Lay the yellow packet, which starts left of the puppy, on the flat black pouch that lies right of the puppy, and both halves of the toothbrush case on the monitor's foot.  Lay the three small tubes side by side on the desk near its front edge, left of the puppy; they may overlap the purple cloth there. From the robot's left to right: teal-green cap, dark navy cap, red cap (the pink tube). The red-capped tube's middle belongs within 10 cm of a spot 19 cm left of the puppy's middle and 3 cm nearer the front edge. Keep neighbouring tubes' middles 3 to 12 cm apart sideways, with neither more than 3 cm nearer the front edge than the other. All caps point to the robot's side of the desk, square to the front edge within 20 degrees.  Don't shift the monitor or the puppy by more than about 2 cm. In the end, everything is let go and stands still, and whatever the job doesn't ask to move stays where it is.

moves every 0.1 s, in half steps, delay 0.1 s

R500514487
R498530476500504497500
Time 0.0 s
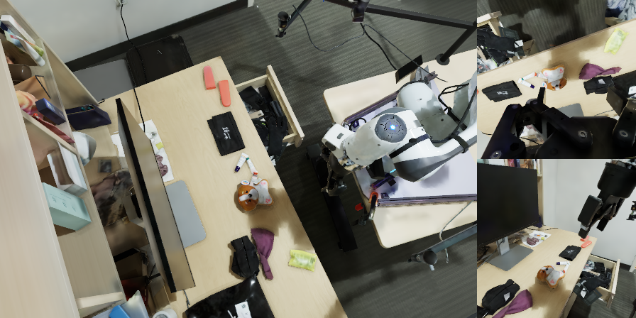C572 R557772330476597494509496400087e681693382

R497562444499508496500
R497592416499512493500
R496616390499514490500
R494630376500516487500
R490636369498518486500
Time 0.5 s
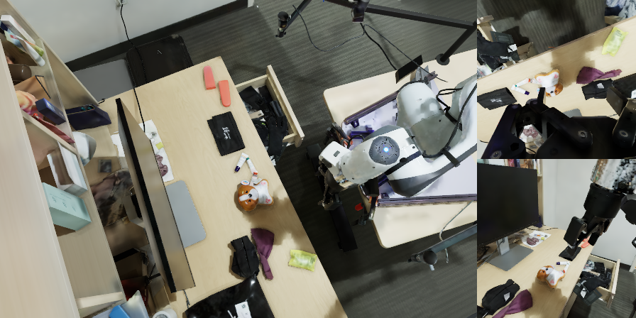C572 R557785320477597496504497400087e672688377

R488636363497518487500
R484634361495518485500
R478634364498518486500
R474634365498520486500
R472636363497520484500
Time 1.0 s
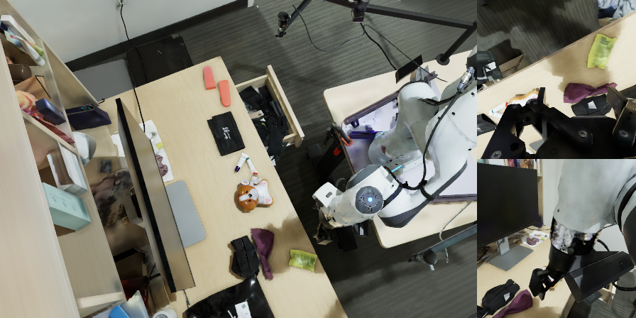C572 R558809298481598498494497400087e644682363

R473636367494518484500
R476636373493518485500
R475622395494516487500
R478610413497514490500
R480582440498508494500
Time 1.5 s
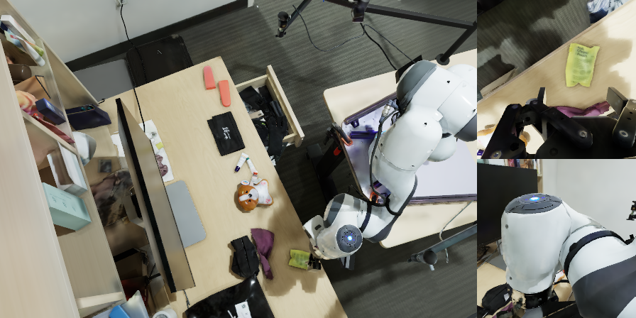C572 R556832278489599498484496401087e610688352

R483554459
R485528476
R485508486
R485498492
R488494495
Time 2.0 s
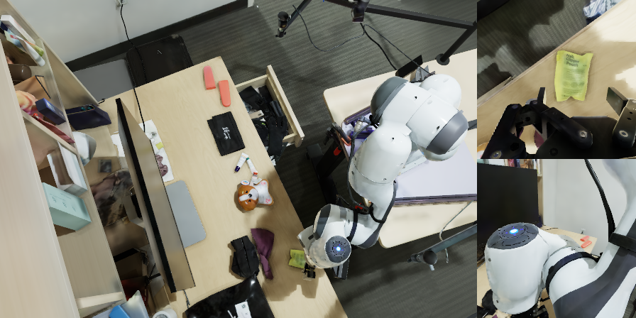C572 R555842272492600497482496402087e598695347

R489494496
R492496497
R494498500
hold
hold
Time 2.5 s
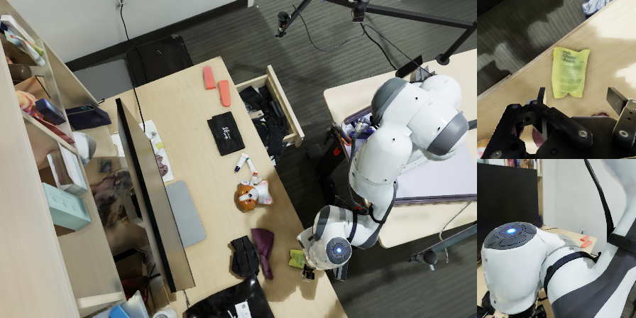C572 R554841272490599497481496402087e598696347

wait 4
R504514502502500499500
R508528501503498495500
R508548501503500492500
R510564499504502486500
R506568498504502486500
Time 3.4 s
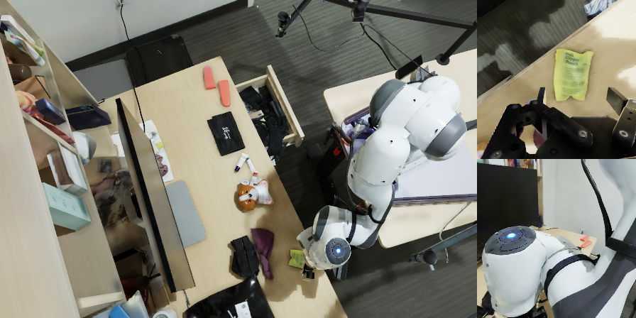C572 R555844272492600499481497402087e597697346

R500568494503504485500
R499556493502502487500
R498544491502502490500
R499528493502500493500
R500516494
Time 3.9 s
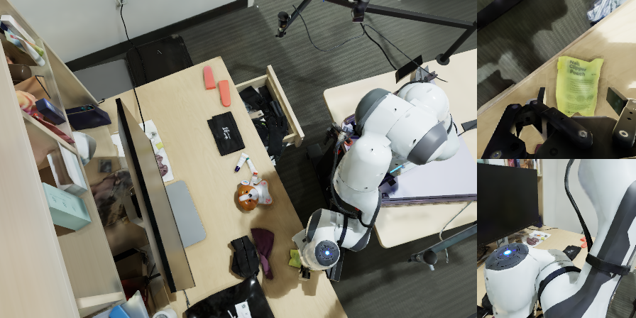C572 R555853273498600500478499402087e590703344

R499508496
R500504497
R500504500
R502504499
R502504499
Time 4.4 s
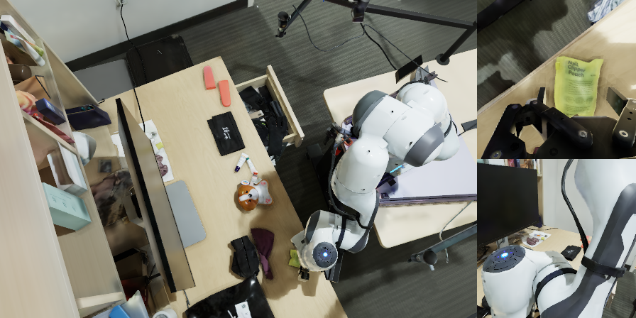C572 R555855272499600500478500402087e589704343

hold
hold
hold
hold
hold
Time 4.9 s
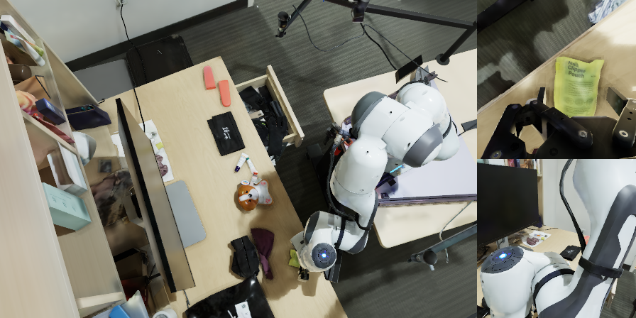C572 R555855272500600501479501402087e588705343

hold
R501500502500500500460
R501500502500500500460
R501500502500500500460
R501500502500500500460
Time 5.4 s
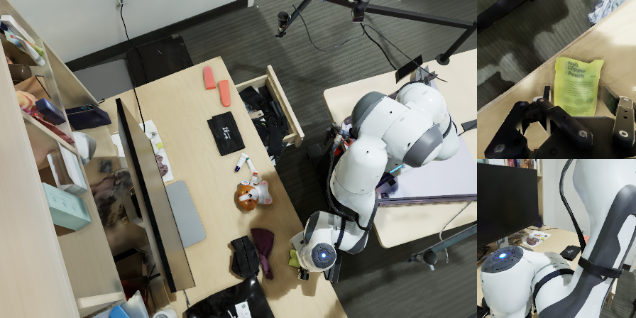C572 R555855272500600501479501402070e588705343

R501500502500500500460
R503502503500500500460
R507488508502502496460
R510474515503502495460
R513444518502504490460
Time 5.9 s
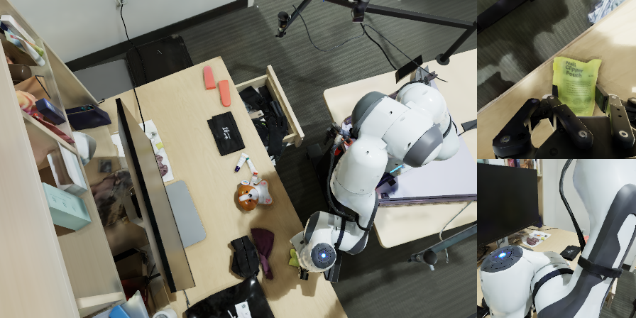C572 R555855272500600501479501402054e589704343

R514414520501504489490
R488388544496510493490
R465376572496514498490
R433382618498520507490
R410392651500526513490
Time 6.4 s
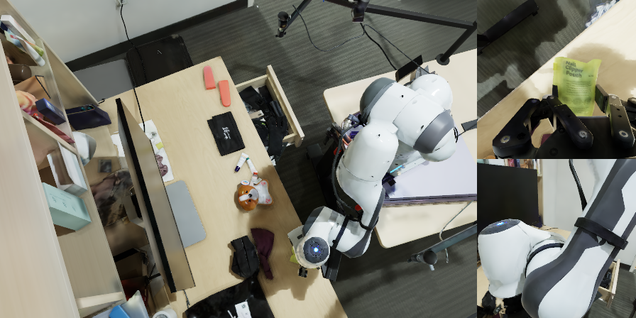C572 R553841275508600499473501404054e594698350

R404420674502530514490
R405444684505534512490
R413468688507536508490
R418484687507536505490
R419492682505538503490
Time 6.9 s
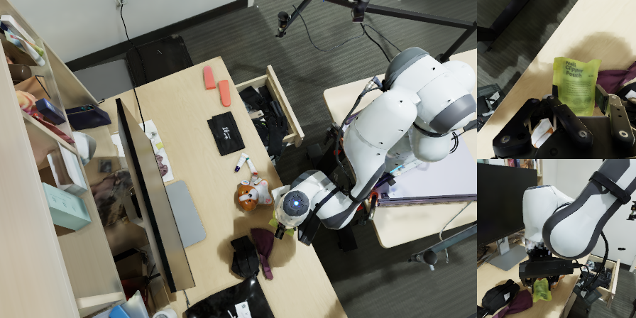C572 R534830305502600499454500411054e604689361

R420494680504538502490
R418494675503540500490
R417492671503540500490
R412492665503540497490
R408494660502542496490
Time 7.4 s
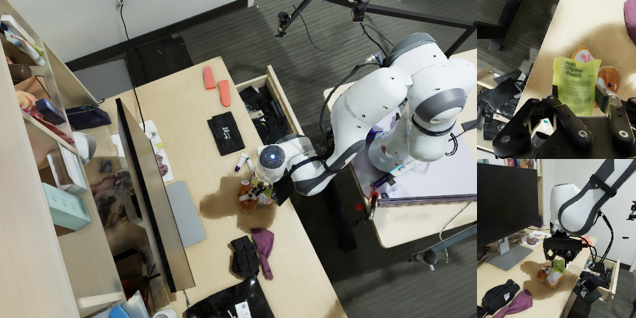C572 R519830339502600501433502426054e602689368

R400498657499542498490
R390502658498542501490
R386516659498540504490
R380526658498540504490
R387546647498536504490
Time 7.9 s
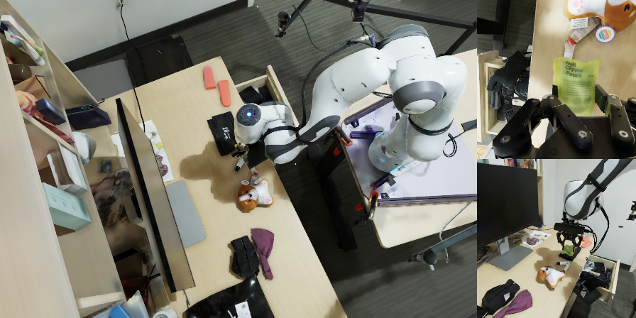C572 R501829370501600501416501446054e595693376

R389560638498534504490
R407570609500528503490
R418574586500522503490
R443572554500516503490
R461566531498512501490
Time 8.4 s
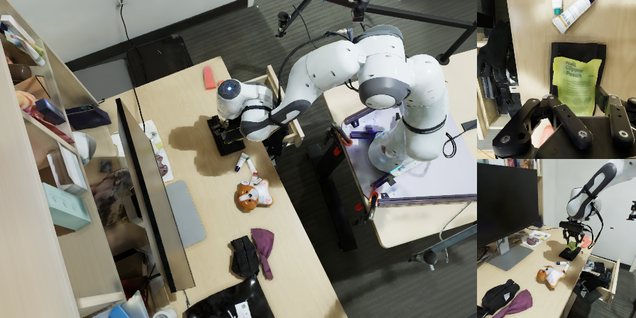C572 R486838392500600501408500460054e583704383

R476554515498508501490
R485544510498508501490
R488528510500506503490
R486516512500506503490
R486508512501506504519
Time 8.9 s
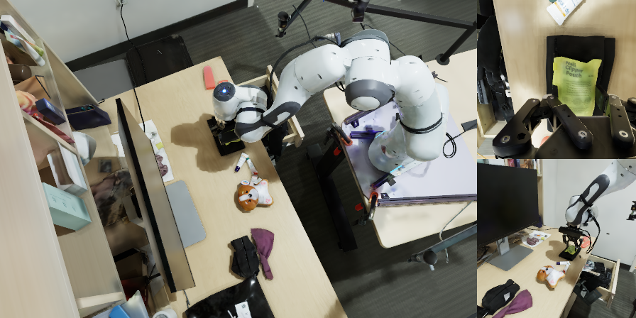C572 R485847394502600500408502462054e578710385

R486506512501506504519
R486504512501506504519
R488504510501506504512
R489504512501506504500
R489506512501506504500
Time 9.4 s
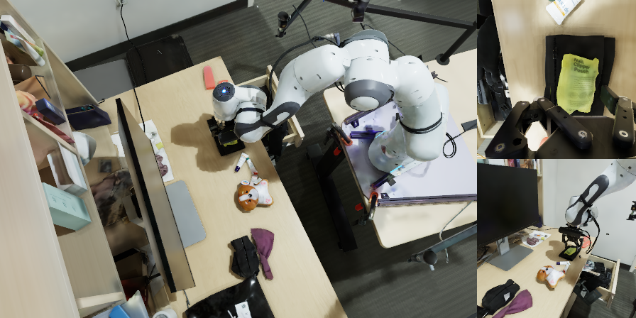C572 R485848394502600500408502462073e577710385

R491506511500506503500
R494504508
R495502507
hold
hold
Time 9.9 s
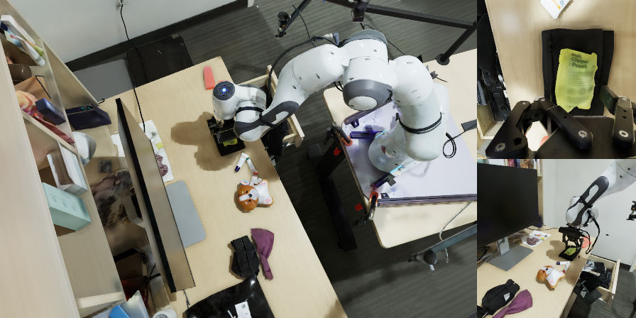C572 R483848395500600500406500465072e577711386

hold
R502500496
R502500496
R502500496
hold
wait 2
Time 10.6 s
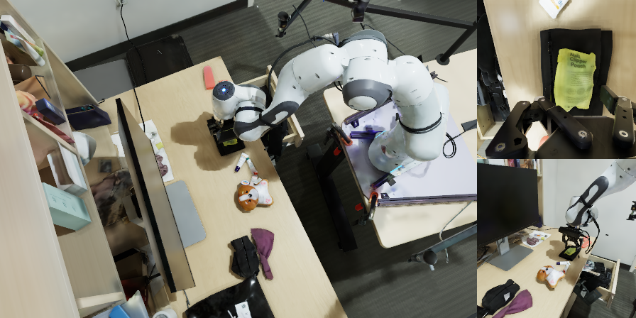C572 R483848395500600500406500465072e577711386

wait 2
R506488500
R510478499502500496500
R488448513510504505500
R468416527516510515500
R461402562529516525500
R465400591540522531500
R495432617548526528500
R524462632549530521500
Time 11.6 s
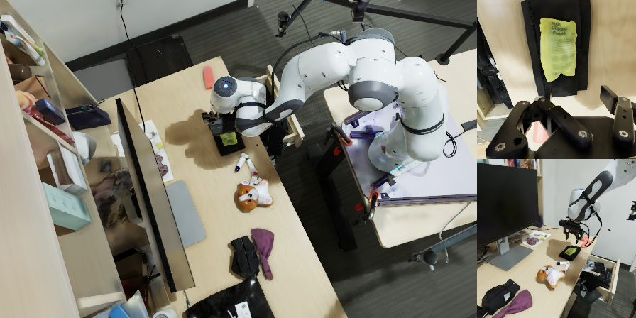C572 R475836405488598514404492473072e579708383

R541492634544528512500
R541508631539524506500
R531514607533516501500
R520516588526508499500
R509512553518504500500
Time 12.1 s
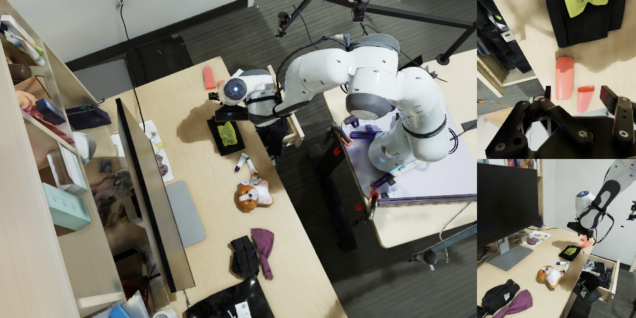C572 R482836429488591540401492487072e579707378

R499506530513500500500
R492496515508498501500
R488490508507498502500
R488488508507498502500
R490488506506498500500
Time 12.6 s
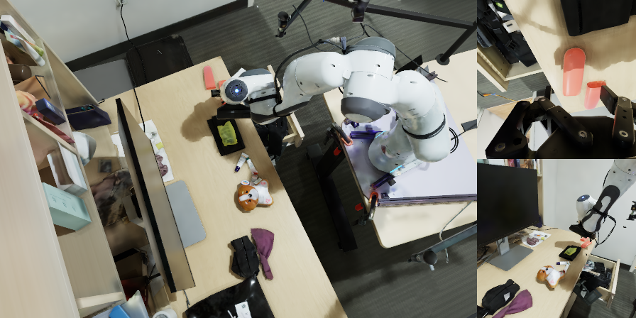C572 R483839434489589544401494488072e577709377

R490490506506498500500
R491490505
R494492505
R495496504
hold
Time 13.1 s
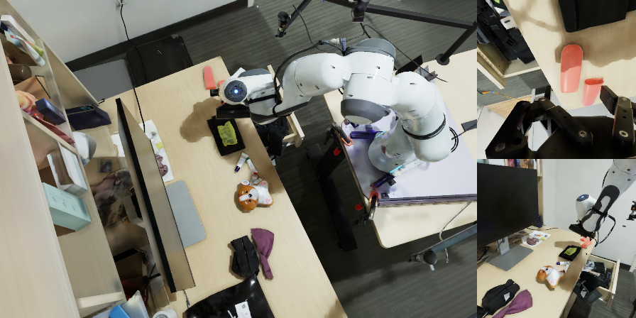C572 R482837435488588546401494487072e577709376

hold
hold
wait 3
R499516498500498497500
R497534497499496496500
R495556497500494494500
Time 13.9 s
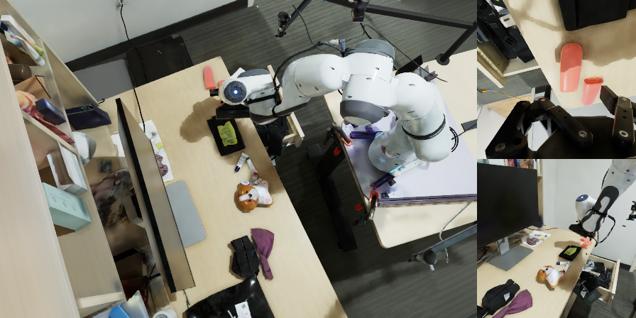C572 R482838435489588546401494487072e576710376

R493572495501494492500
R490574495501494492500
R490572495499494493500
R489556496499494496500
R489544496497496497500
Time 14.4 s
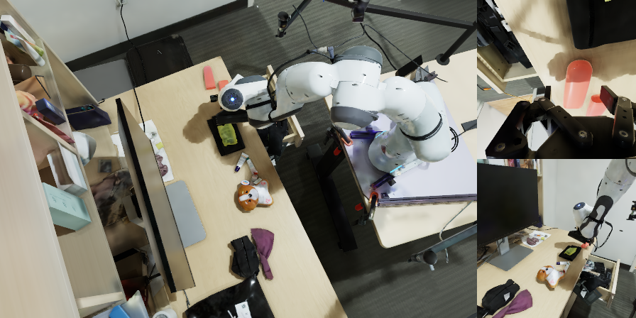C572 R483849435492588548401500485072e571717375

R490526495
R490514495
R492506494
R493502492
R496502493
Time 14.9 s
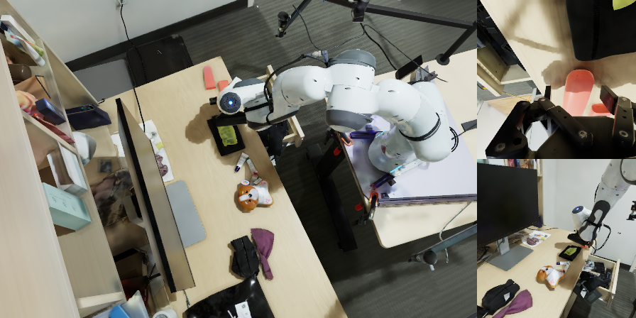C572 R482853435493587548401501484072e569721375

R498504494
R499504493
R499504496
hold
hold
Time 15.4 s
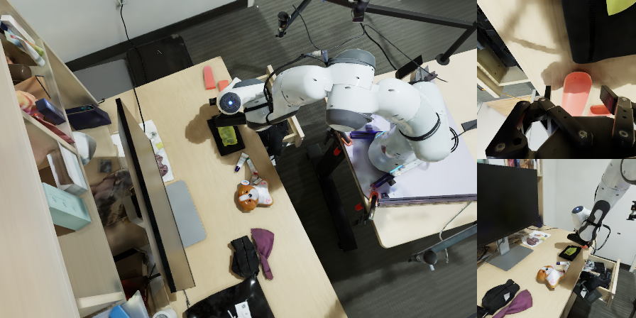C572 R481854435493588547401500484072e569721376

hold
hold
hold
hold
hold
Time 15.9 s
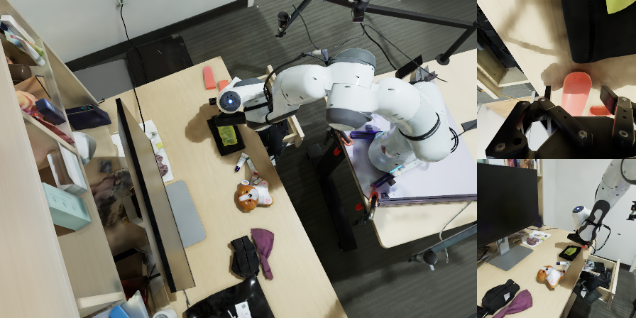C572 R481854435492588546401500484072e569721376

R503498500500500500460
R503500500500500500460
R503500500500500500460
R503500500500500500460
R503500500500500500460
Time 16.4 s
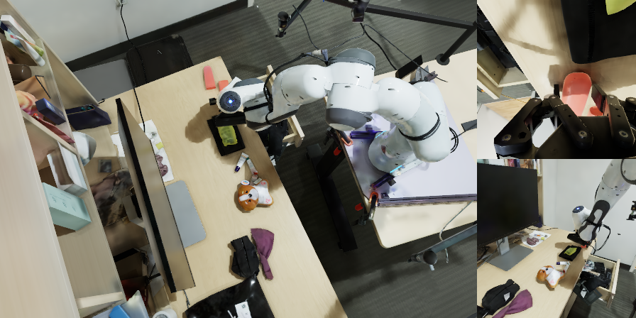C572 R481854434492588546401500484046e569721376

R503500500500500500460
R507486502500498497464
R510474502502498496464
R496442495503484495464
R485414486506472495490
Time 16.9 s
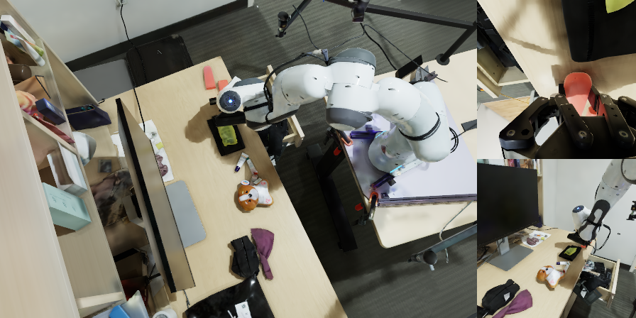C572 R481853435492588546402501482036e569720376

R466394445506452498490
R454388403506436500490
R453408350504424502490
R462432317503416500490
R477462304505414496490
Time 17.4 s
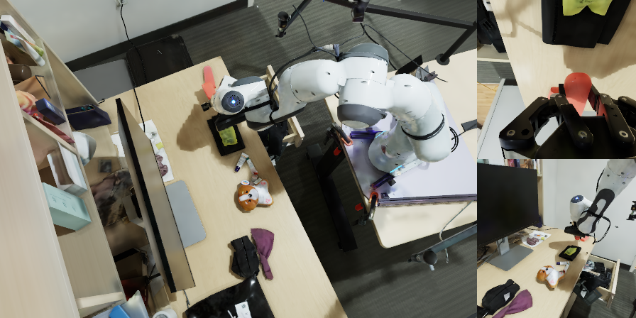C572 R469837421475587542414500450036e575712374

R487484306505412493490
R491496318506412492490
R492500328509410492490
R487502340513410491490
R483504346515408490490
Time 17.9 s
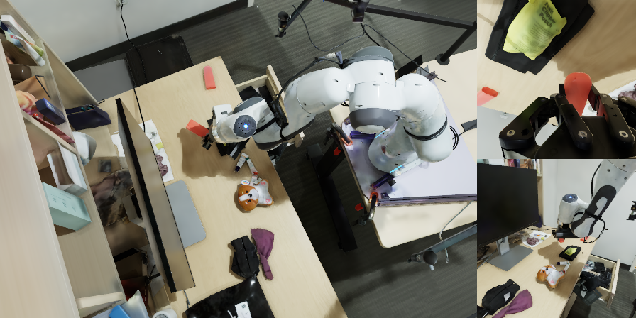C572 R464834384458588524455503411036e578708370

R474510353515408487490
R464516360517406486490
R444526364514410488490
R428540364511414488490
R405554368499432493490
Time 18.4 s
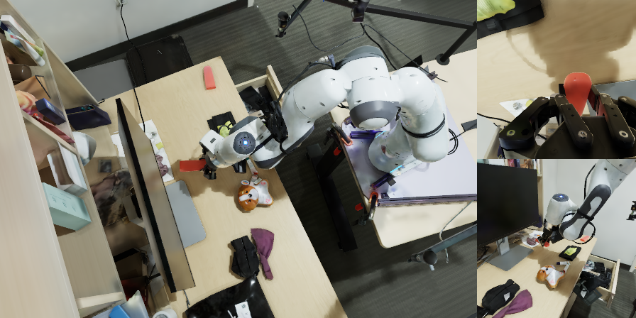C572 R460835353456590505514512402036e575711373

R385562372487446498490
R377562397479470503490
R377560418474488507490
R407562453480500504490
R437564475486502502490
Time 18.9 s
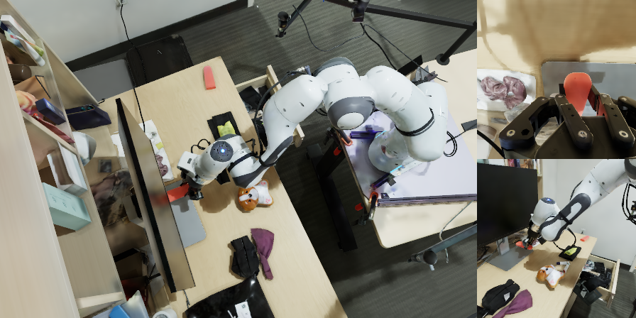C572 R443841332457589485541504409036e565728378

R463560487494502500490
R479552494
R486536493
R489524493
R491516492500502500523
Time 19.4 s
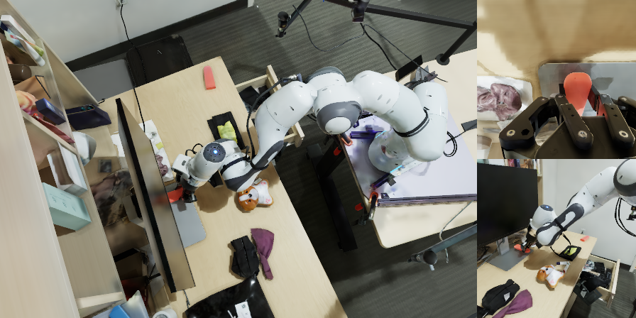C572 R439849331456588481540500408036e561739378

R492514491502500499523
R494514490502500499523
R495516488502500499516
R497516490502500499507
R498518491
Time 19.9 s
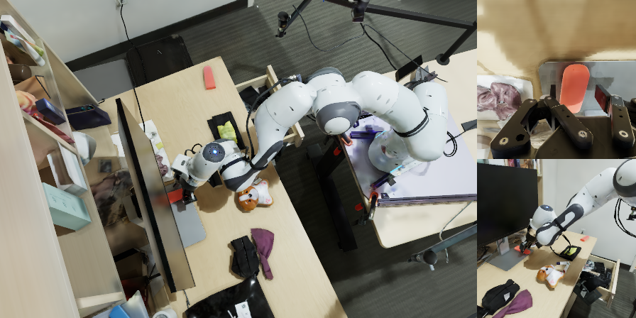C572 R438849331456588481540500408059e561740378

R496516493
R497512497
R498506501
R500502506
R500498506
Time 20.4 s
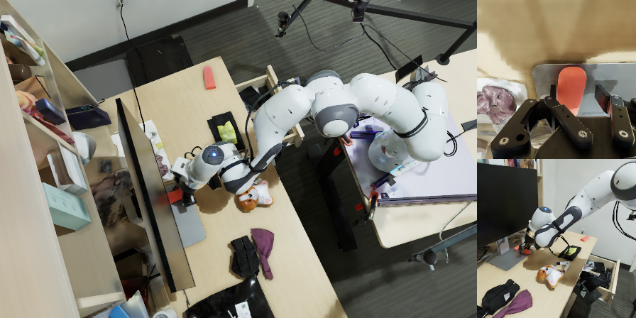C572 R438851329457588481540500408059e560742377

R500498506
R503498503
R504498502
R504498502
R503498500
R503498500
R503498500
R503498500
R504486502499502498500
R505474503497504497500
R496432495486522502500
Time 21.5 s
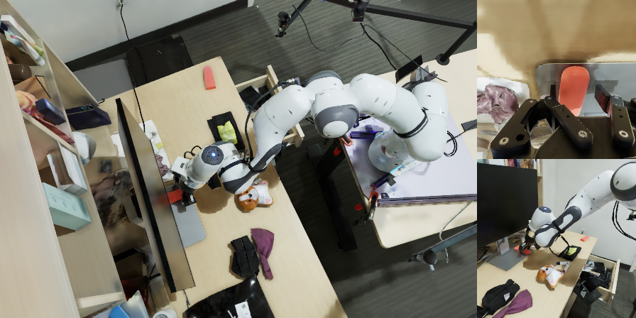C572 R437851330456588481539500408059e560741377

R490394488474538507500
R525388508473550505500
R563400533477556501500
R602442592489560493510
R627476642498564489510
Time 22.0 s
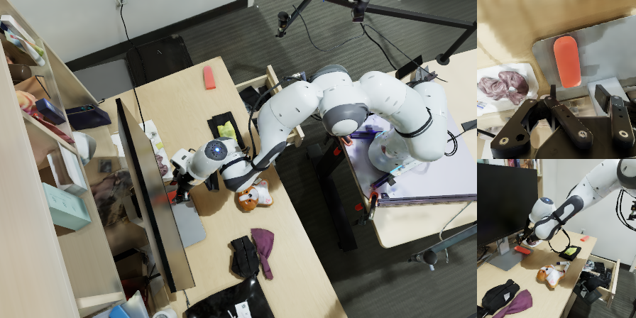C572 R436836331450585482516489402060e564731375

R627498681502570487508
R621510699502572487500
R604512698501574489500
R590514691501574492500
R575514683499576493500
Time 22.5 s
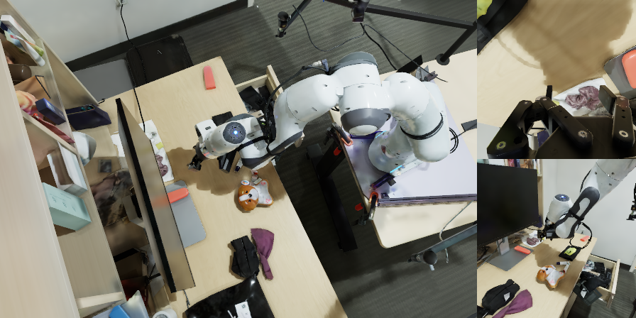C572 R452835368454588508470493405069e573714370

R564516677499576493500
R558518672498576491500
R552520669498576491500
R548520667499574493500
R538520665500574494500
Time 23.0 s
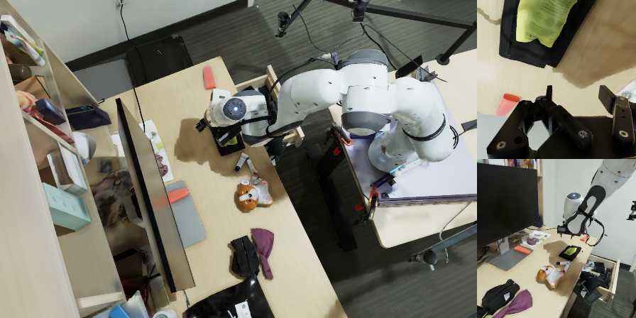C572 R462835406467590529427495432069e575712370

R523520662500570497500
R511524657502566499500
R496528646504554502500
R484530638505544503500
R477534612507528502500
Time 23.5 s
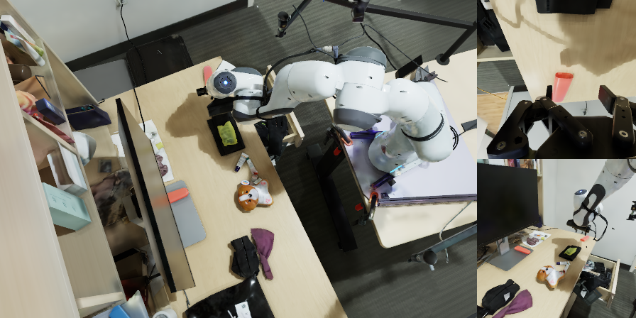C572 R468833437482589542405495469069e572715374

R475536590507518502500
R479538555504510499500
R485540529
R489538512
R493534504
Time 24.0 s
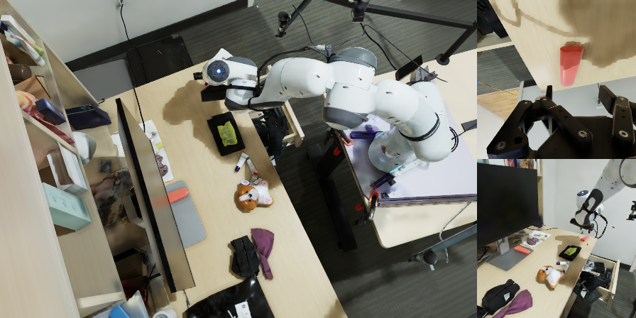C572 R465833451485587547402494480069e568722377

R497532503
R500530503
R500530503
R500528503
R497522500
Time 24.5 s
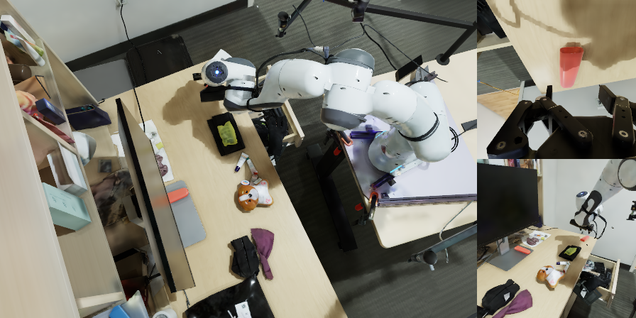C572 R465835451486587547402495480069e567723377

R497512500
R496502498
R499496498
R500494497
R503496497
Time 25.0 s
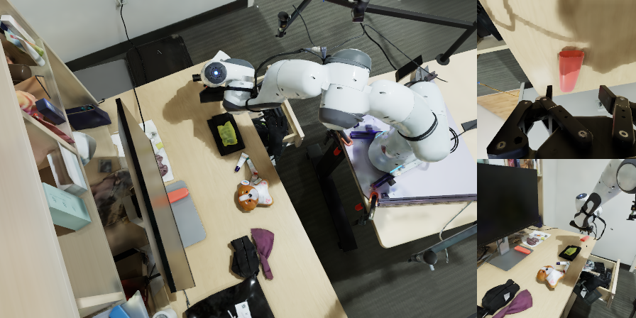C572 R464838452486588546402495480069e566725379

R503496497
R504496499
R504496499
R504496499
R504496499
R504496499
R503502503
R501508507
R499520511499502498500
R496532517500502497500
R493554516500502494500
R489572515
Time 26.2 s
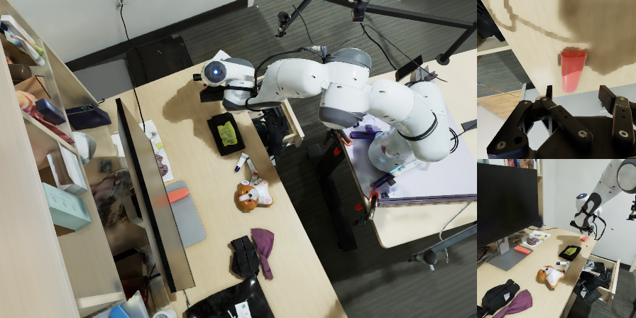C572 R465839453488588546402497481069e566726379

R486580512502498496500
R484582509502498496500
R482568507
R481554508502498499500
R482534507
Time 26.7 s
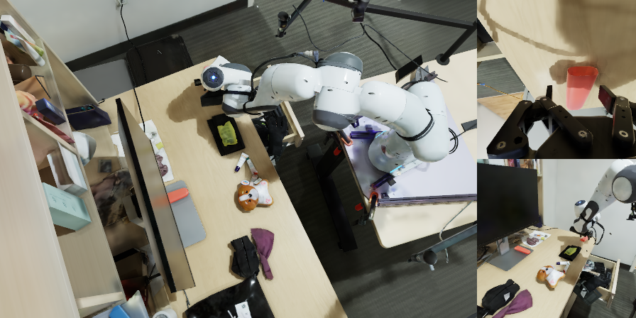C572 R466850453492589546402501481069e563733381

R482522507
R484514506
R485512505
R490512503
R490514503
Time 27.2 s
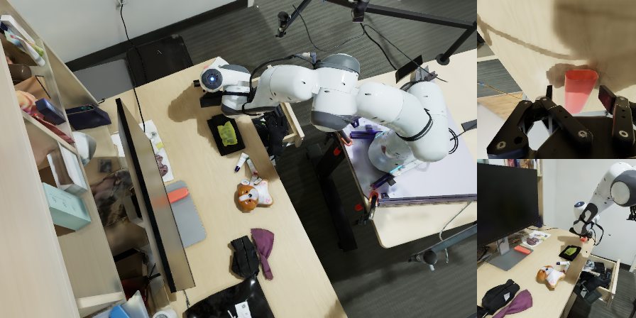C572 R465852454492588546402501480069e562736381

R491514502
R493512501
R496508501
hold
hold
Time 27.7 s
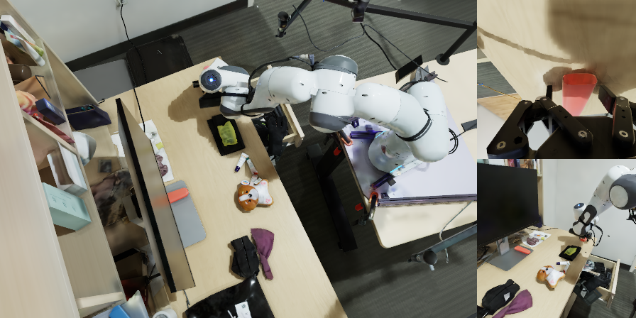C572 R464854454492588546402501481069e562738382

R500494500
R500496500
R503496500
R503498500
R503498500
R503498500
R503498500
R503498500
R503498500500500500460
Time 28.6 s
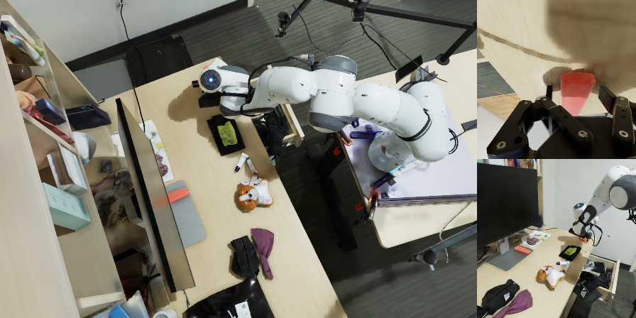C572 R463854454491588546402500481069e562738382

R503500500500500500460
R503500500500500500460
R503500500500500500460
R503500500500500500460
R503502497500500500460
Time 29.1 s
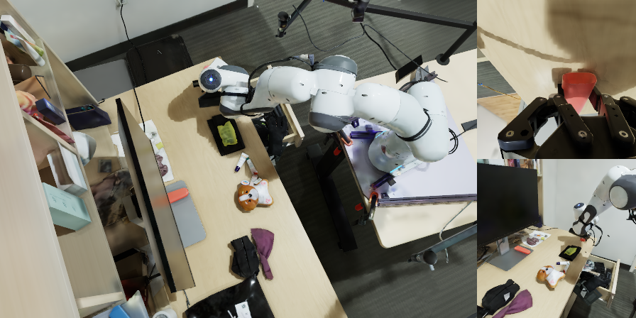C572 R463854454491588546402500481040e562738382

R506488498500498497461
R507474499500498497461
R492438494504488499490
R478406487507478502490
R469388445510464505490
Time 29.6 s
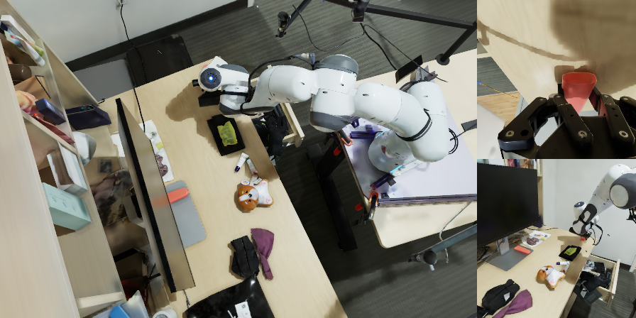C572 R462851455490588546403501477040e562736381

R468384404509454508490
R486410351507448505490
R504436315504444502490
R527466295503440497490
R540486289500438494490
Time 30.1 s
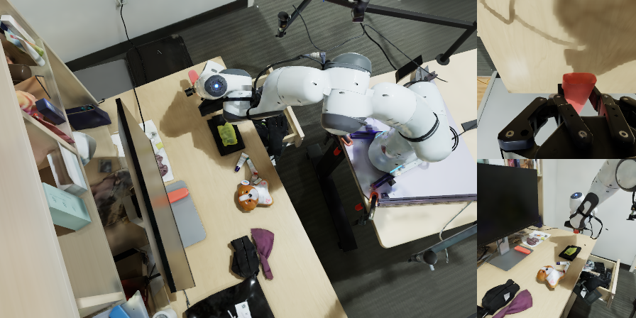C572 R454834434473585544413498450040e567723374

R549496292500438494490
R550498297500438494490
R548498304500436494490
R546496305500436494490
R543494308502436493490
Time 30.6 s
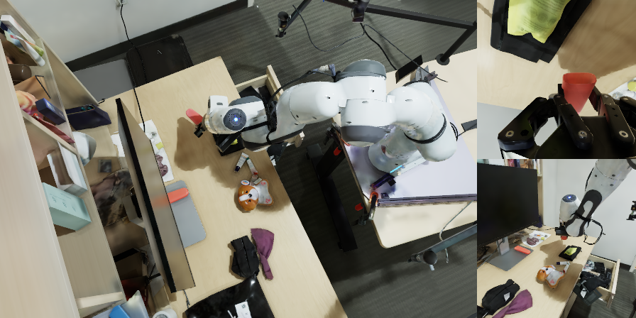C572 R459835395461586531439501421040e574713362

R539492311503436495490
R534494313503436495490
R530494316505436496490
R525498320506434495490
R519500323506434495490
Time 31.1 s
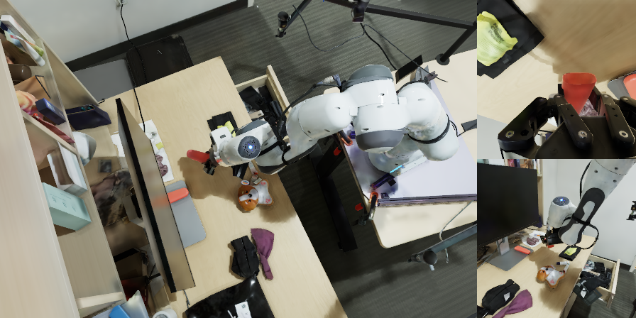C572 R464836359455588515475504403040e579709357

R511502325509432495490
R502502327509432495490
R480506330507434496490
R463514334507436496490
R432530344500446500490
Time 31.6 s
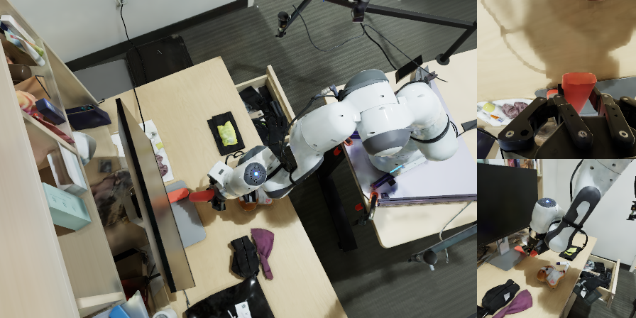C572 R468836324456590499518508402040e579710354

R411546353494456502490
R397556383485474505490
R392560405481488506490
R412562441483496504490
R434560467489500502490
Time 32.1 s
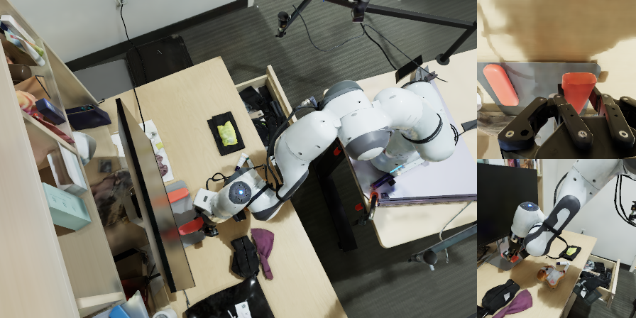C572 R458842301457589485540503408040e570723355

R456552482493502501490
R471542488
R478528490
R482516489
R485510489497500503520
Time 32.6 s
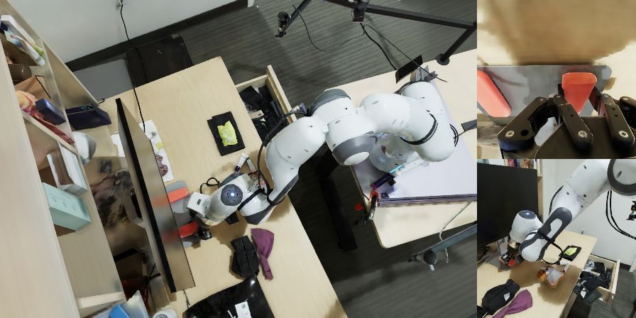C572 R453850299458589482540501408040e565732355

R485508489497500503520
R488506489497500503520
R488506489497500503513
R488506489
R488506489
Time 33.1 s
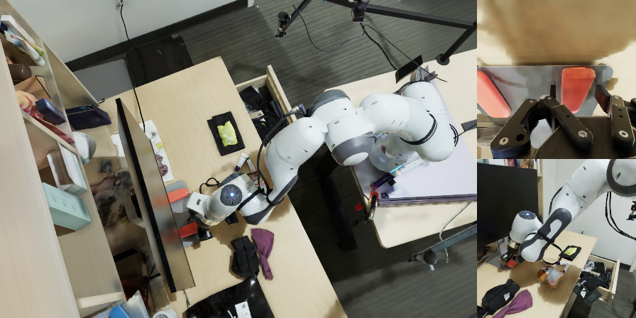C572 R453850299457589482540501408060e564733355

R488506489
R489506491
R491506492
R493504495
hold
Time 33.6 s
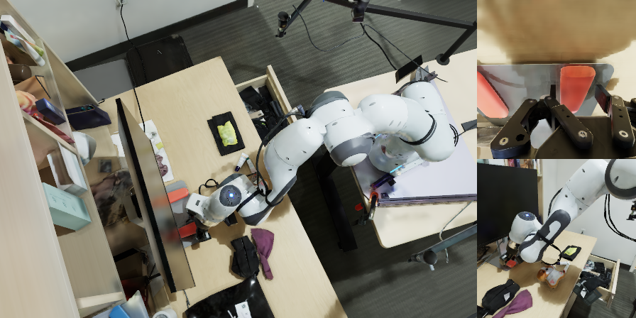C572 R451851298457588481540500408060e564735355

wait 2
R503496500
R504498502
R504498502
R504498502
R504498502
R504498502
R504498502
R507488505503498497500
R509478508506498495500
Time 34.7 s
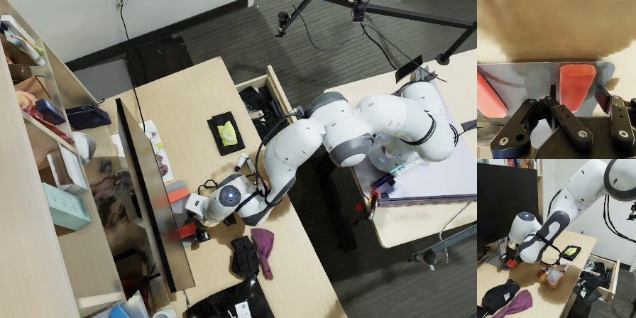C572 R451851298456588481540500408060e564735355

R525462520519476492500
R541450536532454488500
R581436554536430480500
R614428571533416471500
R642424589526408469475
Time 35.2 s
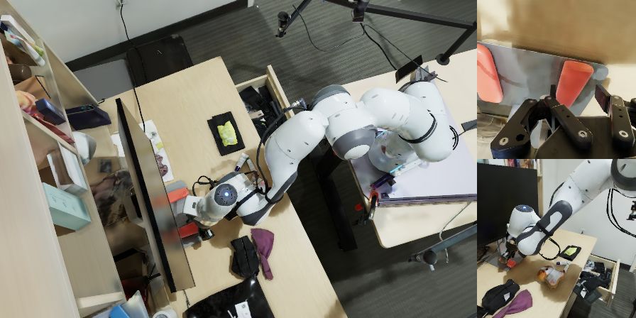C572 R455845300465592483561508421060e565730360

R657424603521404469475
R654438615521402472478
R647454622522402476488
R625464624525402486500
R605468626526402493500
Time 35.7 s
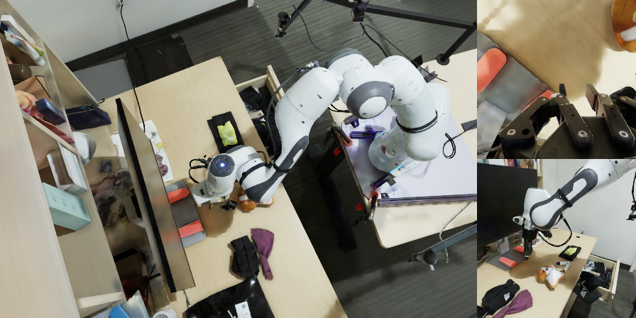C572 R477834318492598483596503472034e573715380

R584466623528404505500
R567464624530404514500
R563468623534410521500
R563476620535414525500
R585500614534430521500
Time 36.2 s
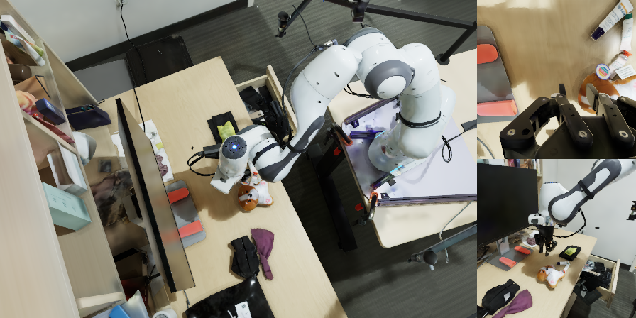C572 R489830339494600495594508533035e583705388

R606522612532446512500
R614538600525468502500
R611542592520484496500
R577530565513494497500
R545514543508498501500
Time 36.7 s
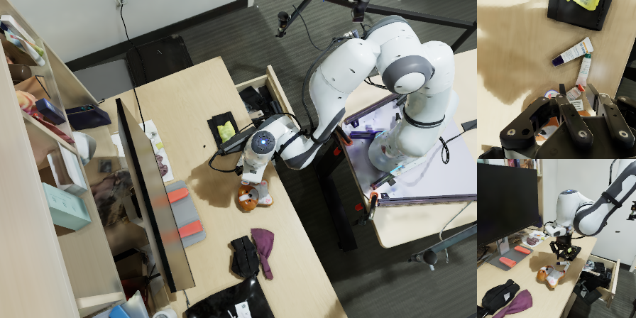C572 R506837356491599507581503558035e592697389

R516500525505498503500
R504492517504500505500
R499490514504500505500
R496490514504500505500
R496490514504500505500
R498490513
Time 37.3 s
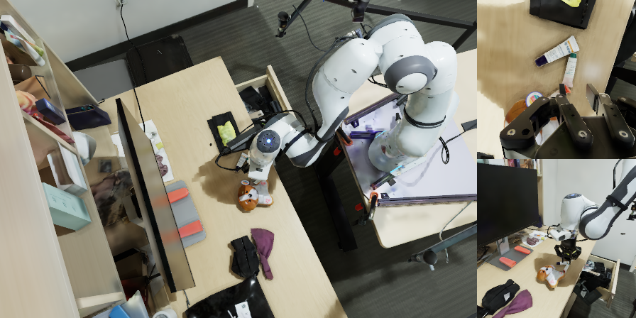C572 R511839358493599509581501559035e594696388

R498490513
R499494508
R501496504
hold
hold
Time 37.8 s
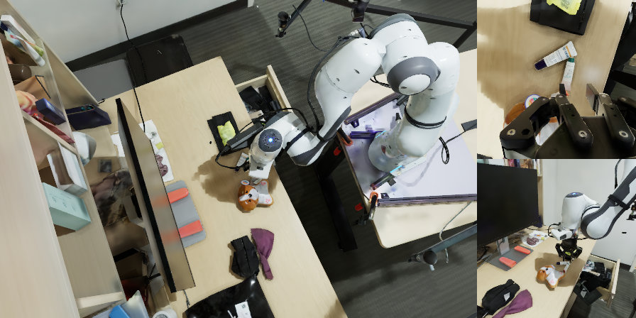C572 R510838360491599510580501560035e595695388

hold
hold
hold
hold
hold
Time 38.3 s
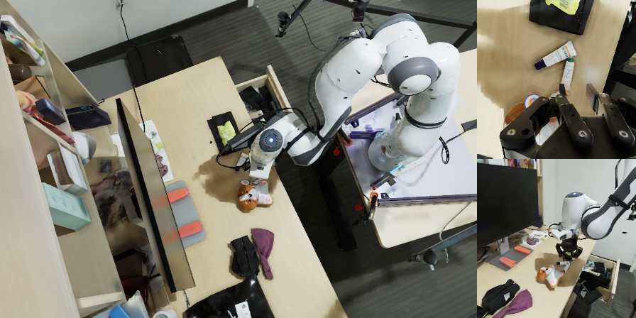C572 R511838360491599511581501559035e595695388

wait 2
R494518502495508497500
R490536506490516495500
R485558510485520492500
R479576510482522489500
R478582505481518487500
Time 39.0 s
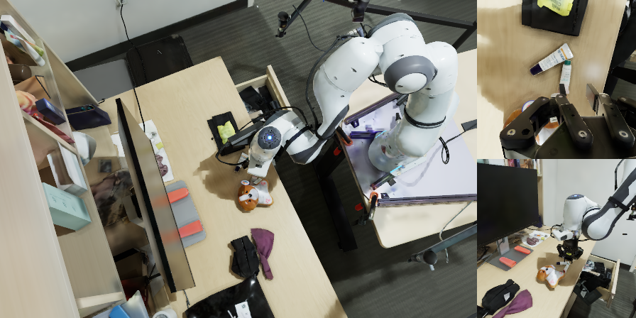C572 R511841363493599509585501553035e593697389

R479582500482516489500
R481568493485512489500
R481554490488508492500
R482534489492506494500
R485520489495504497500
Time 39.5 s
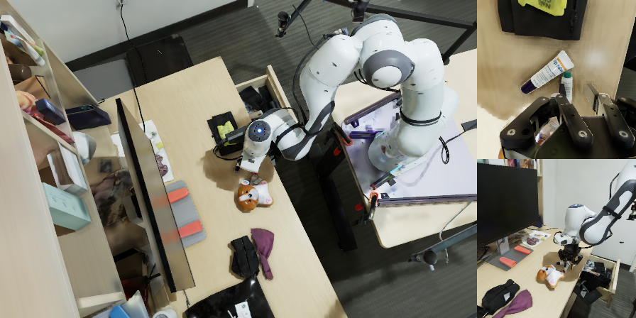C572 R509852365498600501589501546035e586705396

R488512489
R491508489
R491506489
R492506491
R493506492
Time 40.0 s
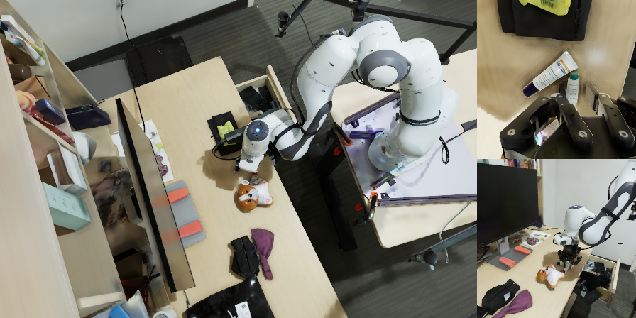C572 R508853364499600500589501546035e585707397

R495506494
R499504498
hold
hold
R503498503
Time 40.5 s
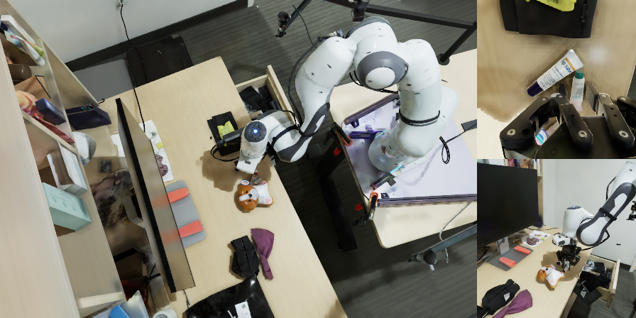C572 R507854363499600499590501544035e583708397

R503498503
R503498503
R503498503
hold
hold
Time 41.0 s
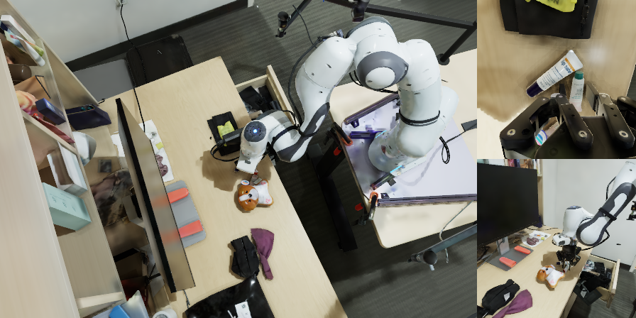C572 R508854363499600499589501545035e583708397

hold
R503500500502500499465
R503500500502500499465
R502500499500500500468
R502502499500500500477
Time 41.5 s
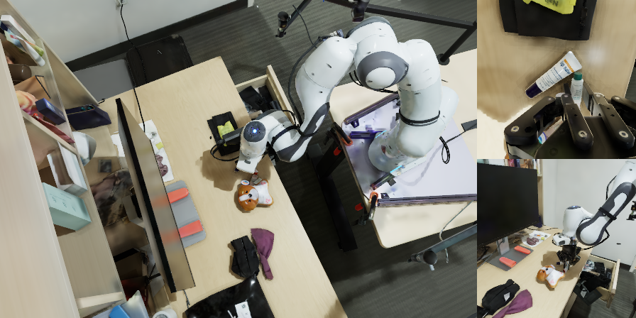C572 R508854364500600500589500545019e584708397

R509488498499502496485
R514474498498504494485
R519442489495528491485
R518412482491550492490
R525390455495570497490
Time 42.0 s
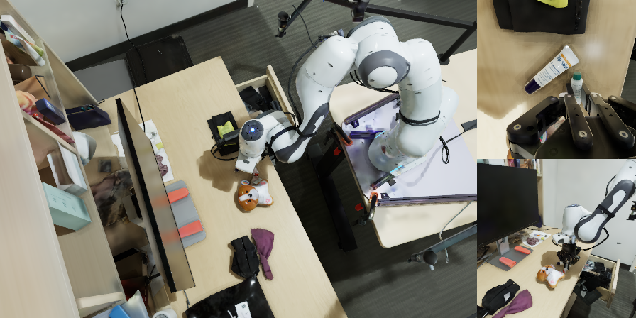C572 R509852362504600496592498539016e585706396

R535378433500584500490
R556388402508586501490
R570398382514586504490
R582426374518584503490
R588450372520584504490
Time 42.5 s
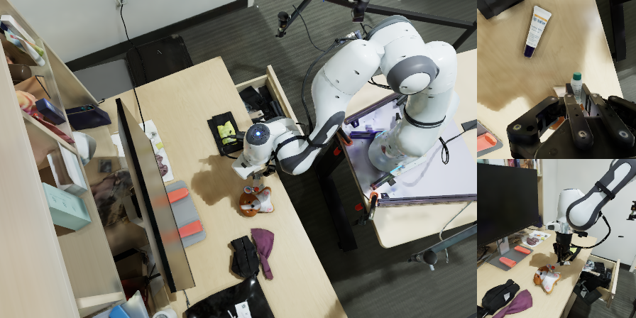C572 R514834343503600491599496490016e594695386

R591472372518584503490
R589484374514584504490
R580492376512584505490
R572494375509584508490
R562498370508584512490
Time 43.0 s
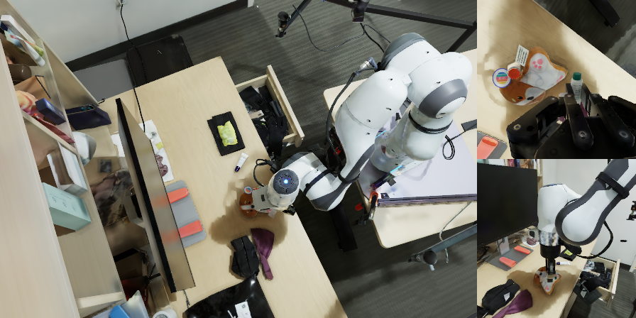C572 R531830314502600499582497443016e602689369

R554502364506582516490
R551518356502572514490
R550534346498564513490
R547558352494548505490
R544578357493536501490
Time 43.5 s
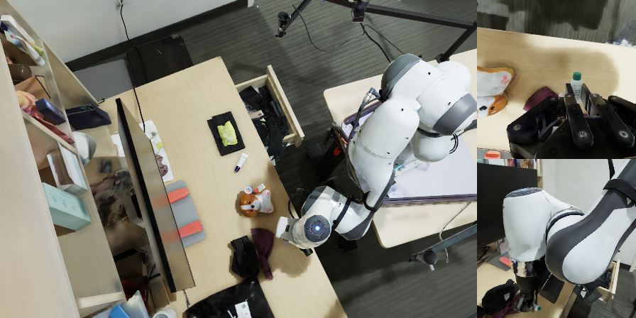C572 R546831286497600501549503413016e602691357

R530588385494520500490
R517592406494510500490
R503588442497504500490
R494580468
R488566486500504500490
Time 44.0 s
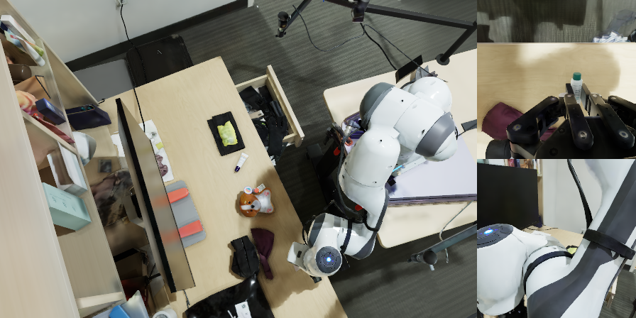C572 R555844268499600500541500409016e592700346

R488554495
R486536496
R486524493
R488514492498502504524
R489510493498502504524
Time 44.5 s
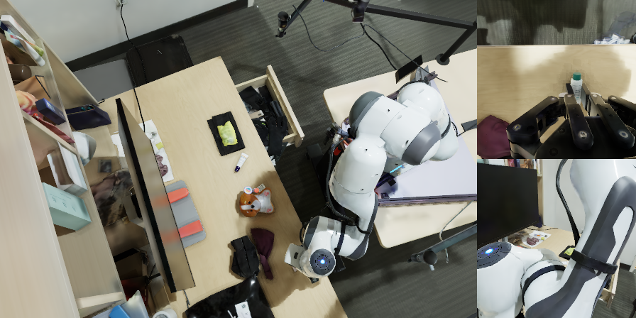C572 R555852268502600501540500408016e587705343

R489508493498502504524
R490508495498502504515
R490508495498502504506
R490506495
R492506494
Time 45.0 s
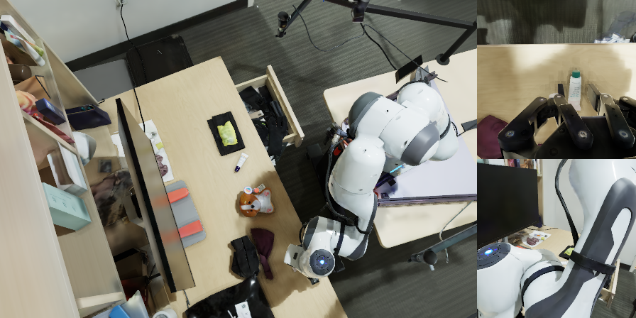C572 R555853268501600501540500408039e587706343

R495506497
R497504497
hold
hold
hold
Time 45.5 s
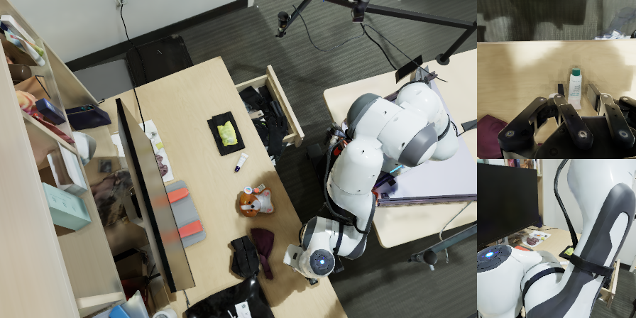C572 R554854267500600500539500408039e586706343

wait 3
R504484507502502499500
R508472512503504495500
R512442514502520490500
R517412514500536484500
R497388537500558487500
R480376562498572491500
R452386604499586498500
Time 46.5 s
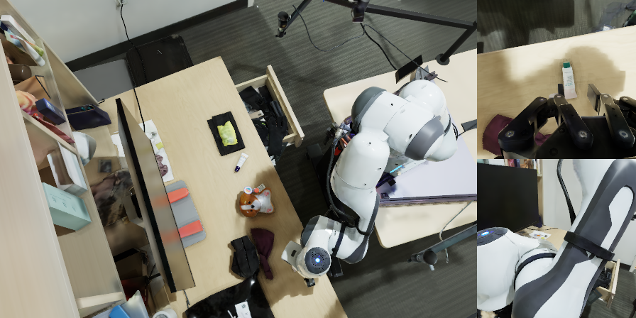C572 R552844266505600497521496402039e590702347

R436400637500594503500
R432430664503600503500
R433454674504602502500
R437476672503606500500
R440488667502606499500
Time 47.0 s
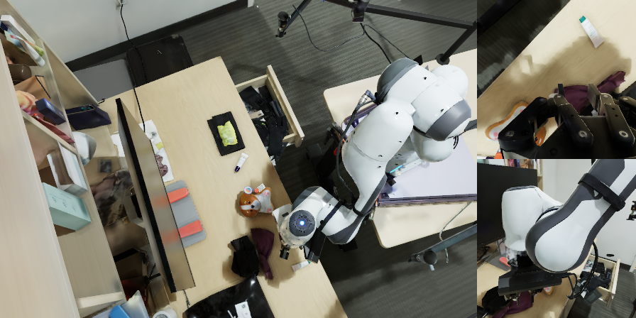C572 R535830289500600495461495408039e601691356

R442496663500608497500
R444498659499608498500
R444498656497610497500
R444498653496610498500
R440496649497610500500
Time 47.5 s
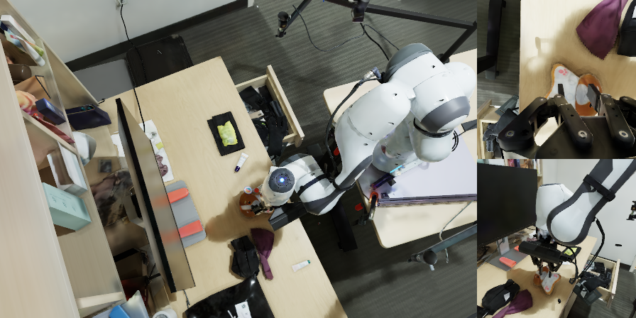C572 R520829319497600498412496454039e602689362

R436494644496610501500
R428498638494604502500
R422504633494598505500
R425526622493584504500
R432546611493572501500
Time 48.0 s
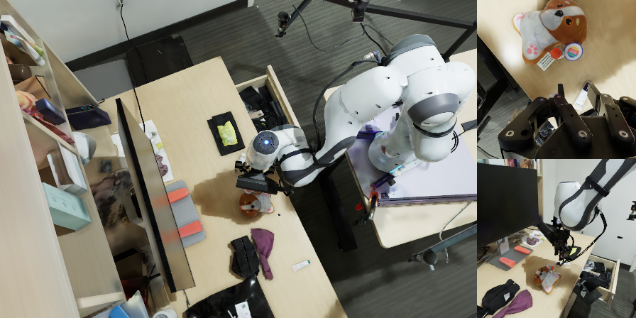C572 R505828349492600501402492518039e600690367

R449558585495550497500
R462562567496534495500
R477552535496520495500
R487538516496512495500
R494524502495508497500
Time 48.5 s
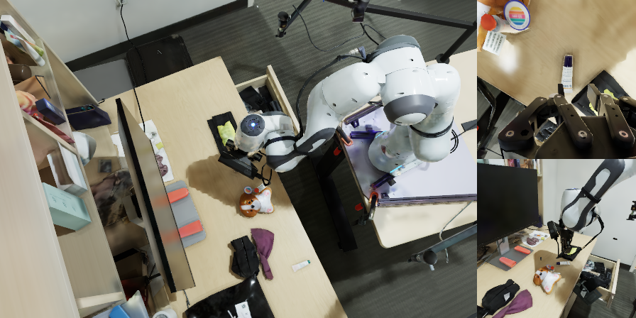C572 R497836365492600503410491543039e592695370

R499512498495504497500
R502506499495504497500
R503506497495504497500
R504506499495504497500
R506508498495504497500
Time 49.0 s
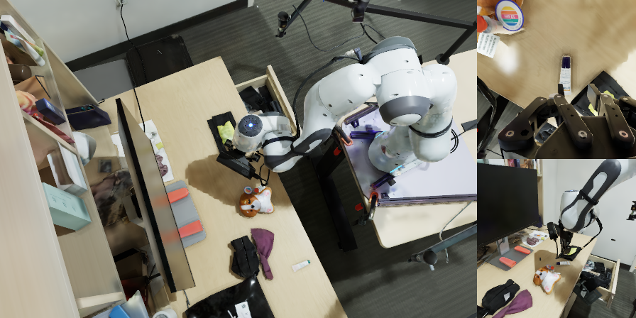C572 R496837365492600503411491544039e590697370

R506506498
R504506499
R503502497
hold
hold
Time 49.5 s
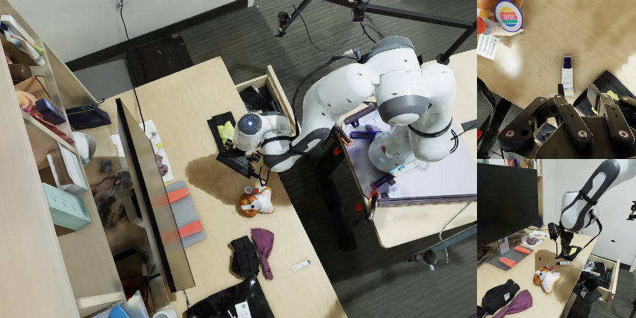C572 R497838365493600501412493547039e590697370

hold
hold
hold
hold
hold
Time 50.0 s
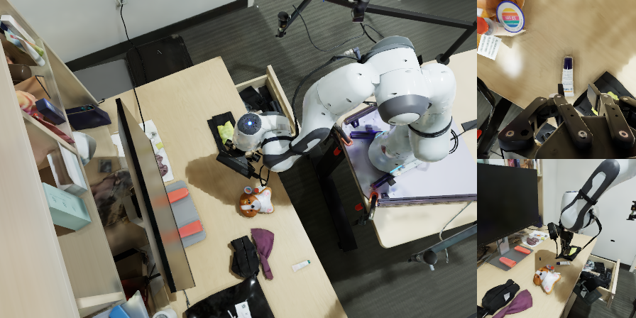C572 R497838364493600501411494546039e589697370

R500516500500492497500
R497534500500484494500
R495556497499484493500
R490572495499486493500
R489576493499492493500
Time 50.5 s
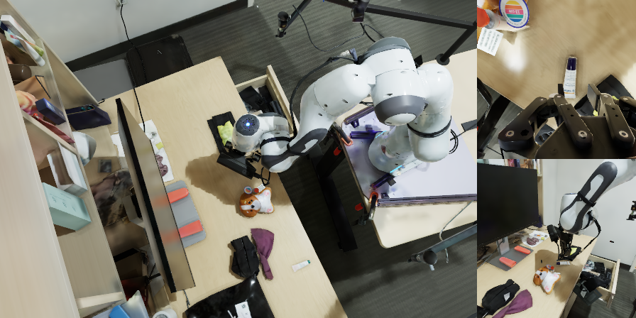C572 R497842364496600501408496540039e587699371

R488574492499494493500
R486558493
R486544493
R487526498
R490514498
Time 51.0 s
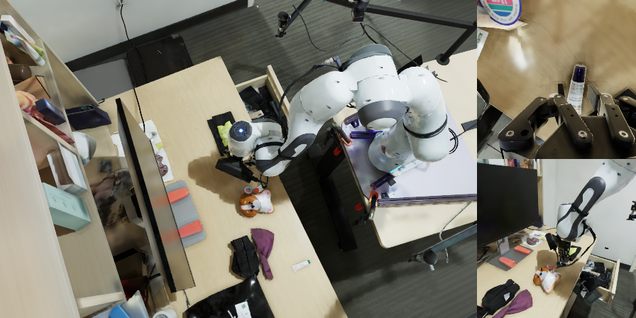C572 R497853363501600500407501537039e580706371

R490506498
R493502498
R493502498
R496502498
R496502498
R496502498
R497502500
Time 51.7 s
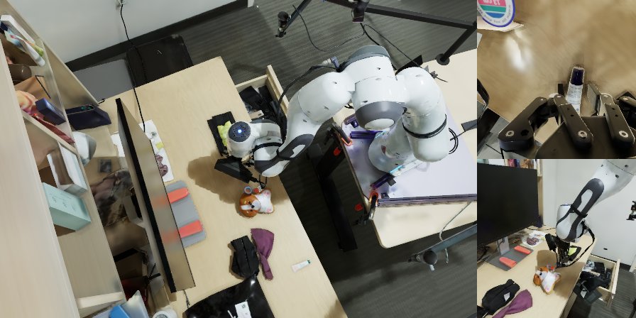C572 R496854363501600500407501537039e579707371

R499502498
hold
hold
hold
R501500504
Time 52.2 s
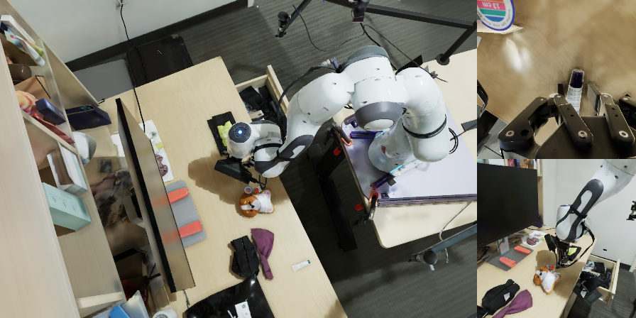C572 R496854362500600500407500537039e578707370

R501500504
R501500504502502499461
R501502504502502499461
R501502502502500499464
R501502502500500497473
R510488502500500494483
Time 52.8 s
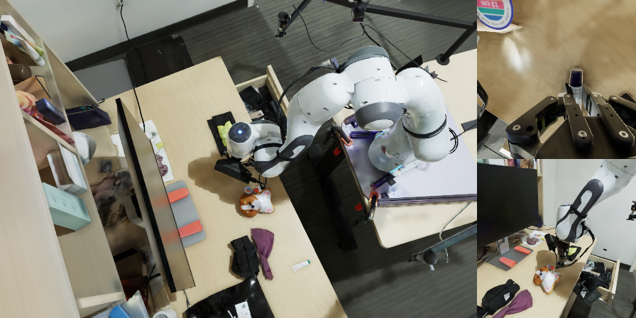C572 R496854363500600500407500537017e579707370

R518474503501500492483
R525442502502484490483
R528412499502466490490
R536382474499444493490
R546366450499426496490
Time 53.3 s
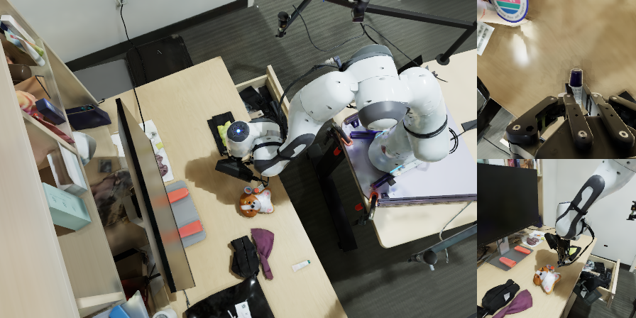C572 R497850363503600501404503529014e581704370

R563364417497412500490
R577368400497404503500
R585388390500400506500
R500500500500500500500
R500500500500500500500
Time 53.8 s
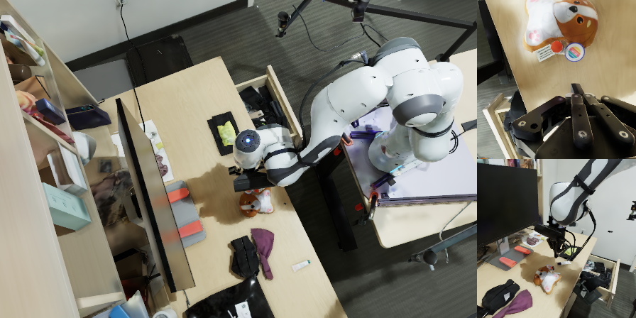C572 R503829345501600499402500478000e594694368

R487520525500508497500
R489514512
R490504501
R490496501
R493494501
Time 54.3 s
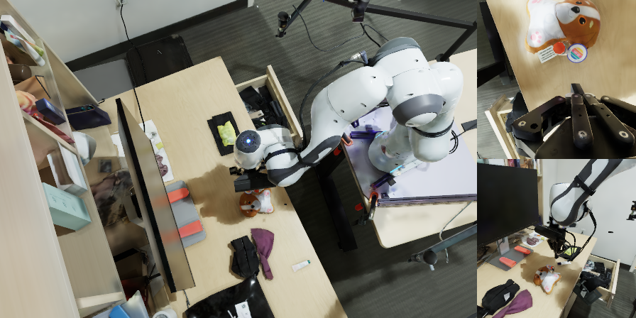C572 R503831346502600499402502481000e594694368

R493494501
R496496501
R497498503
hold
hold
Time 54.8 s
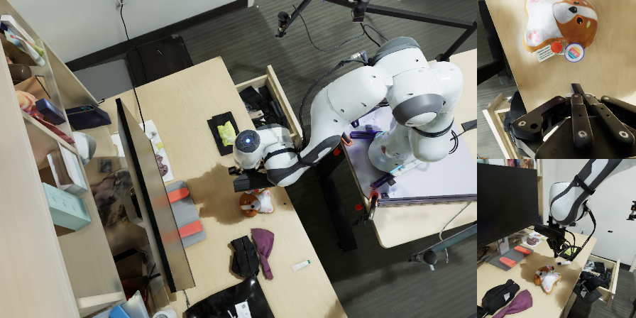C572 R502830346501600499402501480000e594694368

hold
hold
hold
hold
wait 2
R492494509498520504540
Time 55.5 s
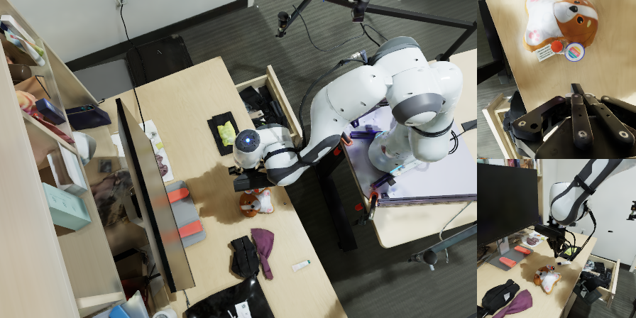C572 R502830346501600499402501480000e594694368

R482490518498540507540
R465490546495570515540
R452490567493592522531
R468510583494588518521
R490532587496576511512
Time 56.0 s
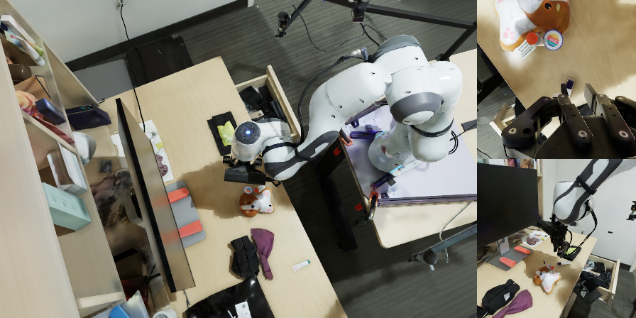C572 R496829353494600499401494511035e593694369

R510548570500552503500
R520554551499536498500
R518544527499522498500
R513530510500514500500
R507514499498510501500
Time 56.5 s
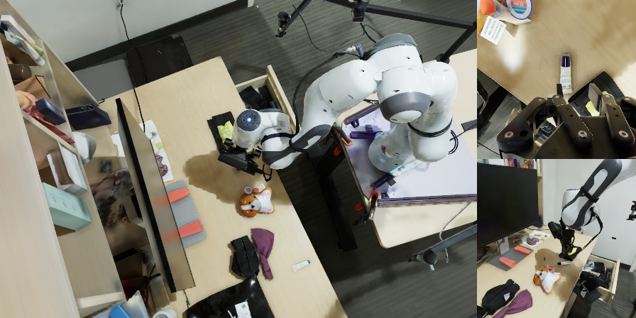C572 R497837367494600501407494535043e590696371

R505502496500508503500
R502498496498508504500
R502496496498508504500
R502496496498508504500
R505498496500506503500
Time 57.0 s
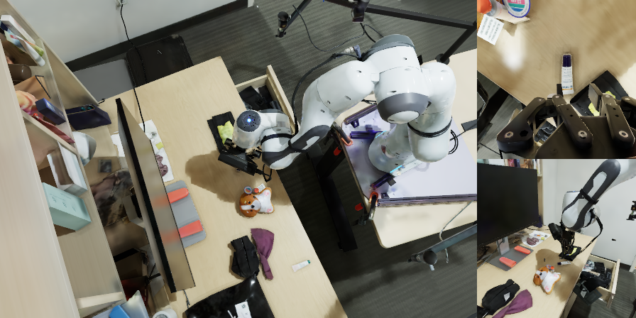C572 R497838367494600501407494537043e589697371

R506498495
R506496498
R506496500
R504494502
R503494503
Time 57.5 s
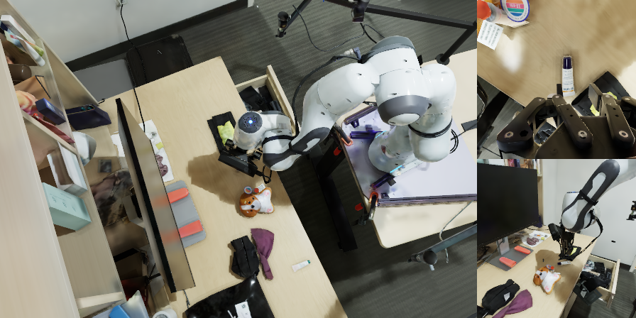C572 R498839366493600501408493539043e590697370

R503494500
hold
hold
hold
hold
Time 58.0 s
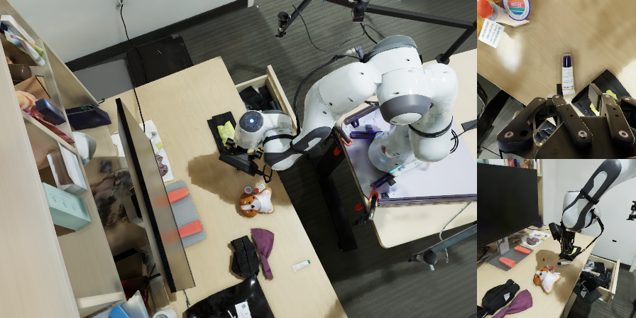C572 R498838366493600501408493539043e590697370

hold
R496520495500494497500
R493536492499488496500
R494560490499484493500
R490580488499484490500
R482584489499488490500
R475584487498492491500
R472570489498494494500
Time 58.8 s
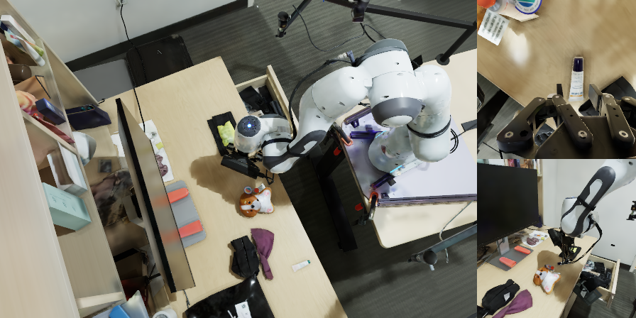C572 R500846365498600501406498534043e586700370

R474556491499496496500
R475538492
R476524494
R478516495
R480512498
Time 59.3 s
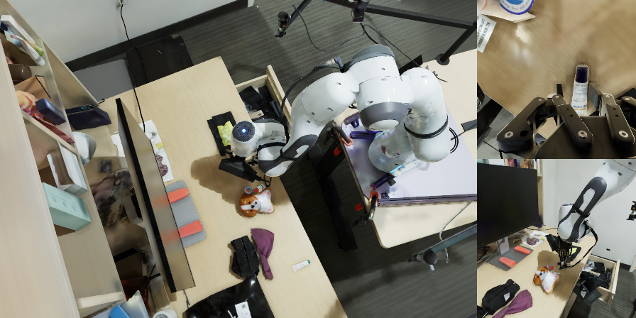C572 R499853364501600501406500534043e580705370

R486512499
R492510499
R497508500
hold
hold
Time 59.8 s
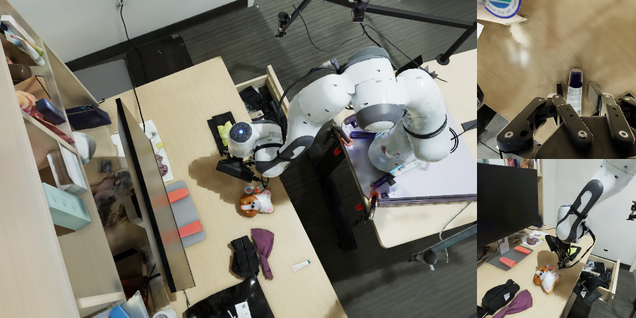C572 R497855364500600501405500533043e579707370

hold
R504498499
R504498499
R504498499
R504498502
R504498502
R504498502
R504498502
R504500502499500498460
R504500502499500498460
R503502503500500500460
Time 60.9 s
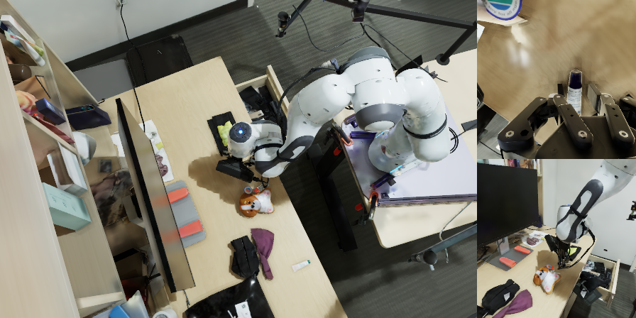C572 R497854363501600500405500532035e579707370

R503504503500500500470
R513484502500498497480
R520470502500498494483
R527438501502480493483
R527408498502462493483
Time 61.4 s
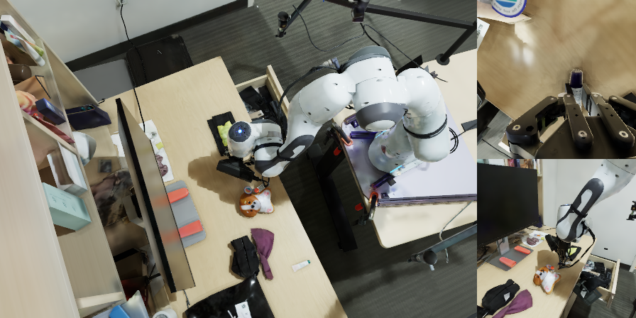C572 R498854364503600500405503531017e580706370

R535382470500438497490
R547368447500422500490
R565368413498406504490
R577372390498398507490
R585392377501392510490
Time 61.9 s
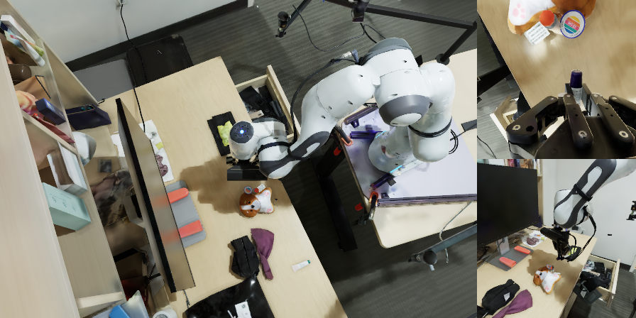C572 R502835353505600499401504489017e591696369

R588410375502390511490
R593442378503388510490
R597466380505388509490
R587482378506386510490
R576488374507386515490
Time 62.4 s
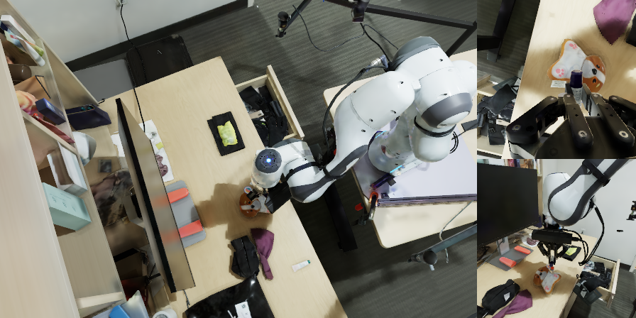C572 R518823326502600499432500427017e605688364

R568504370507384518490
R568520368507384518490
R577546368506390513490
R581566367505394509490
R579584371500410503490
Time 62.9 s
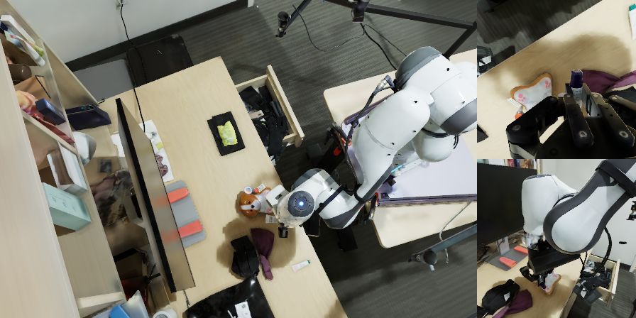C572 R534825301495600502498502400017e608688358

R573594377497424500490
R556594397495448497490
R539592411493464498490
R517582440495480497490
R503578463496490498490
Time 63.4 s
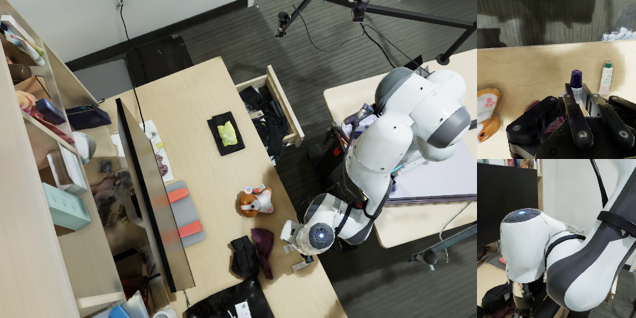C572 R550841283498600500537501407017e599694351

R493566482499496498490
R489556491
R489538491
R490524488
R488514486500502506522
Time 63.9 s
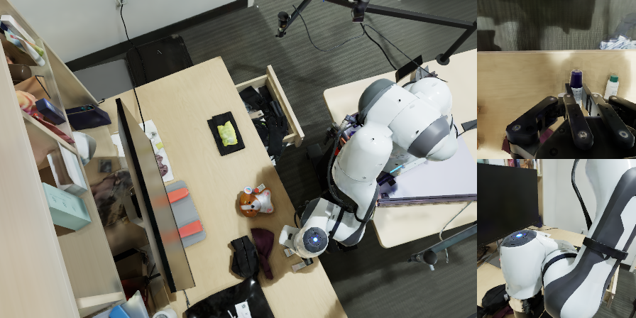C572 R551851282502600500540500408017e591700348

R488508486500502506522
R488504486500502506522
R490504488500502506513
R491504489500502506500
R491504489
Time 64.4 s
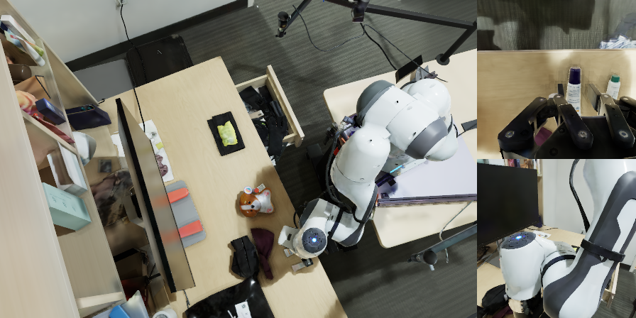C572 R551852282502600500540499408039e590701347

R494504490
R495504491
R498502494
hold
hold
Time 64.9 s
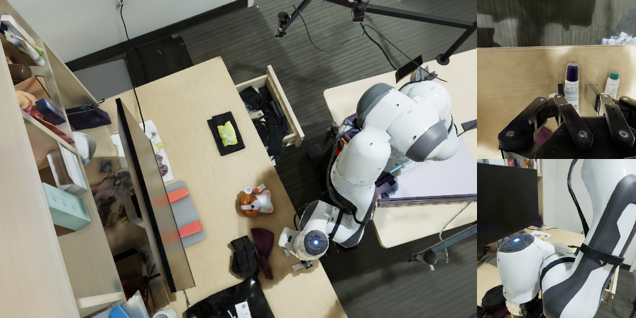C572 R550853280500600500539500408039e590702346

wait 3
R508486509502500496500
R513474518505502493500
R543446537510514475500
R574420555515526456500
R571386558508542445500
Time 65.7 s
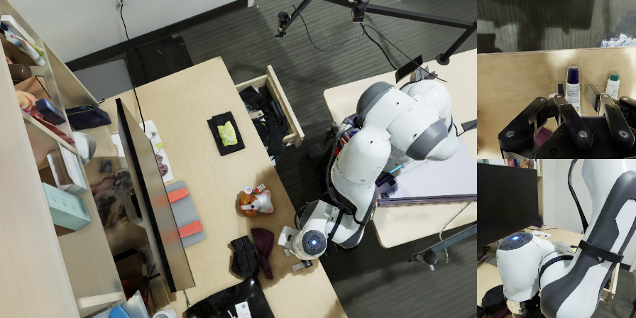C572 R552851282506600503535500406039e591700348

R554364554502554443500
R499356551490566448492
R455356549481576453492
R415376554472586455494
R396396560466592458500
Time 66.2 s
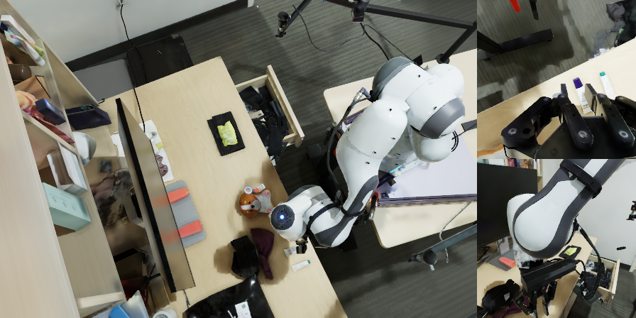C572 R553830291535593491492494401031e598693359

R390426571458596457500
R390448578452598457500
R387464589446600462500
R382472596442600466500
R387486610441598474500
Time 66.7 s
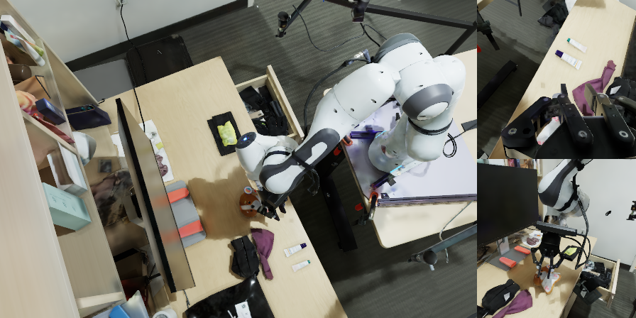C572 R529819309534577446430482431031e596693372

R391494625443596480500
R421516626451582486500
R451534621460572487500
R485542590468552488500
R505542561474536488500
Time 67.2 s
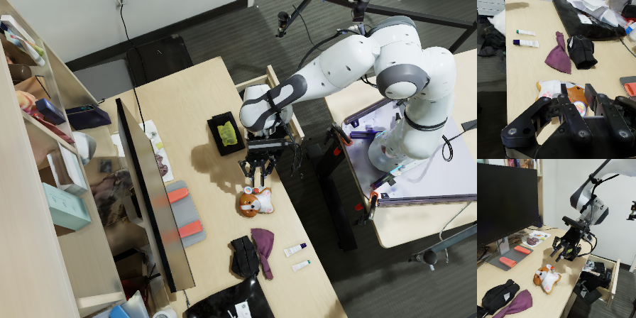C572 R512823336501556417403481485031e591697387

R509524526481520493500
R505508503486512496500
R501492492490506501500
R497482487491504502500
R495480488491504505500
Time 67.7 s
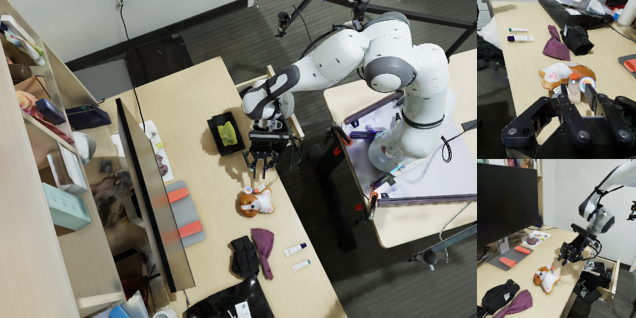C572 R514830343495551414401486497031e588702393

R495478488491504505500
R495480488493504504500
R495480488493504504500
R498482491493502504500
R500486494
R503490497
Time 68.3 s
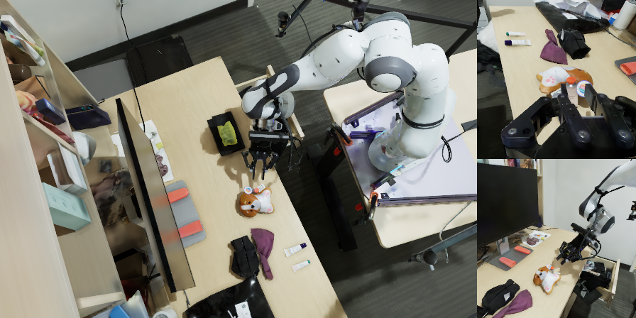C572 R513829342494548413401485499031e589701393

R503494500
R504496502
R504496502
R504498502
R504498502
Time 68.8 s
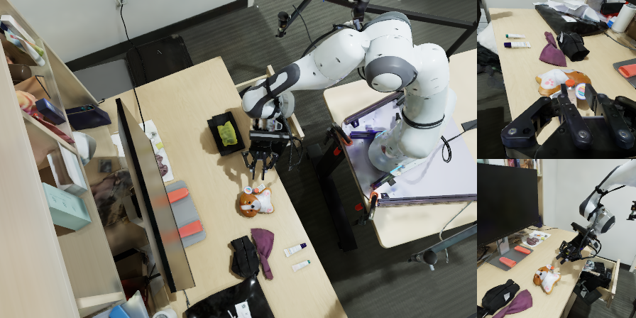C572 R513828341493547412401485500031e589701393

hold
hold
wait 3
R499508490
R499514480
R497524469
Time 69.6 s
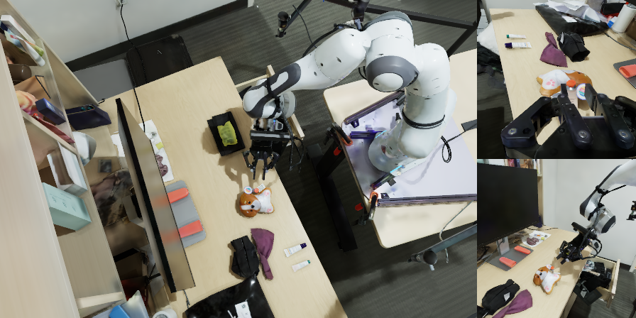C572 R513828341493547412401485499031e589701393

R495532460
R489542457
R488548455
R487546461
R487544469
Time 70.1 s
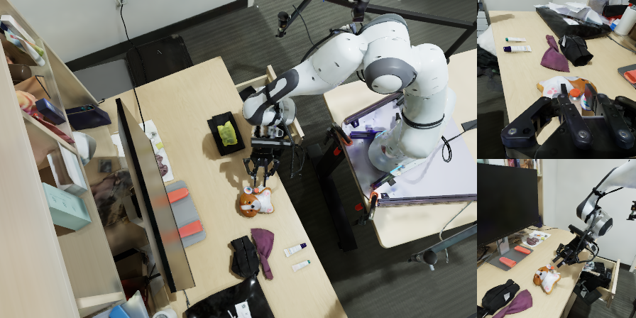C572 R514830334494546411401485499031e588702392

R485538479
R483532483
R481528490
R481524493
R480522496
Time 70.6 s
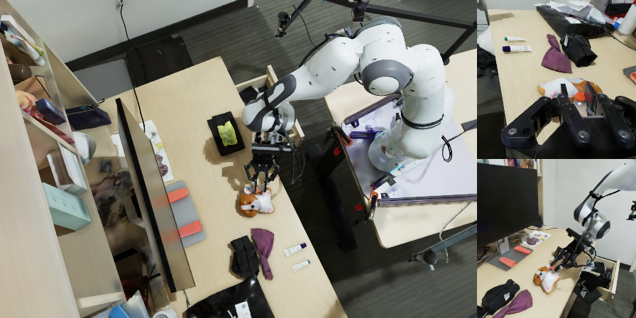C572 R515832331494546411401485499031e586704392

R480522496
R480522496
R480522496
R483522496
R490522498
R497520503
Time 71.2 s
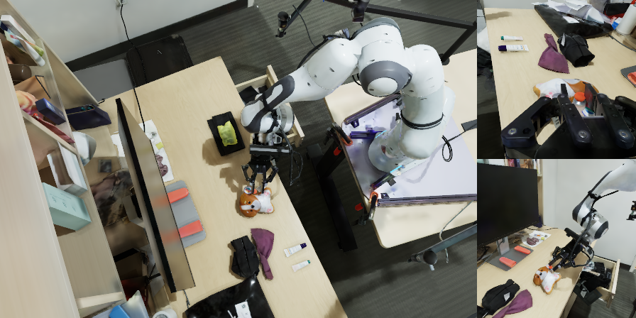C572 R512833330493546412401484499031e585704391

R502518506
R506516510
R509516511
R509516511
R509516511
R509516511
R509516511
R509516511
R510516512
R509508508
R508502506
R507496505
R505488503
R504486502
R504484502
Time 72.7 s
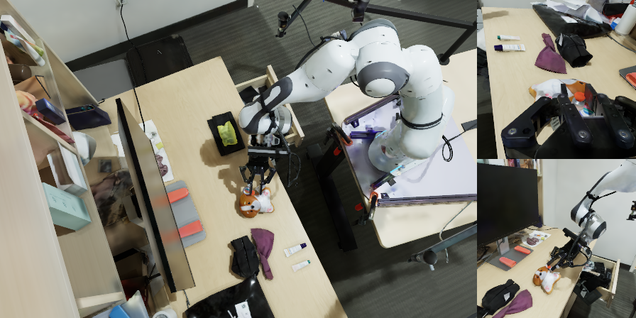C572 R510833329493546411401483499031e583705391

R507484502
R507482502
R508482503
R508482503
R508482503
R508482503
R508482503
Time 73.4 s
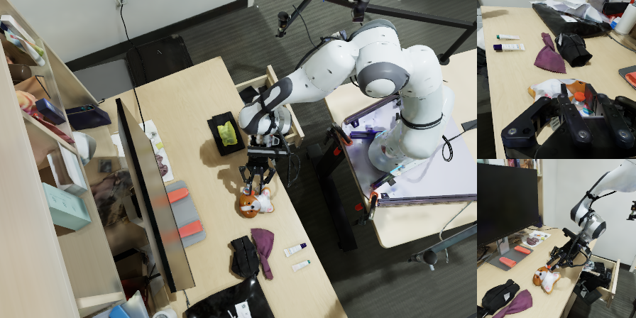C572 R510833329493547412401484500031e584705391

R511484501
R510486499
R509492498
R506494498
R503498497
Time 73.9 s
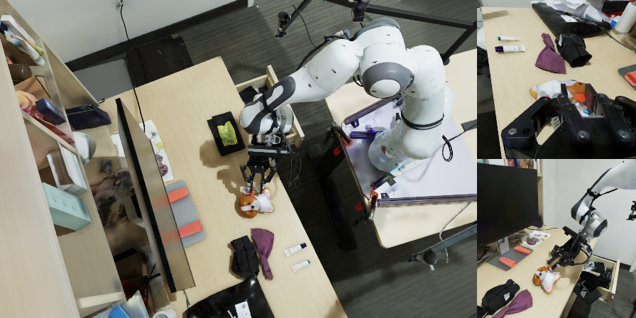C572 R511831330493548413401485500031e585703390

hold
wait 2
R497504500503500495500
R494510502508502488500
R489512502514502483500
R484514503518502482500
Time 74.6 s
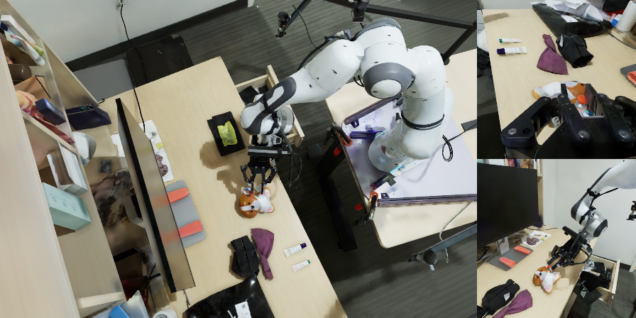C572 R512831329494549413401488501031e586703389

R477510501518500487500
R475504498516498494500
R477506501511498498500
R480510507508498501500
R484516512507498502500
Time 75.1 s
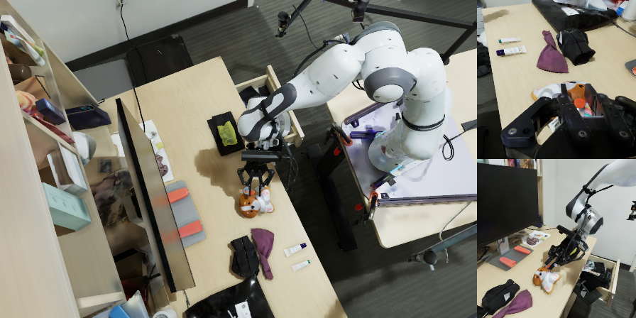C572 R510831327497554416400495500031e585702386

R486522515507498502500
R488526513
R488528510
R488530508503500500500
R488530508
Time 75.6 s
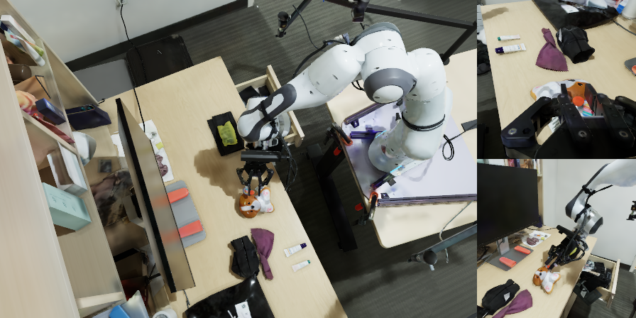C572 R509832327497556417400495500031e585702386

R487528509
R487526509
R484522509
R485520507
R485520507
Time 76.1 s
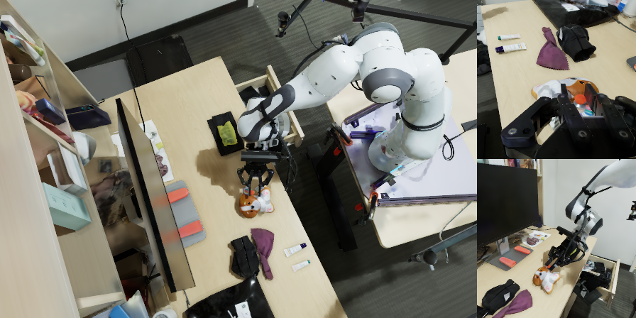C572 R510833328498555417400496500031e584703386

R485520507
R487520506
R492518507
R496510501
hold
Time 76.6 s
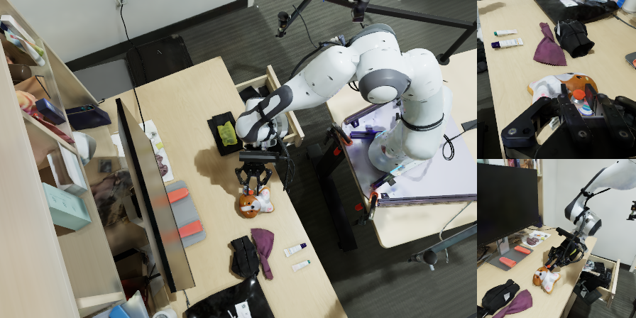C572 R508836329497556417400495500031e583705387

R499496498
R502494499
R503494500
R503494500
R503494500
R503494500
R503494500
R503494500
R503496500
R506496500
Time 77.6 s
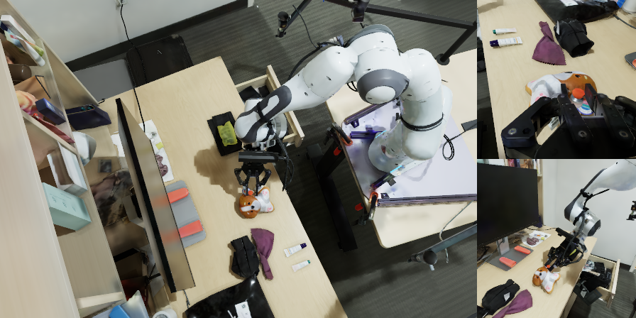C572 R507836329497556417400495500031e582706387

R506498500
R506498500
R507500499
R506500500
R504500499
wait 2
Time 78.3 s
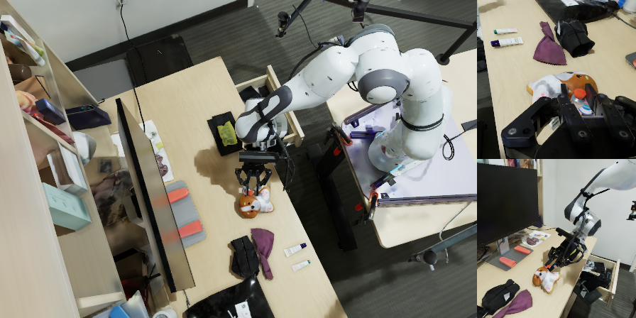C572 R508836329497557418400495499031e582705387

hold
hold
R500498500500500500469
R500498500500500500469
R500498500500500500472
R500500500500500500481
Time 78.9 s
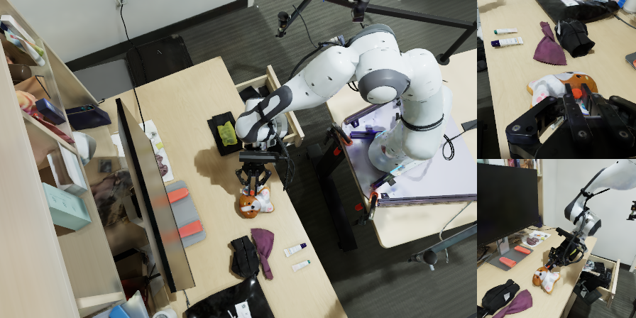C572 R508836329497557418400495499017e583705387

R500500500500500500485
R500500500500500500485
R500500500500500500485
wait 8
R503492500499500498490
R506484500497498497490
R510464505496498493490
R513448510495498491490
R511436519496498493490
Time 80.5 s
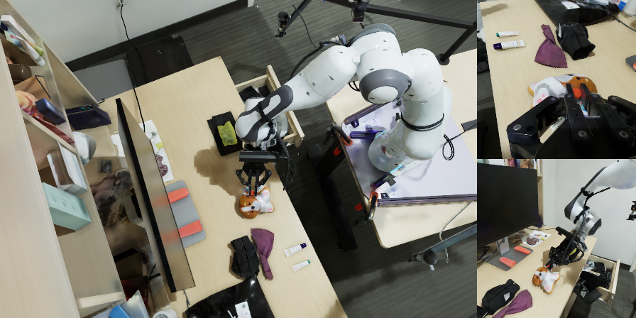C572 R508834328499556417400496499016e584704386

R508428528
R507428533502500496490
R507430533
R521448534513492497490
R536464533520482496490
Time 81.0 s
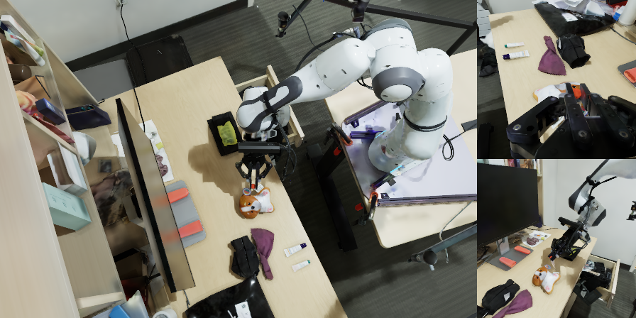C572 R509822332500555417400497497016e590698385

R546484523530464498490
R550496515534452500490
R541502496539438506490
R526502481542430512490
R507496462541424520490
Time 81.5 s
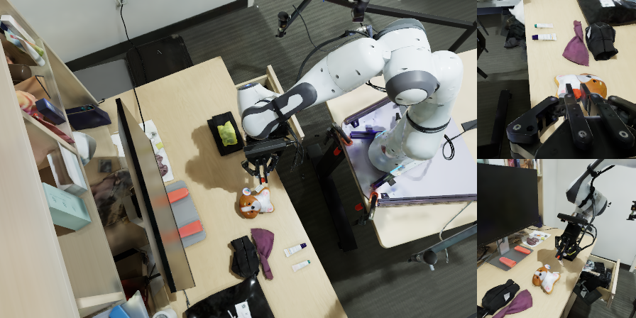C572 R518819336520571433405498469016e595694380

R497490450541420526490
R492486438536418533490
R491484431534416537490
R493484421526416543490
R495484415523414549490
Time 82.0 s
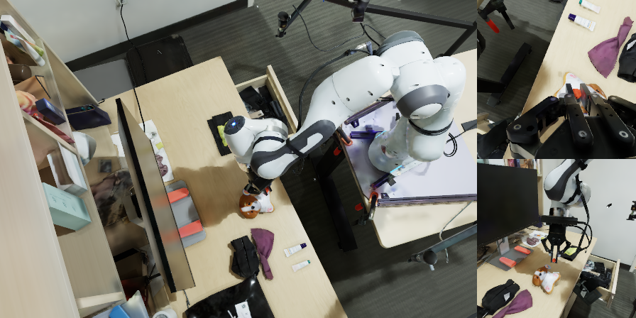C572 R521818326533589469434498425016e597692371

R499482406517412554490
R503480402514412559490
R514482396509410566490
R521486392506410569490
R554510401504412563490
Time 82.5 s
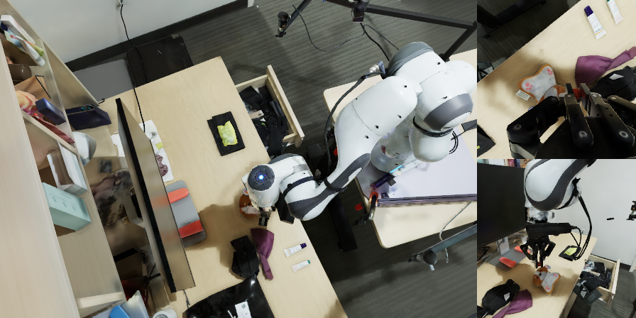C572 R521815306509599492484493401016e605689362

R582532408504416554490
R610562437506428537490
R625584461505438522490
R611590492505458506490
R593588510505476496490
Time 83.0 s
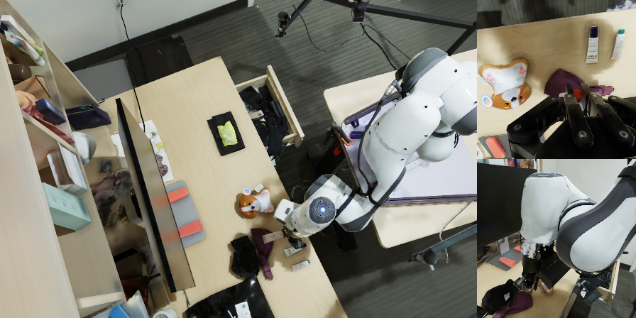C572 R539824293485599495532500405016e613686357

R554564511502488493490
R525546505499496496490
R503526492
R495514485
R496508480
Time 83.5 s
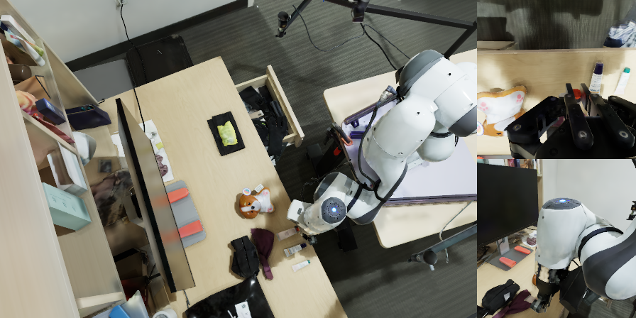C572 R549834298488599497539502408016e611686357

R495506478
R495504478
R495504478
R496506483
R494504487
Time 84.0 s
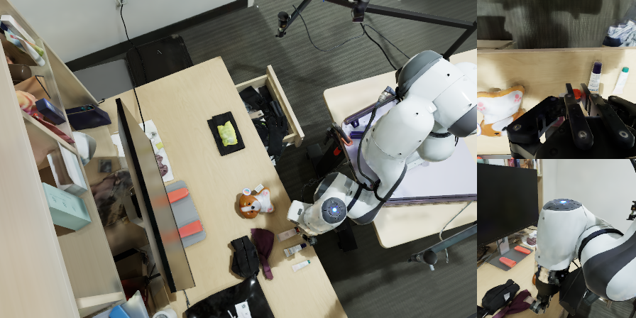C572 R549834296488599496539501408016e611687357

R494504490
R495502494
R495500497
hold
hold
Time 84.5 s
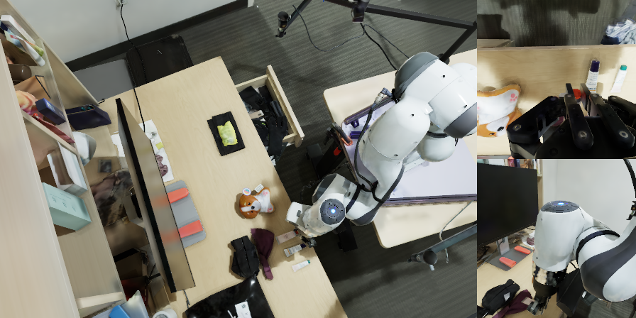C572 R548835295488599495539500408016e609687356

hold
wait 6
R503508497500498503490
R503520495498496504490
R508538491494496505490
R515556490493498504490
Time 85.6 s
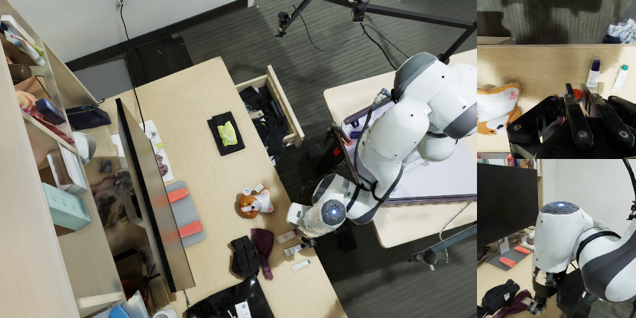C572 R548835294486599495541501409016e608688356

R520574502494500500490
R523582512498504494490
R517574514499504493490
R509564511499504493490
R500546503
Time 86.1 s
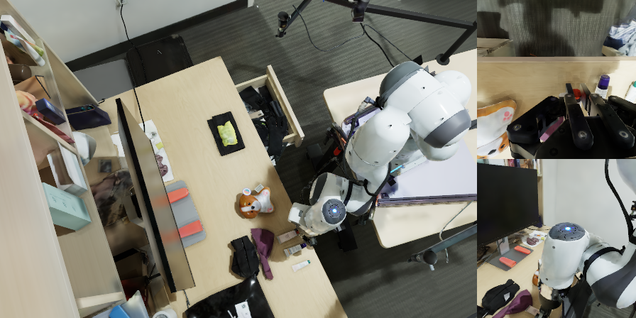C572 R551847297487599495541501409016e601692352

R496534498500502497490
R495524494
R496516493
R498510491499502498524
R499506493499502498524
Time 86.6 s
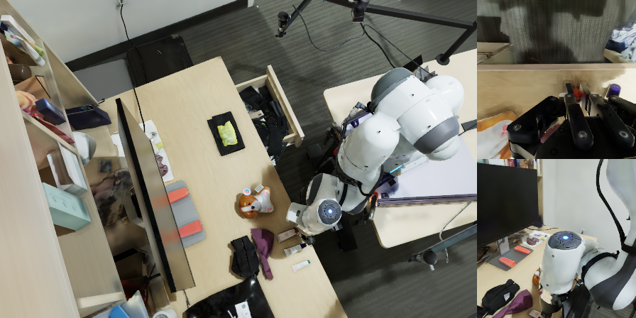C572 R551852298488599496540501408016e596696350

R499504493497502500524
R500504494497502500515
R500504494499502498506
R500504494
R500504494
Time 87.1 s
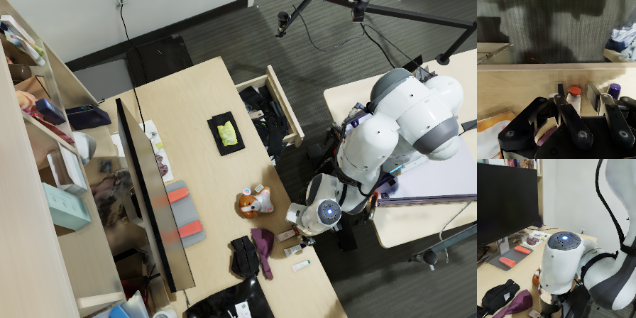C572 R551852298488599496540501408039e596696350

R502504496
R502502496
hold
hold
hold
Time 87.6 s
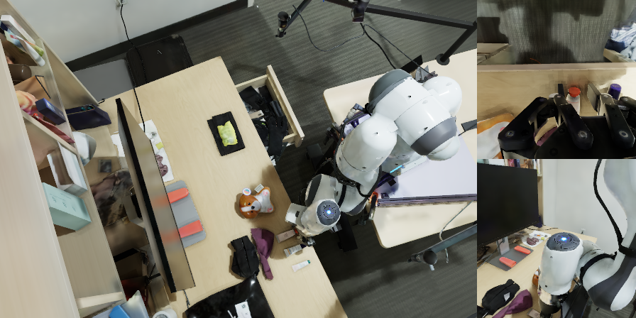C572 R551853297489599496539500408039e595696350

hold
hold
hold
hold
hold
R500488506
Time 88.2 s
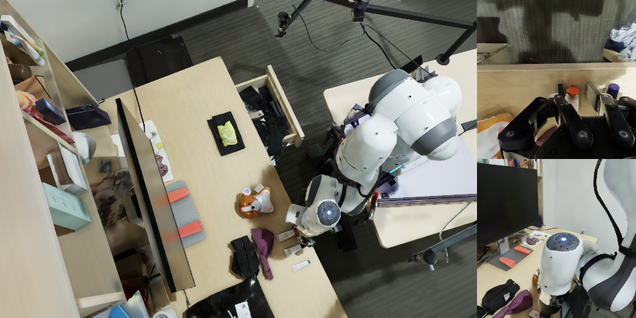C572 R551853297489599495539500408039e595696350

R499476511502500499500
R500452518506486498500
R502432530512472495500
R492420533513448497500
R484416537514428498500
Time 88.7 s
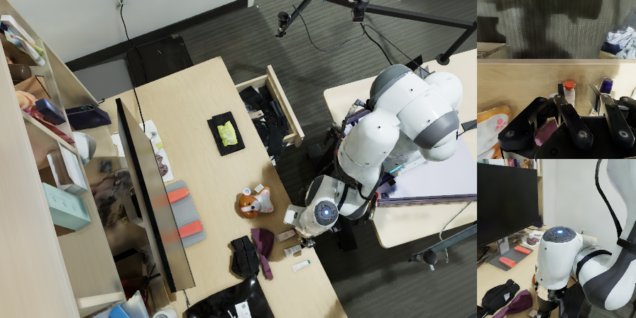C572 R550848296492600495545499410039e597695353

R467432539516412500523
R454450539517402498523
R441470535517398498521
R431484527516396497511
R426492521516394497500
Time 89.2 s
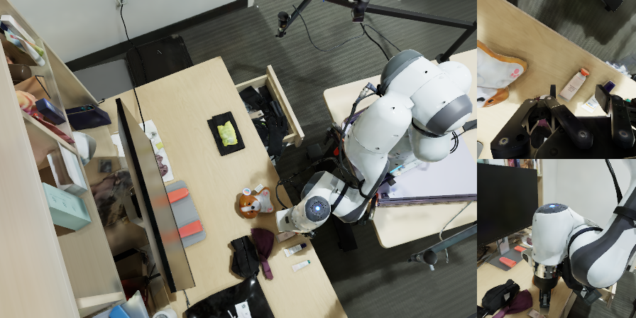C572 R543838300494600499585505447061e601691360

R422498517516392500500
R418502512514396501500
R417504511514400504500
R423508508511412504500
R428510509510422505500
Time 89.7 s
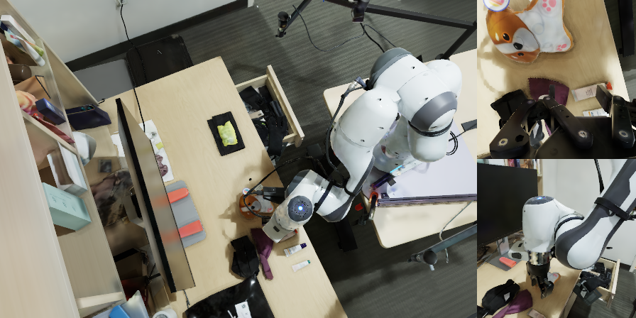C572 R529836303492600502599508507062e595693363

R444512508508442503500
R457514511507458502500
R471512509507472502500
R481510508506482500500
R487506509506488500500
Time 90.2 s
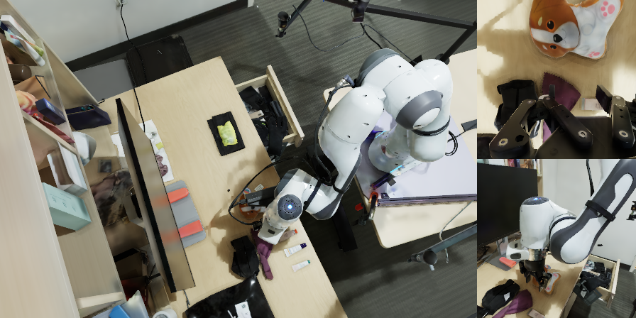C572 R521838303490599500593510535062e590697365

R489504509506490500500
R491502511504492502500
R491502511504492502500
R492502509504494502500
R495502507
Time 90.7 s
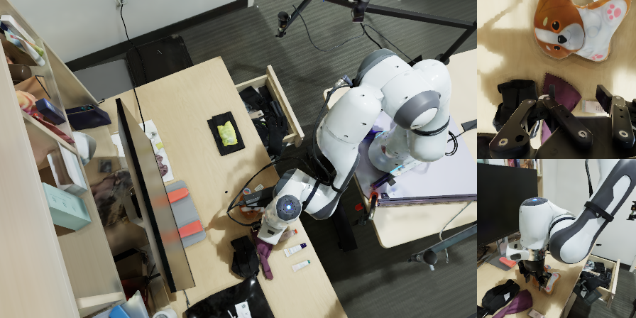C572 R520838304489599501592509539062e589698365

hold
hold
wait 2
R500514503500502497500
R500530506498504494500
R499552511497508490500
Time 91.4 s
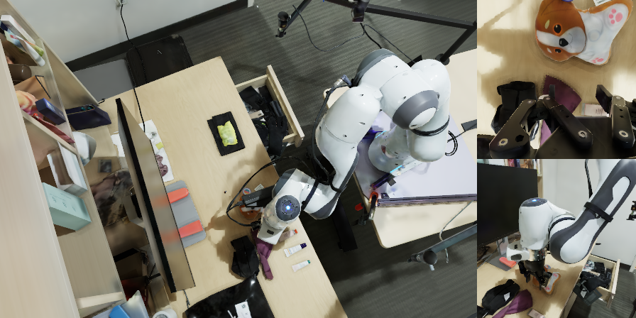C572 R520839304489599502591509540062e588699366

R497568515495510488500
R496574514495510485500
R495574512494510487500
R494560505494508490500
R494546502496506493500
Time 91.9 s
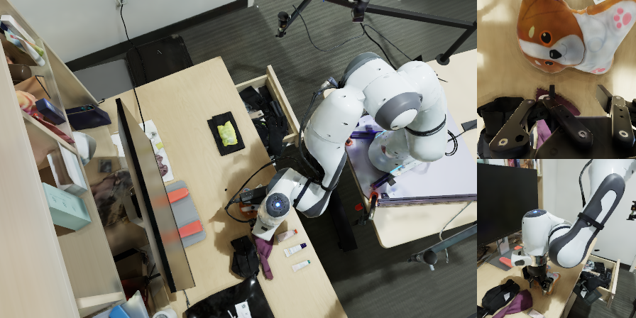C572 R520850308497600501594502535062e581704367

R494528500496504495500
R495516497
R494508500
R494502505
R493500511
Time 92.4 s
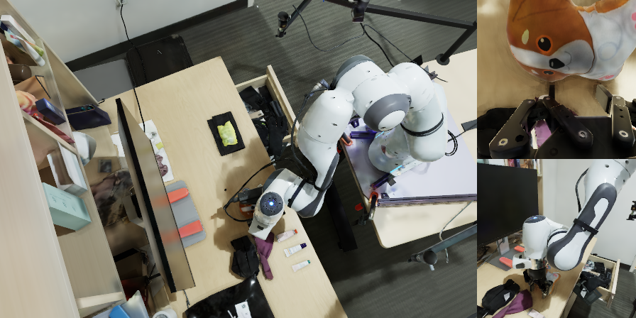C572 R520855308500600500594500534062e577709368

R495500515499504498500
R496494520
R498488523499508498500
R498482523499508498500
R501478523497510500500
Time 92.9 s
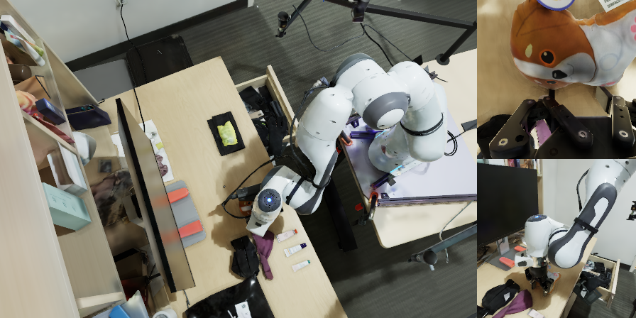C572 R518855311500600500595500532062e577709370

R503474521498510501500
R505472522498510501500
R510474521498508501500
R514478522500508500500
R517482520500506500500
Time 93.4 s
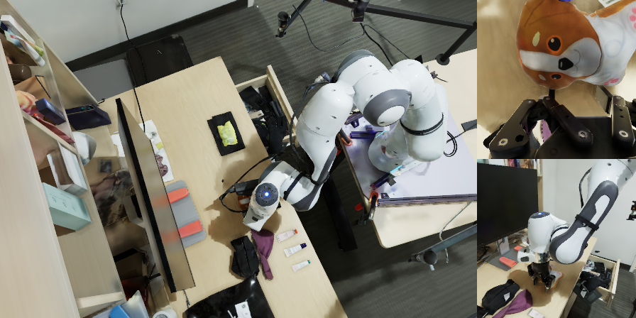C572 R516853315500600500596500529062e578708372

R518484518499506498500
R519486513
R518486508
R518486506
R517484504
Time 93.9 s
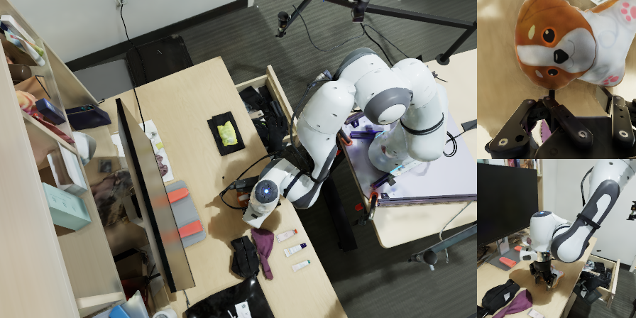C572 R516853317500600500596500527062e579707372

R517484504
R514486504
R510488502
R504494499
hold
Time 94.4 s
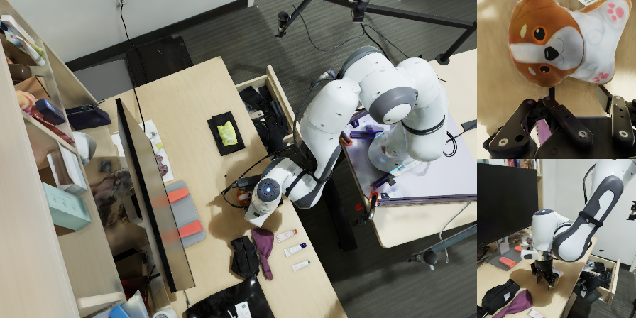C572 R518851317501600500597499526062e581705372

R499502498
R497504497
R496504498
R496504498
R497504497
R497504497
R497504497
R497504497
R502506493
R505506488502502499500
R518500487502504493500
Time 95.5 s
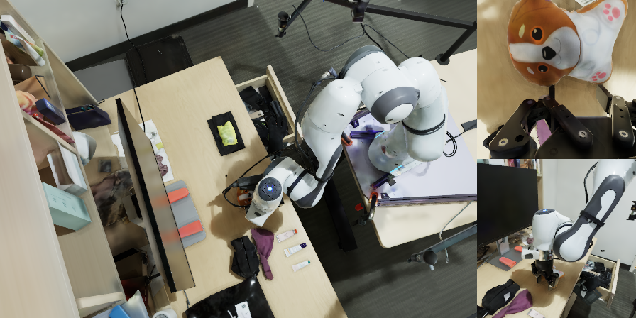C572 R519850317500600500597500526062e582704372

R531492487502506487500
R534462484503504485500
R535432486504500486500
R516396491503498495525
R502372499504498502525
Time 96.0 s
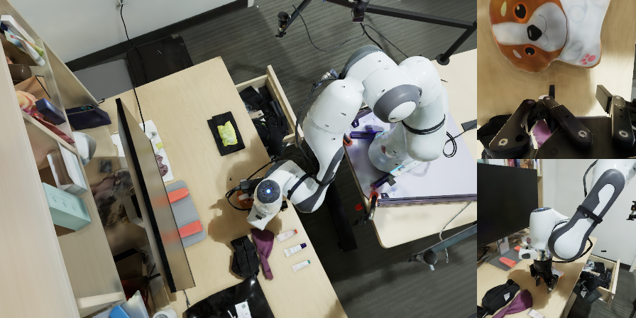C572 R523847313507600497597494524063e583702372

R491370508507498508523
R488378513508496512514
R493408516509496511500
R499436517511498509500
R506464519510500505500
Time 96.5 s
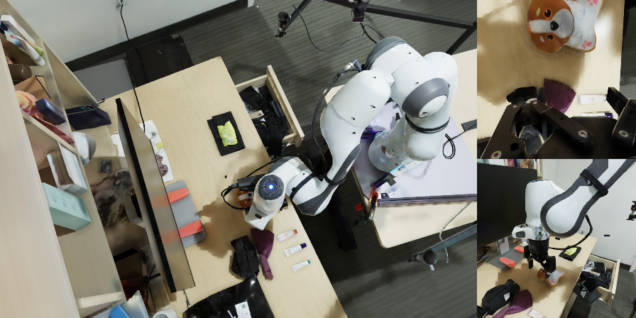C572 R519827310501600496597500525087e594694371

R510482518507500502500
R512490516506500498500
R512492514
R512492514
R510492512
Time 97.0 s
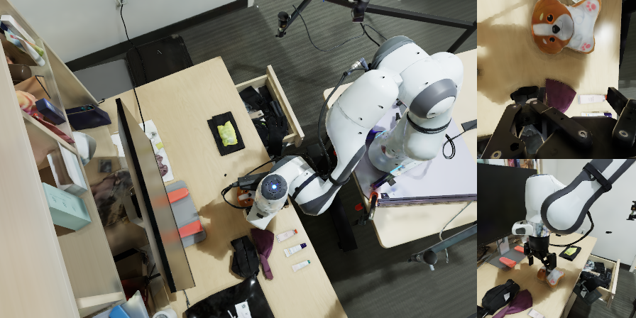C572 R519824311500600497597501526087e597692370

R509492511
R505492509
R504494505
R503498503
hold
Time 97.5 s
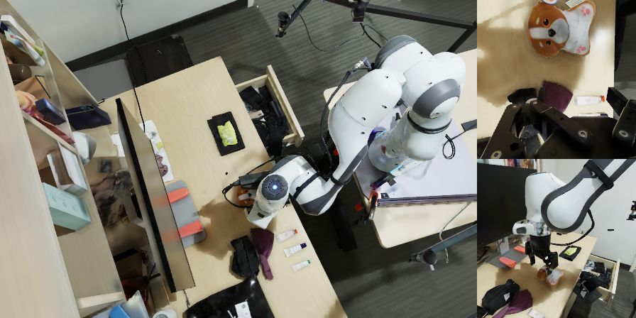C572 R520823312500600500597500526087e598691370

hold
hold
hold
R497502497
R497500497
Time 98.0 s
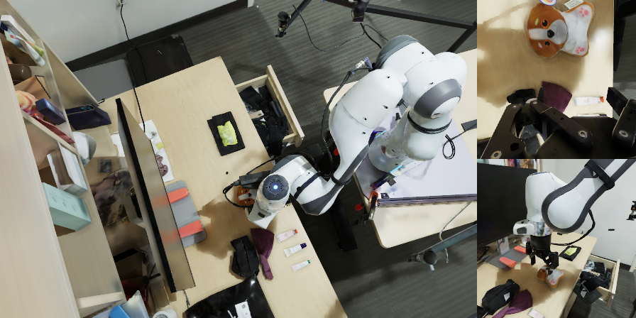C572 R520823313501600500597500526087e599691370

R497500497
R497500497
R497500497
R497500497
R497500497
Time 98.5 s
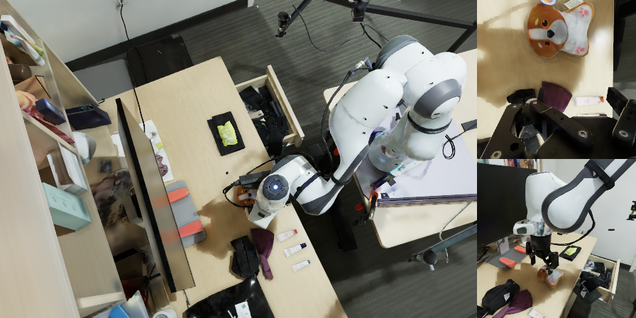C572 R520823313501600500597500526087e599691370

R497500497
R497500497
R497500497
R497500497
R497500497
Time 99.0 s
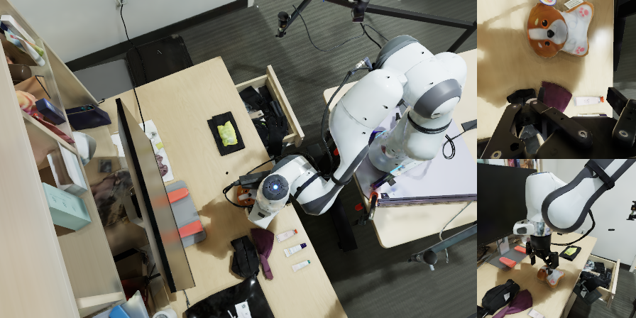C572 R520823313501600500597499526087e599691370

R497502497
done
